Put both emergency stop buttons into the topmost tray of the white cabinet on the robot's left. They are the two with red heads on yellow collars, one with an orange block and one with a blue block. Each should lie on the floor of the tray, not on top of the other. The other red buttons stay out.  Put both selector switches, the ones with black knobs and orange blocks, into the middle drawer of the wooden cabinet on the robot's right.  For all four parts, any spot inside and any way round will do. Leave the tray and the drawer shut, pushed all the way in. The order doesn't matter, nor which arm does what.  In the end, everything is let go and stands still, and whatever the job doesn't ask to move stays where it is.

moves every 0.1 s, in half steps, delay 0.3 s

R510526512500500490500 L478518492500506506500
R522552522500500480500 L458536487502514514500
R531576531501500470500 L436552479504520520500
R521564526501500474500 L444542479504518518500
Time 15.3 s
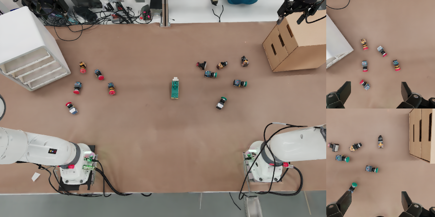C570 R642654407501599490600499502084e638592295 L386641404500600501600500494085e375591287

R521568526501500474500 L439540469504520518500
R527566525501502470500 L431538466506522520500
R533572529503502466500 L423544464507526524500
R522554522501502474500 L439534467506520518500
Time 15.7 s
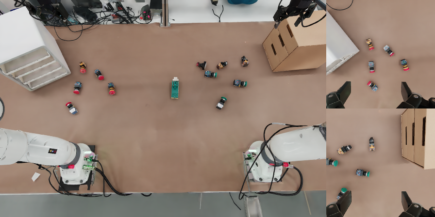C570 R645663411512599490599489503084e637593299 L380648404493600500599507488085e374591286

R523560524501502472500 L437538465506520518500
R529562527503502470500 L431542466506524520500
R533568531503500466500 L425548464507526524500
R531570529503500464500 L419554460507528524500
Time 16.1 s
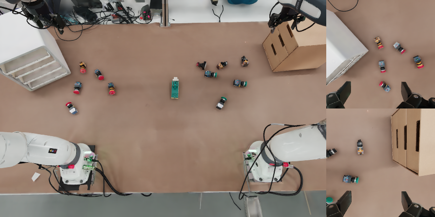C570 R649673415525596489597475503084e636595303 L372655401485599503597515479085e373590280

R529568527503500462500 L419556458507528524500
R525560527503500464500 L423552460507528524500
R525556527503500464500 L421550458507528524500
R527554527505500464500 L423550460507530526500
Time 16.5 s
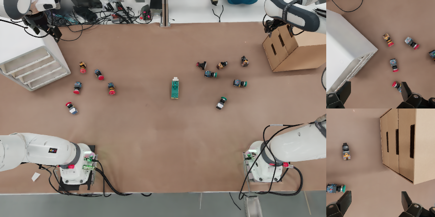C570 R654683419540591490592460503084e635597309 L362663399475597507592526470085e372589275

R527552527505500464500 L425548460507530524500
R529554527505500464500 L425550460507530524500
R529554529505500462500 L425550460507530524500
R531552531505500462500 L427548462507528524500
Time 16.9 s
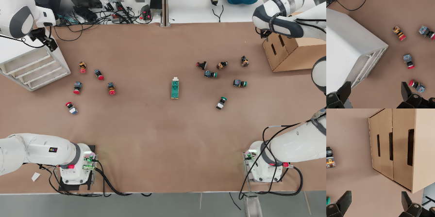C570 R657691422554584490584446504084e633600315 L353671395466593511585536461085e371589270

R533558537505500462500 L429548460507528524500
R535562543503500462500 L427548462507530524500
R537564547503500462500 L431546462507528524500
R539566551505500462500 L429546462504528522500
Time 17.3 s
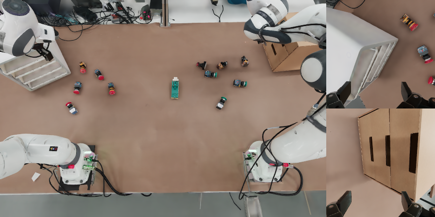C570 R661701425568573490573432504084e630605322 L342680392457588518575546452085e370590264

R539566551505500460500 L431544462506528522500
R535560549505500462500 L437540465506526522500
R527538539503502468500 L455526471506518516500
R523526536503502472500 L465522475506514512500
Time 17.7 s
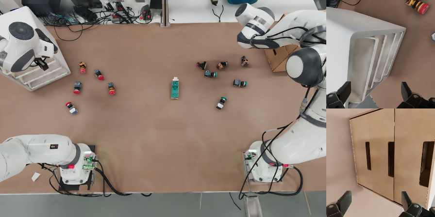C570 R666714430580559492560420504084e626614332 L329690387449582526559556442085e370590262

R519514534503502474500 L472514483506512512500
R519510530505502476500 L472512487508512512500
R517508526506502478500 L474514487506510510500
R515506524506500480500 L476514489506508506500
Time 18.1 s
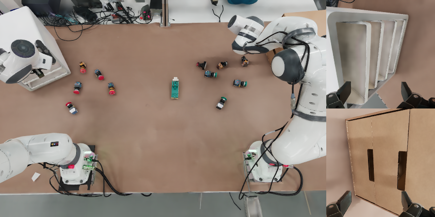C570 R670724434587549492549413504084e622625340 L322696384445577532548561437085e370590261

R514502520504500480500 L480514490504506506500
R512500518504500482500 L482512494504506504500
R510498518504502482500 L482512496504506504500
R510498518504502484500 L484514496504506504500
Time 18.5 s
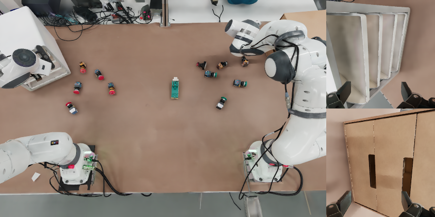C570 R672728437590543492543410504084e621631343 L318699382443574536542564436085e371590261

R510496518504500484500 L484514496504504504500
R508492514504500486500 L488510496
R506488512506500488500 L494506498
R504484508506500490500 L496502500
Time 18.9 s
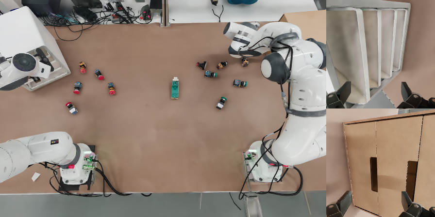C570 R673730438592539492539408504084e620635345 L316700381442572538539566435085e371590262

R504480508504500490500
R504480508504500490500
R504480506504500490500
R502486506504500492500
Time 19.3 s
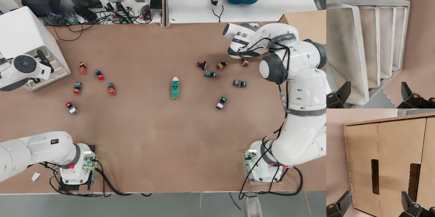C570 R674731439592538492538408504084e619637346 L315701381442571538538566435085e371590263

R500494504
hold
hold
hold
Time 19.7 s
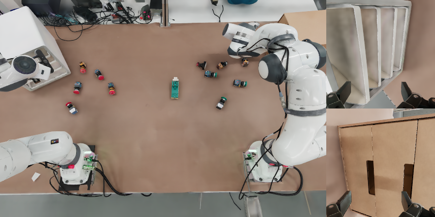C570 R674729439594535493535406503084e619637346 L314701381442571540538567436085e370590263

hold
hold
hold
hold
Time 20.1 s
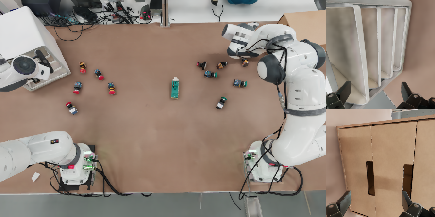C570 R674729440594533493534406502084e618638346 L314701381442571540538567436085e370590263

R518498500 L488514514
R536498501 L477526527500502500500
R548500503 L471536537
R554506503 L467542547
R552514505 L471540551
R550518507498496506500 L475536551
R546520505498496506500 L479532544
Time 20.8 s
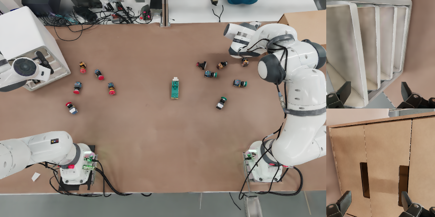C570 R678727440595532492532405501084e619638346 L313704382442571541537567436085e369590267

R544518505496496506500 L483528538
R544514503496496504500 L487522530
R544512503 L490520522
R534516501 L494514516
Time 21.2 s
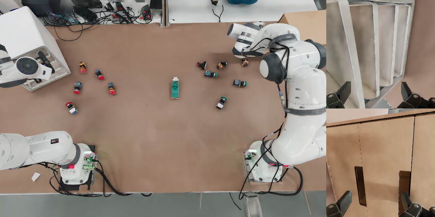C570 R683729441594532492532405501084e621639347 L310711386442571540538567435085e367590277

R520522502 L498510510
R502528502498498506500 L504508502
R488534502498496510500 L508506496
R478532502498496514500 L512504490496502498500
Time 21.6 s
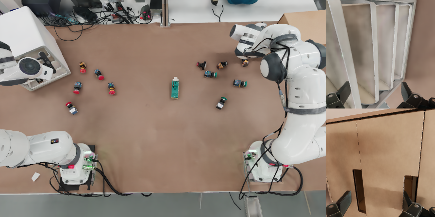C570 R687731440594532492532405501084e623640348 L309713388442571540537567436085e366590282

R466532503498496518500 L516504482492502494500
R450532501499496526500 L521502470488502492500
R434532499499496534500 L529500459482502488500
R412530496497496542500 L535496445478502484500
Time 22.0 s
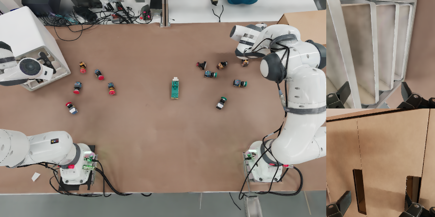C570 R688732440595531492532405502085e623640348 L309714388442571541537567436085e366590282

R400528490495496550500 L541494433476504483500
R390522486495496554500 L544492427476504481500
R386518483495494556500 L546490423476504479500
R408516482495494548500 L539492435480502484500
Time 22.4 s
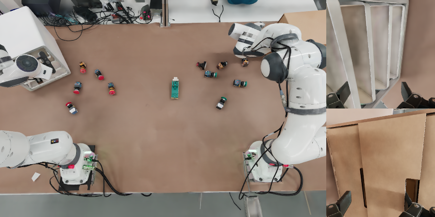C570 R682732441592538492538407501085e623638347 L310714386445576535539561431085e366590279

R415512478495494544500 L537492439480502486500
R423510476495496542500 L535492445482502488500
R427508476495498540500 L533492449482502488500
R433508475495498536500 L531492453484502488500
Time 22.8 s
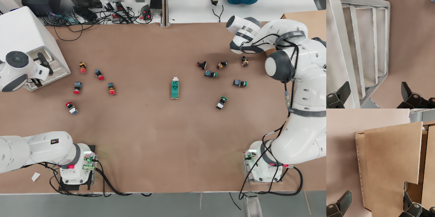C570 R669732442585553494553415502085e623633345 L314713379453583529543550425085e368590271

R441506475497498532500 L529492457486502488500
R449506475497498528500 L529494461486502490500
R453506477497498526500 L527494463488502490500
R457504477497498526500 L527494467488502490500
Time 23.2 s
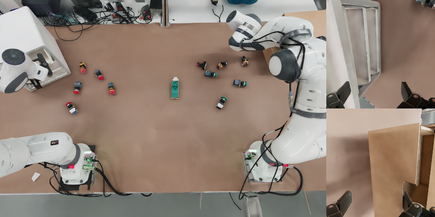C570 R662731441579561494562421503085e624629343 L316712375455586524545545422085e368590267

R459504477495498524500 L525494467490502490500
R459504477497496524500 L525494467490502490500
R459502477497496524500 L527494467490502490500
R463504477496498522500 L525494471490502490500
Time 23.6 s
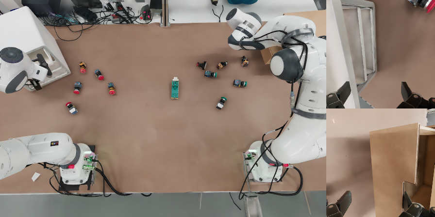C570 R657731441575566494566425503085e624628342 L317712372457588520546540421085e368590264

R470504479496498520500 L523496473492502492500
R476504479496498518500 L522496478494504492500
R478504478496498518500 L522496480494504492500
R478506478496498518500 L522496480494502492500
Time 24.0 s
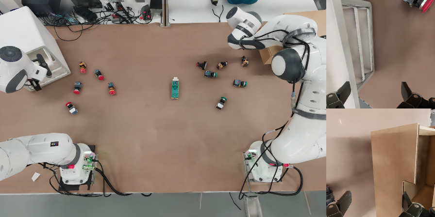C570 R655731441573568494568427504085e624626341 L318711371458589518546538420085e368590263

R478506478496498518500 L522496480494502492500
R482506480496498514500 L520496482496502494500
R490506480496500510500 L518498488498502494500
R496506484 L512498494
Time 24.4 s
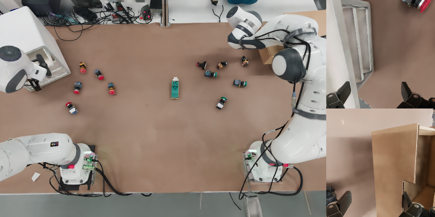C570 R654731441572569494569428504085e624626341 L318711370459589517546537420085e367590262

R500508490 L506500500
R500506498
R500506502 L498500506
R500504504 L498500506
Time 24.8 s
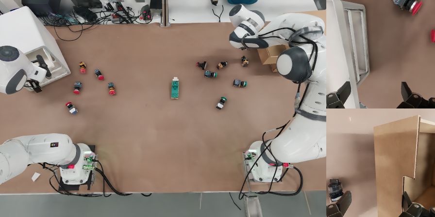C570 R652730438567574493574433505085e626623339 L321711367462591516547534419085e367591258

R500504504 L496500504
R500504504 L496500504
R500504504 L494500504
R500504504 L494500504
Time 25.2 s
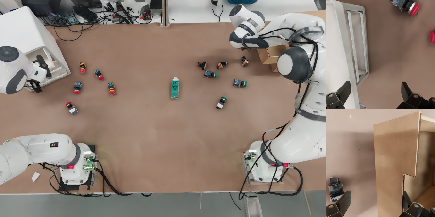C570 R652731438567574493574433505085e626623339 L321711367462591516547534418085e367591258

R500504504 L494500504
R500504504 L494500504
R500504504 L494500504
R500494504 L494482506
R498484504 L494462508
R496476504 L516446522502494500500
R496470504 L541436533508488498500
R494464502 L557434539510484498500
R494452502500500500500 L567436543512478498500
R492440500498500504500 L571440542514474498500
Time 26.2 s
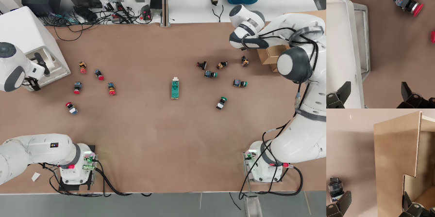C570 R652731437567574493574434505085e626623339 L321707369463592515549533419085e367591257

R492430498498502506500 L573444546514472496500
R498434496 L555456535512478498500
R498432494496504506500 L553464539512476496500
R498436490494504508500 L555470547512472496500
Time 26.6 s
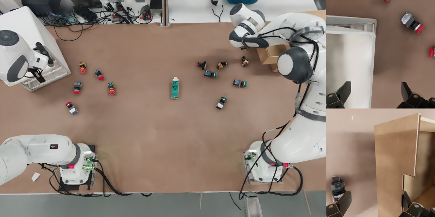C570 R650729438565575492576435506085e626622338 L331699376464592516557536426085e368591257

R496434488494504512500 L563472557512468496500
R498440492496504508500 L551480551510474498500
R496448492496504510500 L551494561508474498500
R492456490494506510500 L552506569510472496500
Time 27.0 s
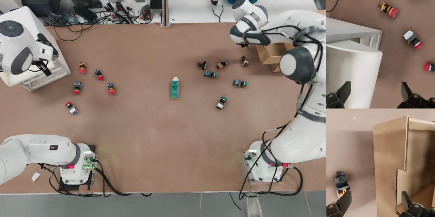C570 R648724437562578490579439506085e627620337 L340693381465592518565538434085e369591258

R488462490494506512500 L556510579512468494500
R494464492496504510500 L543510567508474496500
R492468494496504510500 L542522571510472496500
R490472490494504510500 L542532573510470496500
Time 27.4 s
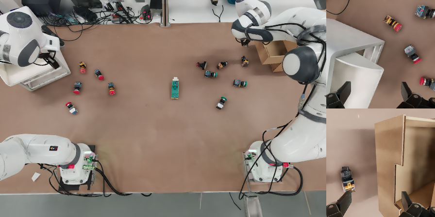C570 R646721436556582487583444506085e628618336 L348691389465592519573539444085e370590264

R486472490492504512500 L546540581514466494500
R492472492494504510500 L538534569512474496500
R492480496496504510500 L533550565512474494500
R492490496496504510500 L527562563514470494500
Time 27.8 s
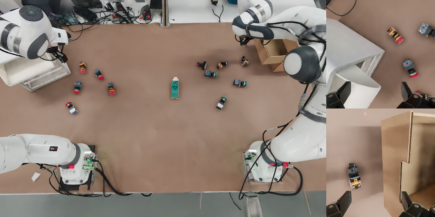C570 R644722435551584484586449506085e629618336 L354693396465592518580539454085e371589273

R488498494494504510500 L525574563516466492500
R490512496494504510500 L519588560516466494500
R494522500494504510500 L513596554516468494500
R498530502494504508500 L507600550516468496500
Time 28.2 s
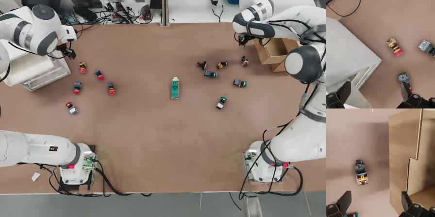C570 R640722433545587481589456505085e629619336 L359700405466592518587538469085e373590285

R502520508496502506500 L499574540514476500500
R502522514498502506500 L495572538514478502500
R498524516500502508500 L491574540516476502500
R496526516500502508500 L491580540518474500500
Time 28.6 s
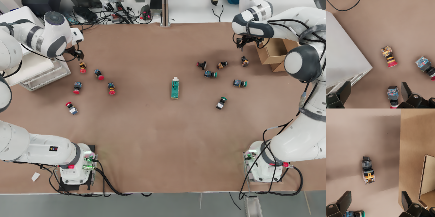C570 R638728431540589477592460505085e630620338 L363714410468593518593535485085e374593296

R500520516500502508500 L491570536516480500500
R500518518500502506500 L491568534514482500500
R502512518502500506500 L491558532512484500500
R502510518502500506500 L493550530512486502500
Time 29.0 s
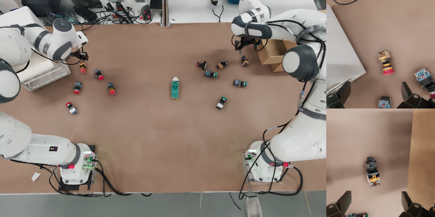C570 R637733430537589474593463504085e631623339 L364723413467593518594534497085e375596304

R502506518 L495542526512488502500
R502502516 L497536524510490502500
R502498518502500504500 L496530520510492502500
R502496518 L496526520510492502500
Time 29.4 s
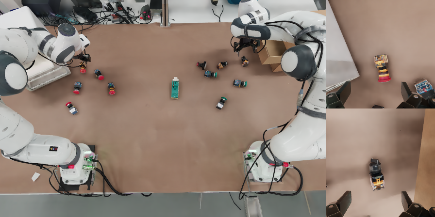C570 R636738430534590473594466504085e631625341 L363733416468593519595531507085e375600312

R504496518 L496524518510494504500
R504496518 L496524518508494504500
R504498518502500504500 L496526516508494502500
R504494518 L496522516508496502500
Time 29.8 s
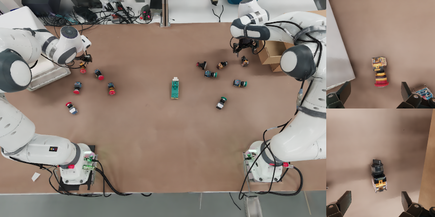C570 R636740430532590472594467504085e631626342 L364737418468593519594530512085e376602315

R506492518 L496516514508498502500
R506488518 L496510512506498504500
R506488518 L496506512506500504500
R506486518 L496506510506500504500
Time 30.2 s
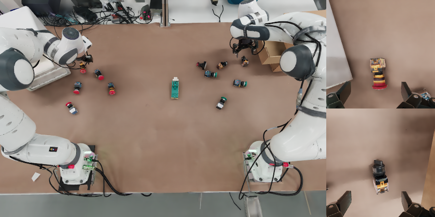C570 R635741430531591472595468504085e632626342 L364739418468593519594530515085e376603317

R506486518 L496506510506500504500
R506488516 L496506508
R504492510 L498506506
R502498504 L500504504
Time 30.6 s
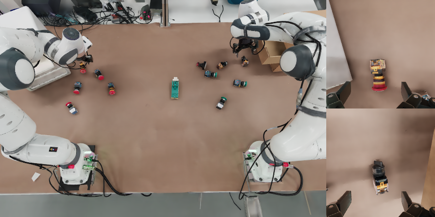C570 R636741430531591472595469503085e632627342 L364740419467592520594530516085e376603318

hold
hold
hold
hold
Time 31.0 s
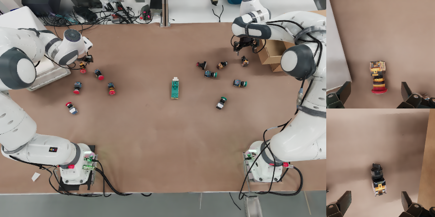C570 R636740432530592473595469503085e633627342 L363741420466592522594531516085e376604318

hold
R502496498
R502496498
R502496498
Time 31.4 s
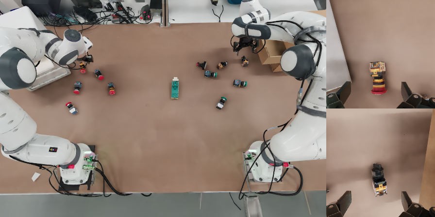C570 R636740432530591473595470503085e632627343 L363741420466591522594531516085e376604319

R502496498
R508516494500492498474 L494516504500496500473
R514534492500482498474 L488534510500494500473
R520548488500484498475 L482548514500496500474
R522556486502488498492 L482556518500498500489
R524552485502492498500 L484556518
R524536489502494498500 L490540516
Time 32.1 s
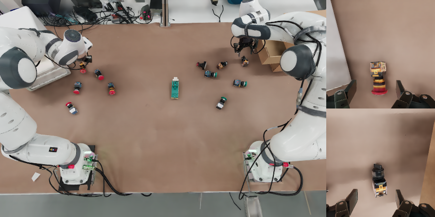C570 R636742432531591473595470507062e633627343 L362742420466591522593531518063e376605320

R524526491504494496500 L492532514
R522522494504496496500 L492522514
R520520492504496496500 L492520512
R520522492504496496500 L492520510
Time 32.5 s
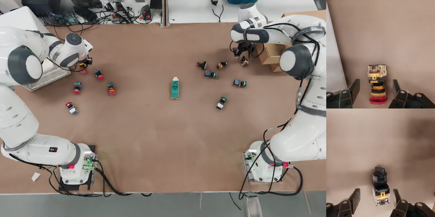C570 R637749430531591473595471509058e633629344 L360749422466592521593531518058e377609325

R522524492504496496500 L492522508
R522524492504496496500 L492524508
R522522492504496496500 L492522508
R518516494504496496500 L494516508
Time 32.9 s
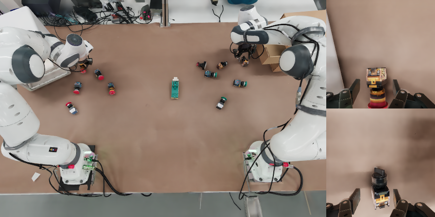C570 R638751430531591473595470510058e633629344 L359752423466591521593531518058e377610327

R516510496 L496510506
R516506498 L498506506
R514506498 L498504504
R514506498 L498504504
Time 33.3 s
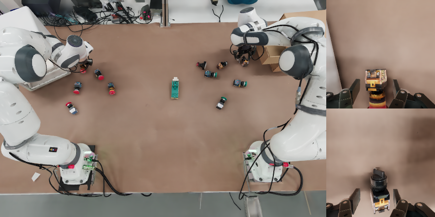C570 R639753429531591473595470510058e634630345 L358754423466591521593531518058e377612328

R512504496 L500504502
R508500494
R504496494
R502492496
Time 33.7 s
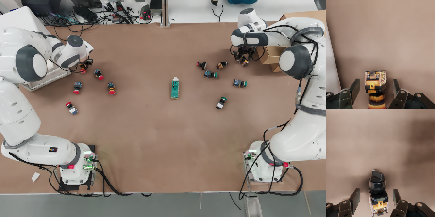C570 R640754429532591475595469511058e634630345 L358754424466591522593531518058e377612329

R500490496
R500490498
R500494498
hold
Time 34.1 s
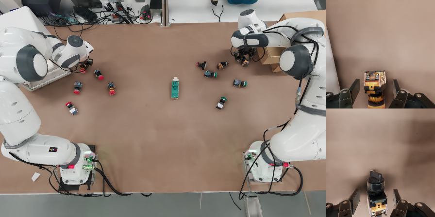C570 R641755429533591475594469512058e634630344 L358755424466591521593531518058e377613329

hold
hold
hold
hold
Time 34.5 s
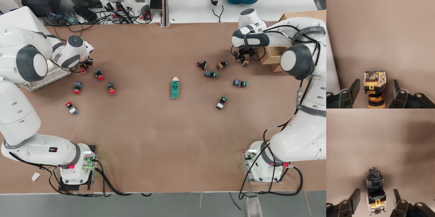C570 R641754428533591476594469511058e634629344 L358755424466591522593531518058e377613329

hold
R498502502500500500460 L500498498500500500460
R498502502500500500460 L500498498500500500460
R498502502500500500460 L500498498500500500460
R498502502500500500460 L500500498500500500460
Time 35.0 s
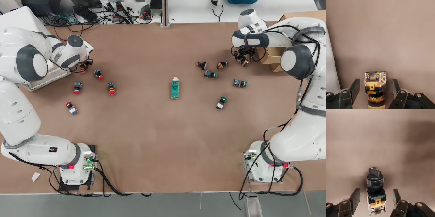C570 R641754428533591476594469511058e634629344 L358755424466591522593531518058e377613329

R498502502500500500465 L500500496498498500471
R498502502500500500465 L500500496498498500471
R498502502500500500465 L500500496498498500471
hold
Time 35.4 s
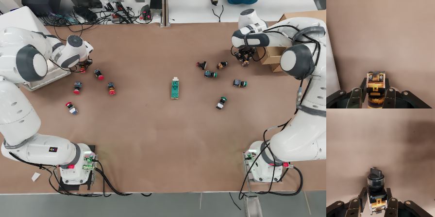C570 R641754428533591476594469511035e634629344 L358755424466591522593531518029e377613329

hold
hold
hold
R490478508 L514470492
R482454514 L524442483
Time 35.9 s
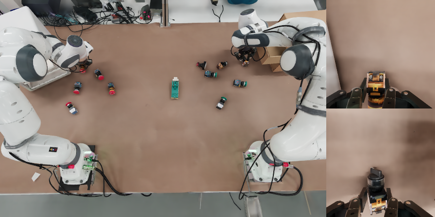C570 R641754428533591476594469511035e634629344 L358755424465591522593531519029e377613329

R478424518498494502490 L521406464500498498490
R480398516496490504466 L515376440502494496490
R486374512492478508467 L504360412502492494490
R492360510488470510467 L496354392502492492490
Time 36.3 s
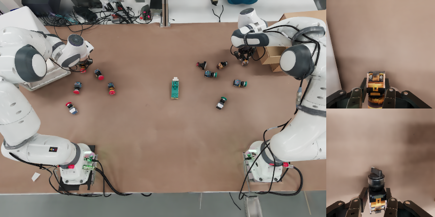C570 R640753429533591476594469511033e633629344 L359754424465591521593532518029e377612329

R496394502490476510490 L498392408500496492490
R502396498488472512490 L498396404500498490490
R508396498486468514490 L498398402498498490490
R524390497484462516490 L498388398498496490490
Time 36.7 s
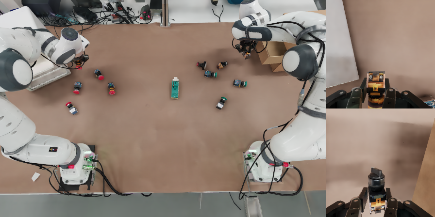C570 R638739433535591479593469519033e632624341 L360737419464591521592531524029e376602316

R538380499484460516490 L498374394500496490490
R560384497486460516490 L498366392502496490490
R576392492486462516490 L498362388504496490490
R576412488486466516490 L492380398504498490490
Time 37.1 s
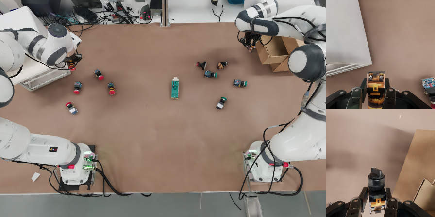C570 R640723436536592482589473536033e633618336 L358720406465592520591529528029e373593296

R572428486486470514490 L486398408504498488490
R562440485488472514490 L480416418504498488490
R536458485490480512490 L487448442502500490490
R534464487490480512490 L471462453502498488490
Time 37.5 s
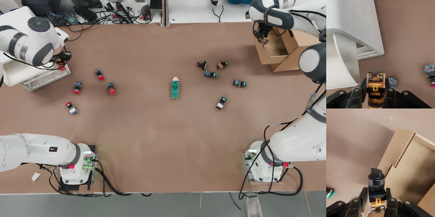C570 R652708437535593485582478553033e638613332 L355700393466592519590527534029e371590273

R536466489490476514490 L457470459504494484490
R546462493488474514490 L439468457504490482490
R536466493490480514490 L453476467504494484490
R530480499492480514490 L449478469506494484490
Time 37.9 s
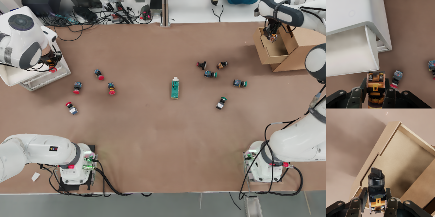C570 R660703437534593486576482562033e641611330 L350691385466592519589525538029e369591259

R522492502490476514490 L445484471506492484490
R522502506490472516490 L433486471506490484490
R514504508492478514490 L449490477506494486490
R510520518494478514490 L446496485508494484490
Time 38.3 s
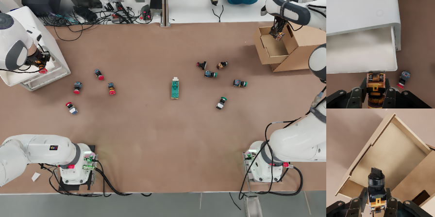C570 R668701437533593486570485570033e643611329 L340687381469593518587520545029e368592254

R507538528494476516490 L442500493510492482490
R507552534494472516490 L430504498510488482490
R507544530494478514490 L444502503510492484490
R507548534494478514490 L440510511510492486490
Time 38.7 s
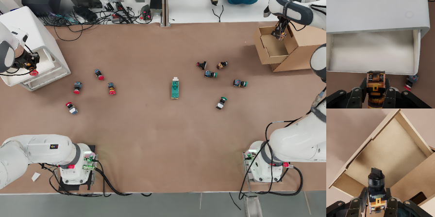C570 R671702438533594486562490578033e645612330 L329687377471594517584516552029e368592252

R507552538494476514490 L434516519510490486490
R505560544494472516490 L423524524510488484490
R505548538496478514490 L435522525506492488490
R505550534496482512490 L439528533506494490490
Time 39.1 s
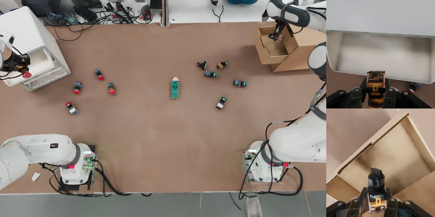C570 R672710440531594487554494584033e646615333 L320688374476595518580509560029e367592252

R505546530498484512490 L449530539506496492490
R505542528498484510490 L455532543506498494490
R505534524498486510490 L461526539504500494490
R506528520498490508490 L469524539
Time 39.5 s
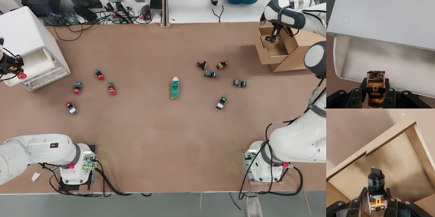C570 R672717444529595487547497588033e647619337 L311691374479596519576504565029e365592256

R506522516500492508490 L477520539
R504518514500494506490 L483516538504504498490
R504514512500494506490 L487514536504506498490
R504512510500494506490 L491512534504506498490
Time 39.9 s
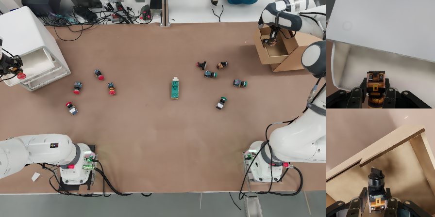C570 R672724446528595488542499591033e648623339 L305697377481596518574502568029e364590264

R506512510500496506490 L491512534506506498490
R506514510500496504490 L491512534506506498490
R506512510500496504490 L491512532506506498490
R506508510500496504490 L493512528504506496490
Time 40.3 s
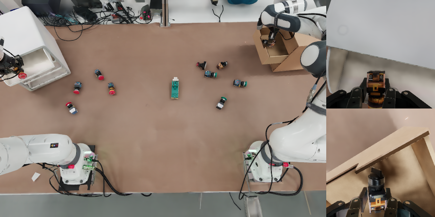C570 R672727446527595488542499591033e648624340 L304699379480596518573503568029e364590268

R506502508500496504490 L495514524504504496490
R506500508500496504490 L496512522502504498490
R506500508500496504490 L496512520
R506500508 L498512520
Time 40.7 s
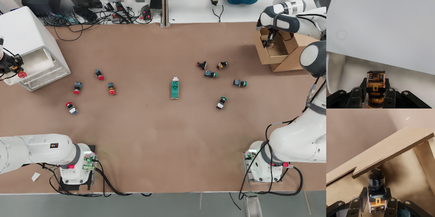C570 R672729446527595488542499591033e649625341 L303699381480596519574502568029e363590270

R504500508 L498512520
R502500506 L498512518
L500512512
L504512506
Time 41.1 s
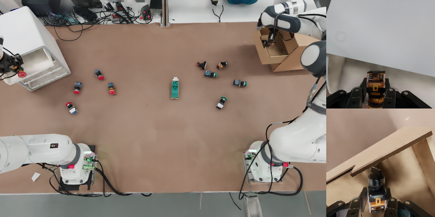C570 R673729447526596489541500591033e649625341 L303699382480596519574501567029e363590271

L506512500
L508512498
L508512498
L508512498
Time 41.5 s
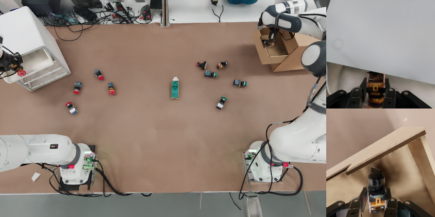C570 R673729448526596489540500592033e650626341 L302699384480596521575501567029e363590273

L508512498
L508512498
L508512498
L508512498
L508512498
L504500500500514498490
L500488502500528496490
L492490510500534498490
L484492516500536498490
L480498516502524502490
L482504514504514504490
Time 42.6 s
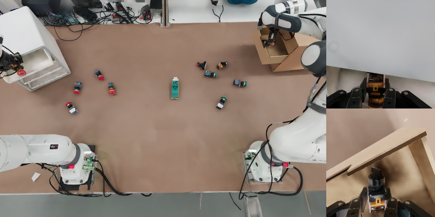C570 R673729448526596489540500592033e650626341 L302699385483596522580500560029e362590273

L488508508504506504490
L494508502
L504502490
L508494478
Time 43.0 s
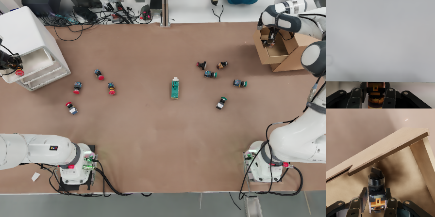C570 R673729447526596489540500592033e650626341 L300701386485596524586501551029e361590275

L513494464
L517494456502502498490
L519494448
L519494446
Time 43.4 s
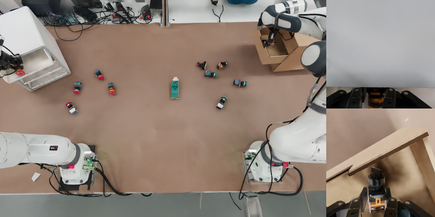C570 R673729447526596489540500592033e650626341 L299702387484596524586501550029e361591277

L519494446
L519494446498502498490
L517494446
L517494444
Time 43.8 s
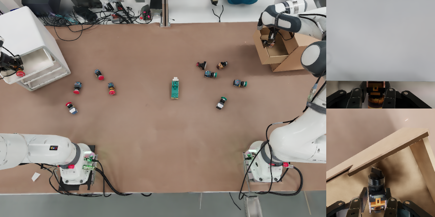C570 R673729447526596489540500592033e650626341 L300702385486596525586500550029e361590275

L515494446
L513494450
L511494454
L509494458
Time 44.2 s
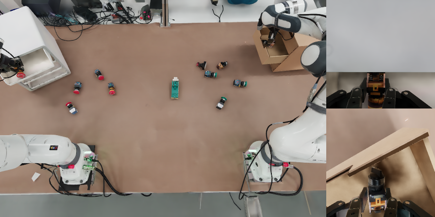C570 R673729447526596489540500592033e650626341 L301702383487596525587499550029e361590272

L509494460
L507494464
L503492474
L504492486
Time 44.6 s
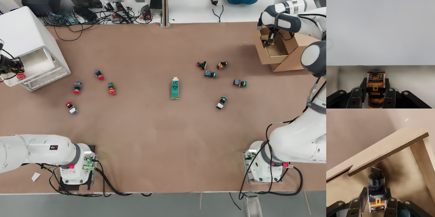C570 R673729447526596489540500592033e650626341 L302702381487596525587499550029e361590270

L502492498
L498492506
L498492512
L496492512
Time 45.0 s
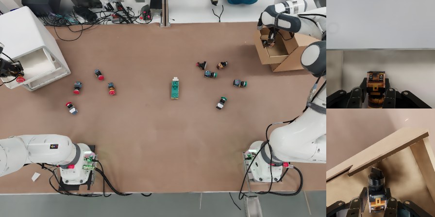C570 R673729447526596489540500592033e650626341 L303702376487596524587500550029e362591265

L496492512
L496492512
L496492512
L494494510
L496498508
L498502504
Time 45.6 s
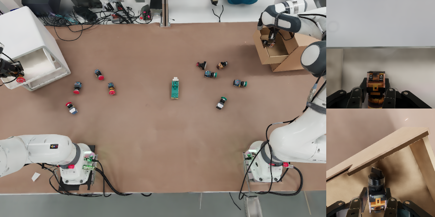C570 R673729447526596489540500592033e650626341 L303702376487596524587500550029e362591264

L500504502
L500504502
L500504502
L500504502
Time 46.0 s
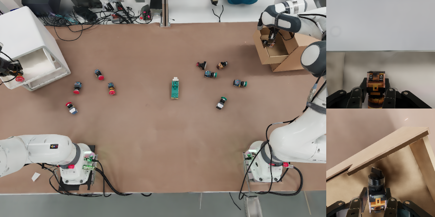C570 R673729447526596489540500592033e650626341 L303701377486596524587500550029e362591265

L500504502
L500504502
L500502504
hold
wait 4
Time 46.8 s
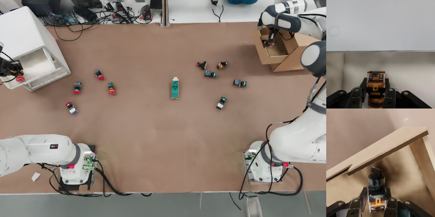C570 R673729447526596489540500592033e650626341 L303701377486596524587500550029e362591265

hold
R498500500500500502523 L500500498500500500535
R498500500500500502523 L500500498500500500535
R498500500500500502523 L500500498500500500535
R500500500500500502515 L500500498500500500527
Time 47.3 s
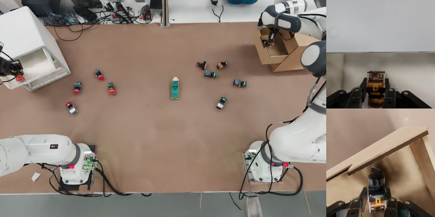C570 R673729447526596489540500592033e650626341 L303701377486596524587500550029e362591265

L500502498500500498514
hold
hold
hold
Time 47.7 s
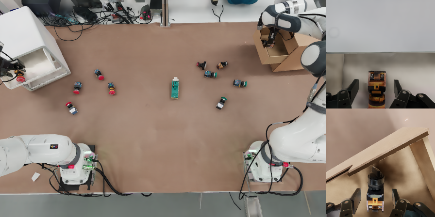C570 R673729447526596489540500592056e650626341 L303701377486596524587500550063e362591265

hold
L504500502
hold
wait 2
R492478504 L504470492
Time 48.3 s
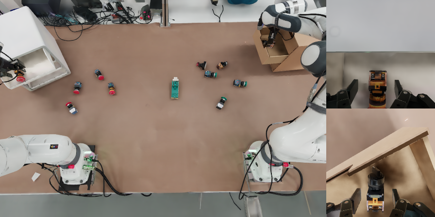C570 R673729447525596488540500591056e650626341 L302701377486596524587500550064e362591265

R486456506 L510442486
R476432503500496500500 L542414479492508498500
R466416495498494500500 L573394472484516494500
R458414483498490502500 L593416474486516494500
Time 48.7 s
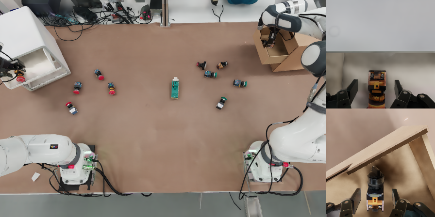C570 R673728447525596489541500591056e650625341 L303701377487596523586500550064e362591265

R453422473496488502500 L600446480490514496500
R453432465496486502500 L600480482494510498500
R465456465496490500500 L572500484
R459470459496488502500 L576516486
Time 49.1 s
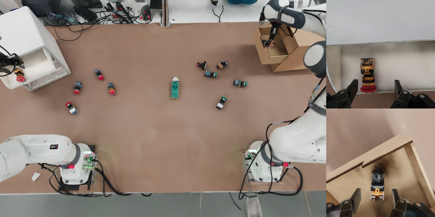C570 R670720448524596491539499592056e649622339 L310690375492598516589500546064e363591259

R453478453496484502500 L582522484498498500500
R443478451496482504500 L594526484498498500500
R455482461498486502500 L578518484
R451492463500484504500 L578520484500500500500
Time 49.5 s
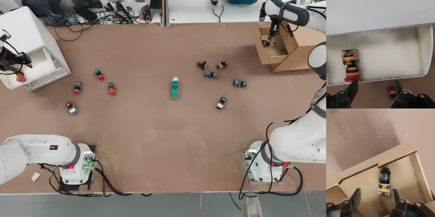C570 R664711445523597492533500594056e647616334 L323688374494599513591501540064e364592256

R449504465500482504500 L580522486
R441514463500478506500 L590528486502500500500
R453512469500484504500 L574522488
R451512469500484504500 L574528490504498500500
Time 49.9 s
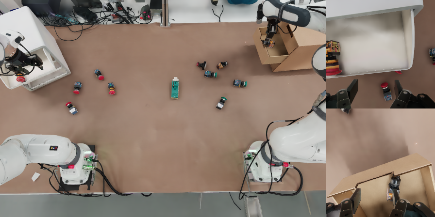C570 R656709441521597492526502597056e646612330 L335692374494599510592501539064e364592255

R449512467502482504500 L574532494504498500500
R441516465502480506500 L582540496502498500500
R453510471502484504500 L566534497
R453512471502482504500 L566540501
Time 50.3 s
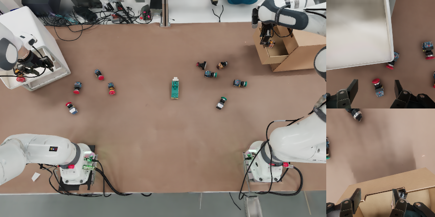C570 R649712437519598493517504598056e644609327 L346696374495600508593501538064e365592256

R449514471502482504500 L566548505502498500500
R441520471502478506500 L572558508
R453514475500484504500 L556552507
R453516475500482504500 L558556509498498502500
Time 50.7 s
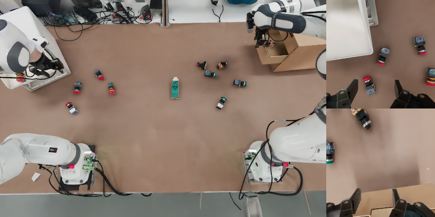C570 R641715434517598495509504600056e643607325 L357700373496600508593501537064e365591257

R449518477502480504500 L562558509
R441524477502478506500 L570562510498500500500
R452516481502482504500 L556552509
R452518481502482504500 L558556509
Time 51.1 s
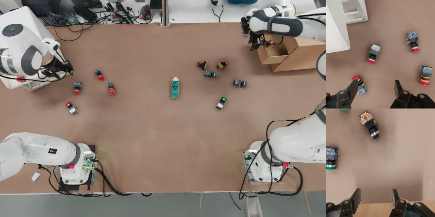C570 R634719431514599496501504600056e642606324 L366707374497600507593500536064e366591261

R450520483502480506500 L560558511500498500500
R444526481502476506500 L570562510
R454520485502482504500 L556552507
R452526487502480504500 L558554507498498502500
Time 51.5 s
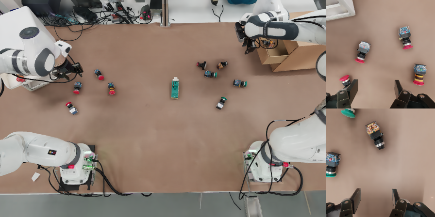C570 R627723429512599497491504600056e641606324 L376714376498600505594500534064e368590269

R448530489502478506500 L560556509
R440536489500476508500 L570560514498498500500
R452530493500482506500 L556548515
R448534495500482506500 L558552517498500500500
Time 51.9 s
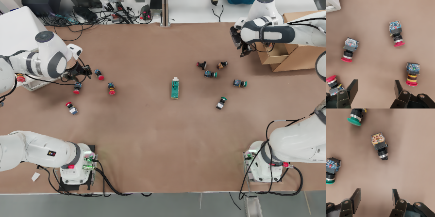C570 R620727427509600498482503598056e641606324 L385721377498600504594500533064e371590276

R444538497500480508500 L562554519
R438542497500478508500 L568558518500498500500
R446538497500482506500 L558550515
R452536499502482506500 L552548513498498500500
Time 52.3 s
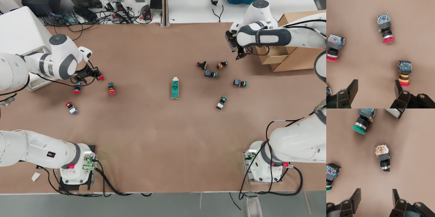C570 R614730425507600499474503597056e640607325 L393727377499600502595500532064e374590283

R458530501502484506500 L544540513
R462526501502484504500 L538536513
R466522501502486504500 L534530511502498498500
R470520501502488502500 L530528507
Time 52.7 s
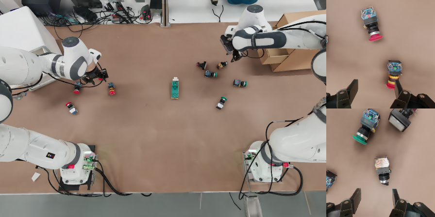C570 R607736423503600499465502594056e639609327 L403734379499600500595501531064e379592292

R474518503502490502500 L526524505
R476516503502490502500 L522520504
R478516502502490502500 L522518504
R478516502502490502500 L522518504500496500500
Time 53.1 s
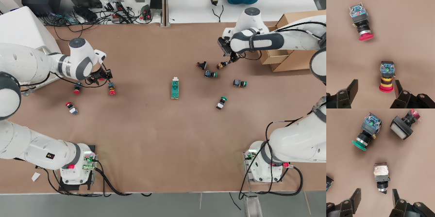C570 R603738423501600499461501592056e639610328 L407738380499600500595501530064e381593297

R478516502502492500500 L522518504
R480514502502492500500 L518516504
R484512504502494500500 L512514502
R486508506 L508512500
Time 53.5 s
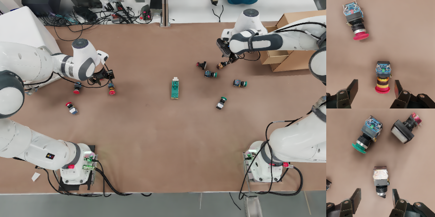C570 R601740422500600499458501591056e639610329 L410740381499600500595501530064e382594299

R490508506 L506508500
R490506506 L504506500
R490506506 L504506500
R492506506 L502506500
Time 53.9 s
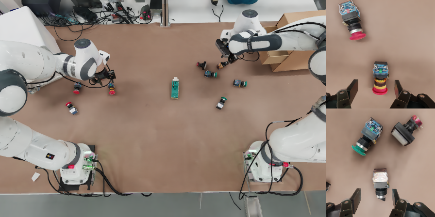C570 R600740422500600499458501591056e639611329 L411741381499600499595501530064e383595300

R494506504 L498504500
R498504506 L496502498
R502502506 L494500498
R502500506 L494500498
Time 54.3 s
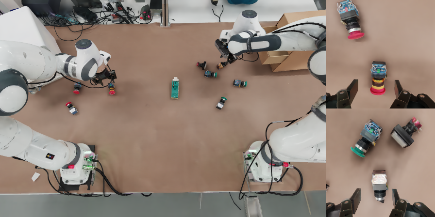C570 R599741422499600499456500590056e639611329 L412741381499600500595501531064e384595301

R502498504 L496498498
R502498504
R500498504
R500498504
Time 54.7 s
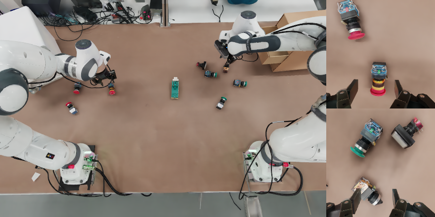C570 R599741422500600500455500589056e639611330 L412742382500600500595501532064e384595301

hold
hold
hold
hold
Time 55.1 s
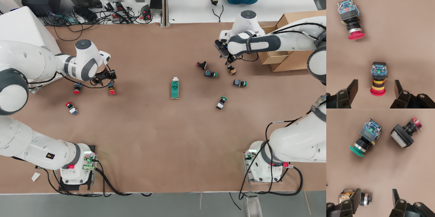C570 R599741423500600500455500589056e639611330 L412742381500600500595501532064e384595301

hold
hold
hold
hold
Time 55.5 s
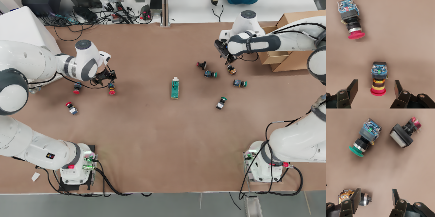C570 R599741423500600500455500589056e639611330 L412742381500600500595501532064e384595301

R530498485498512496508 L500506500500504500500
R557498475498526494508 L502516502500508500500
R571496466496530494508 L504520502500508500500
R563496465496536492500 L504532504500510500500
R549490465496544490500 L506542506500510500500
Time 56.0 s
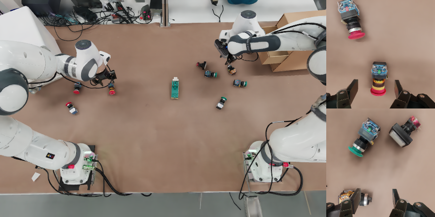C570 R600741423500600500459500591060e639611330 L412742381500600500595500532064e384595301

R533486465496550488500 L504552508498510500500
R523482467496552488500 L504558508498506500500
R519482470496552486500 L502560508
R519482472496552486500 L502560510
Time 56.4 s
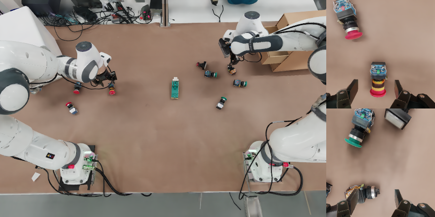C570 R607743422502600498474502597064e640611330 L412743381500600501596500529064e384596302

R517482476496554488500 L502558510
R518484482496554488500 L502558510
R516484484496554490500 L504544512
R514486484496554490500 L504532512
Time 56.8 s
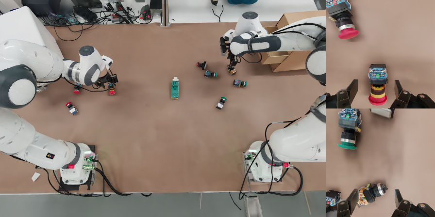C570 R609744419508600494505505600064e638611329 L412751380500600501596500527064e386598307

R510488484496554492500 L504520514
R506492484494556492500 L506512516
R502494484494556494500 L506510516
R500498486494556494500 L506512514
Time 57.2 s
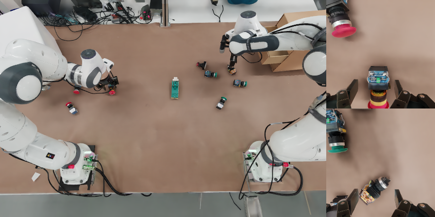C570 R612743418512599492529505596064e636611330 L412755380500600500596500527064e387600310

R498502488494556496500 L504512512
R496506488492556496500 L502512506
R496508490492556496500 L502508502
R494508490494558496500 L502504500
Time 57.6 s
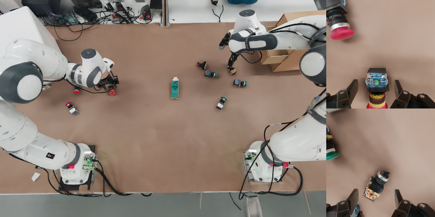C570 R614743417516598486557502582064e634612330 L412756381500600501596500527064e388601311

R494508492494558496500
R492506490494556496500 L500496498
R494522488494542498500 L498494496
R496532486494528502500 L498494496
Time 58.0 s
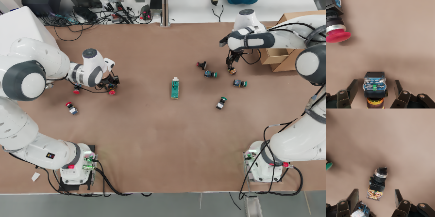C570 R615744416516597481576500566064e633613332 L413758382500600500596500526064e388602313

R496538482496516504500 L498494496
R496538484496510504500 L498494498
R494532488498506506500 L498494498
R492528492500506506500 L498494498
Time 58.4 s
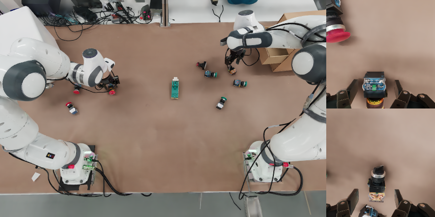C570 R616747414515596476588497547064e632616334 L413758382500600500596500527064e388602314

R492522494502504506500 L498494498
R492520494502504506500 L498494498
R494518492502504506500 L498496498
R494518490502504506500 L498498498
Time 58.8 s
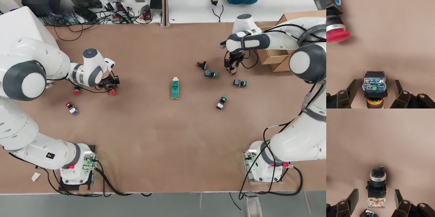C570 R616752413515595474589498545064e632618336 L413758382500600500596500527064e388602313

R496516490502504506500
R496510490502504506500 L498500496
R496506490500504504500 L498500496
R494502490 L498500496
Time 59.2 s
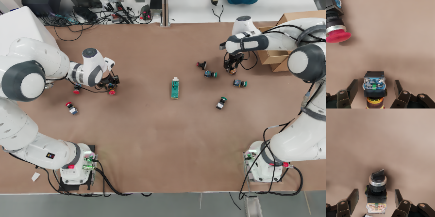C570 R616755413515596474589498545064e632619337 L413757382500600500596500527064e388602313

R494500490 L498500496
R494500490
R494500490
R494500490
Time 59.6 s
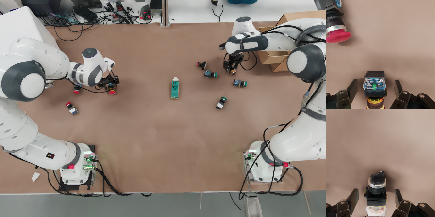C570 R616756413515596474590498545064e632620337 L413757382500600500596500527064e388602313

R496498492
R498496492
R502494494
R502492496
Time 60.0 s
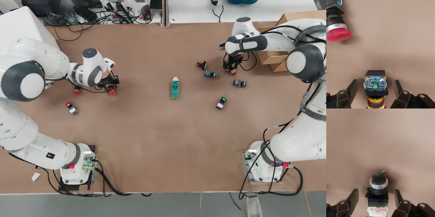C570 R615757412513596474590499543064e631620337 L413757382500600499596500527064e388602313

R502490496
R502492498
R500494498
hold
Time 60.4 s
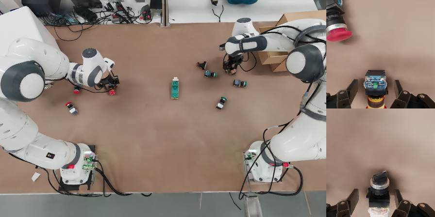C570 R615757412513596474591500542064e631619337 L413757382500600499596500527064e388601313

hold
hold
hold
hold
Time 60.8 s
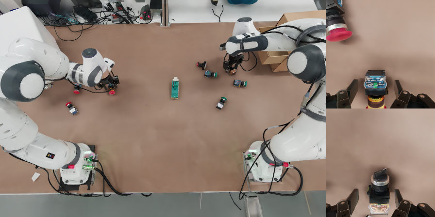C570 R615756411513596474590500543064e631618336 L413757382500600499596500527064e388601313

hold
R500502502500500502460 L500502502500500500460
R500502502500500502460 L502502502500500500460
R500502502500500500460 L502502502500500500460
R502502502500500500460 L502502502500500500460
R502502502500500500462 L502502502500500500462
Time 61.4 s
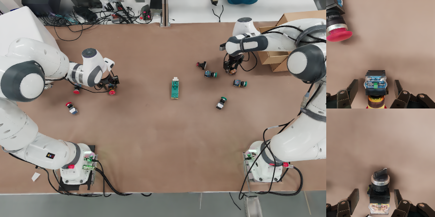C570 R615756411512596474590500543054e631618336 L412757382500600500596500527056e388601313

R500502502500500500462 L502502502500500500462
R500502502500500500462 L502502502500500500462
hold
hold
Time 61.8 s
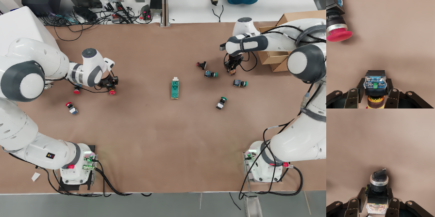C570 R615756411512596474590500543038e631618336 L412757382500600500596500527039e388601313

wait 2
R498474510 L500470500
R496444516 L500440500
R515412524500498500490 L476406497
R537384525 L450380489
R563370523498496500490 L420366480
R578368520498494500490 L399364470
R588372516496494500490 L389368462
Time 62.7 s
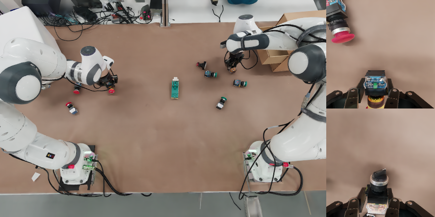C570 R616751414512596476590499544038e631617335 L412751383500600500596500527039e386599308

R588376514496494500490 L387372458
R586380516496494500490 L389376458
R584382518496494500490 L389380460
R586384520496494500490 L387380464502502506490
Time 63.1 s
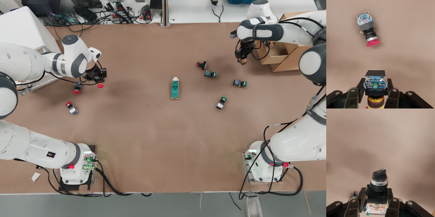C570 R626735418513596477589499547038e635611330 L401735382501600500596499527039e379593295

R589386522496494500490 L383382467502502508490
R593392528496486500490 L381382467502502508490
R599398532496476500490 L381382469500502508490
R593416532496472498490 L385396475500502508490
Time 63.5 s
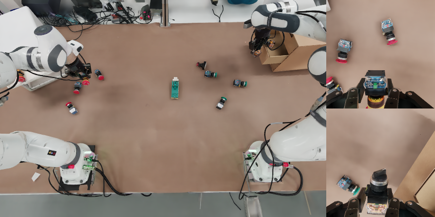C570 R640719421514596477587499550038e638608326 L387718379503600499596497527039e372590278

R589430532496470496490 L390408482500502510490
R585442530496468494490 L394422488500502510490
R561460523496476492490 L420446494498500510490
R554478521496476492490 L416456496498500510490
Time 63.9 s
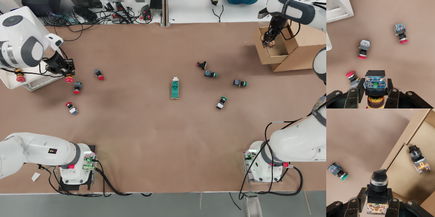C570 R656704426514597479580501560038e642607324 L371701375504600500596496527039e367590263

R552490519496474492490 L408458498496500512490
R558498521496470492490 L392456498496500512490
R548498521496478492490 L410462498496500512490
R542514519498478492490 L404470506496500510490
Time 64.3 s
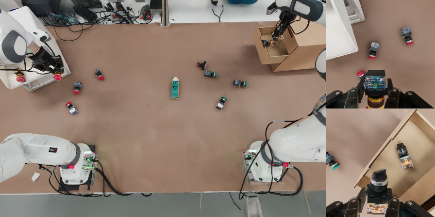C570 R664698429516597482571501570038e644607324 L361694374505600501596495526039e366591259

R536530517500474492490 L398478512496500512490
R534544513500470492490 L384484519494500512490
R526564501500468492490 L379498529494498512490
R518576490500466492490 L379512539492498512490
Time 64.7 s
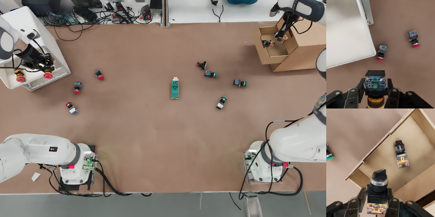C570 R669699430518597482563502577038e645607325 L352690374505600502596495526039e366591259

R510584484500466492490 L383524547492498512490
R508558484500474492490 L411520542492498512490
R506554484500478494490 L421526544492498510490
R506548488500480494490 L433528543494500508490
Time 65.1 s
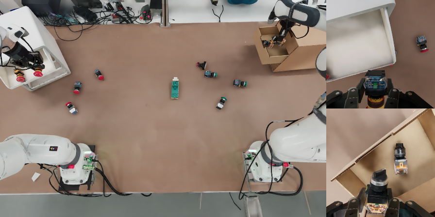C570 R672709431521597487549501587038e646608326 L338690377505600503596494526039e365590264

R506548490500480494490 L437528541496500508490
R506546490500482494490 L443526537498498506490
R506530494500486494490 L455516529
R508524498502490494490 L464514523
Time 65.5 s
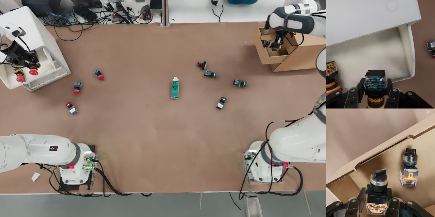C570 R672718429523597488541501591038e646608326 L329694382502600501597498525039e364590273

R508520502502494494490 L472514519
R508518504502496494490 L476516519
R508520504500496494490 L476516517
R508520506500496494490 L476516517
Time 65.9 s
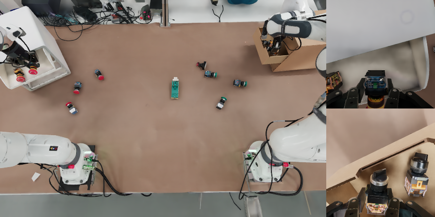C570 R671725428523597490535501594038e646609326 L324698385501600501597499525039e365590280

R508520506500498494490 L476516515
R508518506500498494490 L476516515
R508514506502498494490 L478512514
R510508506502498492490 L478508512
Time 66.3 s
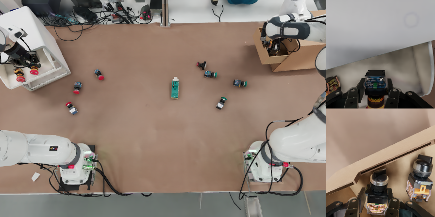C570 R671728427523597490534501594038e647609327 L324701387501600501597499525039e365591282

R510504506502498492490 L480502510
R510500504502498492490 L480498510
R508500504502500494490 L480496508
R508500504502500494490 L480496508
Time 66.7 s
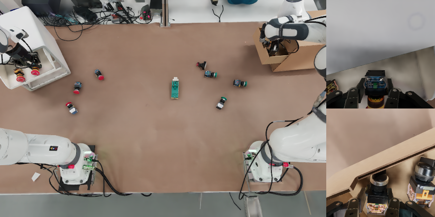C570 R671730427523597490533502594038e647610328 L323703387501600501597499525039e365591284

R508500504500500494490 L484498508
R506500504 L490500504
L496502502
hold
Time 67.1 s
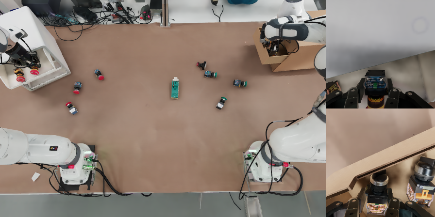C570 R672730428524597490533501594038e647610328 L322703388500600501597499526039e365591285

hold
L504498496
L504496496
L504496496
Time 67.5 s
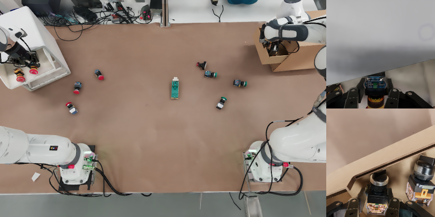C570 R672730428526596491533500594038e647610328 L320703389499600500596501526039e365591287

L504496498
L504498498
L504498498
L504498498
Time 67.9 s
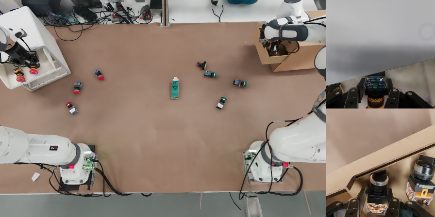C570 R672730428526596491533500594038e647610328 L321703389499600500596501526039e365591287

L504498498
L504498498
L504498498
L502498498
hold
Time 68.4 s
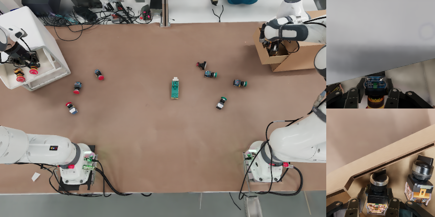C570 R672730428526596491533500594038e647610328 L321703389499600500596501526039e365591287

hold
R500500498500500500518 L502498498500500498528
R500500498500500500518 L502498498500500500528
R500500498500500500518 L500500498500500500528
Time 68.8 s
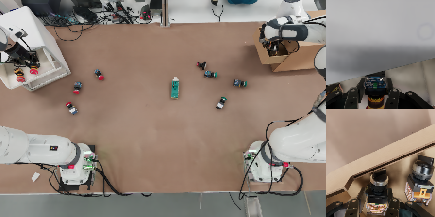C570 R673730428526596490533501594038e647611328 L321703389500600500597501526039e365591287

R500500498500500500512 L500500498500500500522
L500502498500500500509
L500504498
L500504498
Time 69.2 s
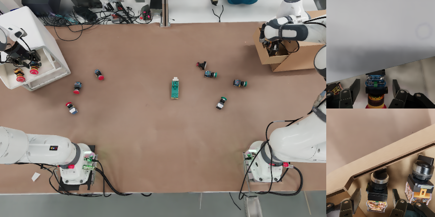C570 R673730428526596490533501594056e647611328 L321703389500600500596500526062e365591286

hold
hold
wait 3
R492470502 L500474502
R484442504 L500446502
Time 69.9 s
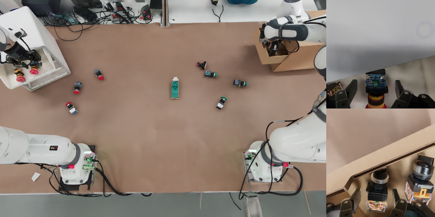C570 R673730428526596490533501594056e647610328 L321703388500600500596500526067e365591286

R482402504 L510426478504500508500
R482370502 L519412456506500518500
R466372499502498500500 L530430431511498526500
R446386495502498500500 L546454415513496528500
R434414493502496500500 L550478411513496526500
R416452490502496498500 L548506419515496526500
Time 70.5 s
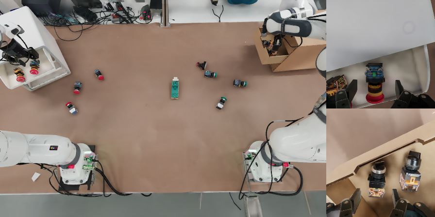C570 R672719430528596490534500594056e646608326 L323695387497600502597502525067e365590279

R404482490 L544524431517496528500
R398500488502500496500 L543536439517496530500
R412530480502500494500 L537554461515498528500
R427552472502500494500 L528566479515498526500
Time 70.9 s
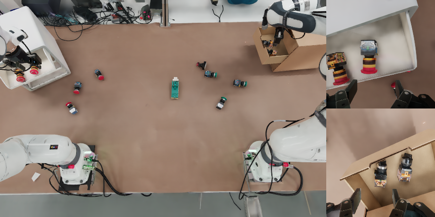C570 R665706430530595492532498595056e643604321 L330690376488599506596511525067e366591261

R443570469502498494500 L520574494513498524500
R463584471504498494500 L510576508512496522500
R475594475504498496500 L504574520512496522500
R483600476 L499576530512498522500
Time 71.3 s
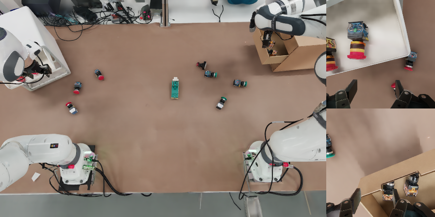C570 R650709428532594492532497595056e639604321 L338699369475596512594521526067e370592250

R490574486 L497556528508498516500
R524550495506498486500 L481538548508500514500
R558528503505496474500 L464520571512500514500
R556516505505496474500 L462506571512500514500
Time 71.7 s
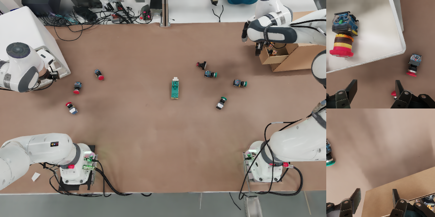C570 R646722423534593491532497595056e638605322 L340710369466592518592529528067e373591254

R564514507503496472500 L456504583514500514500
R574514506503496468500 L454506591514500516500
R570512504501498470500 L460508585512500514500
R580512502501498468500 L458508593514500514500
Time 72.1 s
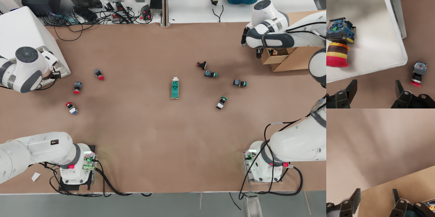C570 R652726423543590493531493595056e637606324 L337713373461590522590532528067e373590261

R582510502499498466500 L456506595514502514500
R576508502499498468500 L460506591514502514500
R568506502499500474500 L464504583510502510500
R558504505500500480500 L470504575508502506500
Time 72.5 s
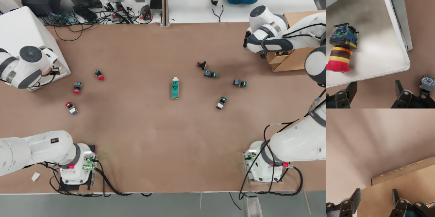C570 R664727424558581495527487595056e637608327 L332714382455585527588537530067e373589271

R550502507500500484500 L475502567508502504500
R542500507500500486500 L479502558508502502500
R536500507500500490500 L481502554506500502500
R530500507500500492500 L483500550
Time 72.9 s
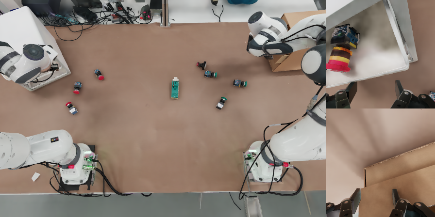C570 R673728424567574495524484596056e636610329 L327714390452582530587539531067e371590279

R526500507 L483500548
R526500507 L485500548
R526500507 L485500546
R526502509 L485502546
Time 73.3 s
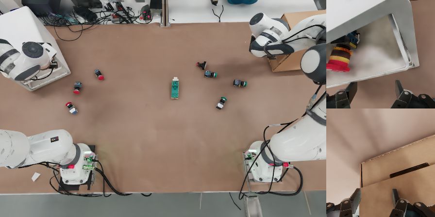C570 R678728424570572495524483596056e637611330 L325714393452582531586539531067e370590283

R520502510 L487502540
R516504510 L489502536
R512504510 L491502532
R510504510 L493502530
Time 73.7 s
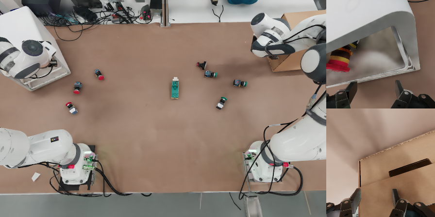C570 R681728424571571494524483595056e637611330 L324714396451582531586539531067e369591285

R508504510 L493502528
R508504510 L493502526
R508504510 L494502520
R508504510 L496502512
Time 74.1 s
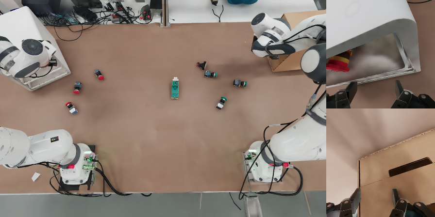C570 R681727424571570494525483595056e637611330 L324714397451582531586539532067e369591286

R508504508 L498498508
R508502506 L496492504
R508500502 L498490502
R508498502 L498490502
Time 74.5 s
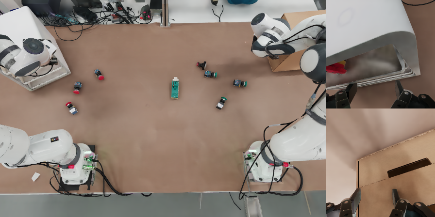C570 R682728425571570495524483596056e637612330 L323715400451581532586539532067e368591289

R508498500 L498490502
R508498500 L498490502
R508498500 L498490502
R508498500 L498490502
R508498500 L498490502
R508498500 L498490502
R508498500 L498490502
R482484498 L510476478
R454470495 L523462455
R434458493 L535450437
R432460488 L535450433
R426424480 L536416423
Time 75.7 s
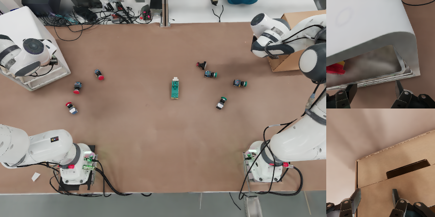C570 R682728425571570495523483596056e637612331 L323716400451582532586539532067e368592289

R423392472 L536390417
R435404469498504506500 L530414421494500500500
R447432467498504508500 L528450427494500498500
R459468463496504508500 L525494433492500496500
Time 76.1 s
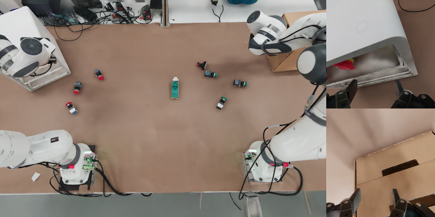C570 R676722428573568498521481596056e634611329 L326706398451580535586539532067e370590280

R467494461494506508500 L523524441488498492500
R467506459492506508500 L521532452488498492500
R465506461494504510500 L519530458488498492500
R469502469494502508500 L517520466492498494500
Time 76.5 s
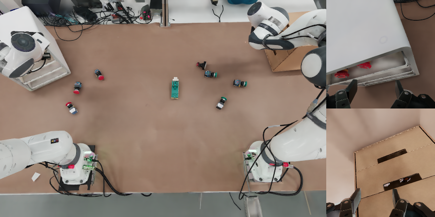C570 R673711429574567499520479596056e633607325 L327694394449577537585541533067e374590267

R479496476 L511508474496498496500
R492492482 L506498484
R500492490 L500492492
R504496496 L498492496
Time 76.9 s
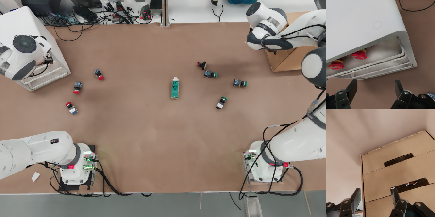C570 R669713426572570496523482596056e633607325 L329699390451581533586540531067e374590266

R504500500 L498496500
R504504504
R502506506 L500504504
R500506506 L500504504
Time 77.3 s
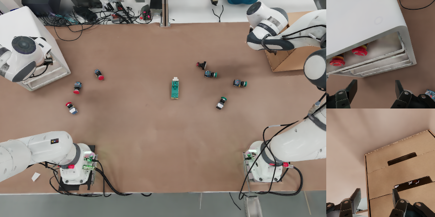C570 R668711424571570495523483596056e633605323 L330698388451581533586539532067e374590264

R498506506 L500504504
R498506506 L500504504
R498504506 L500504504
R500504506 L500504504
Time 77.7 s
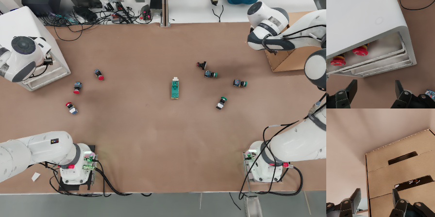C570 R669711423571570495523483596056e633605323 L330698387451581533586539532067e374590264

R500504506 L500504504
R500504506 L500504504
R500504506 L500504504
R500504506 L500504504
R500504506 L500502504
R500502506 L500500504
R500500504 L500498506
R500498504 L498498506
R500498504 L498496506
R502498504 L498496506
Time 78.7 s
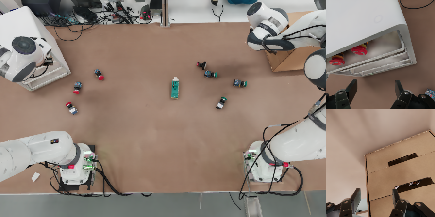C570 R669712424571571495523483596056e633606323 L330698387451581532586539532067e374590264

R500498504 L500498504
L500500504
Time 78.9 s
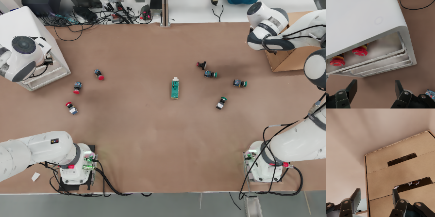C570 R669712424571571495523483596056e633606323 L330698388451581533586539532067e374590264

done
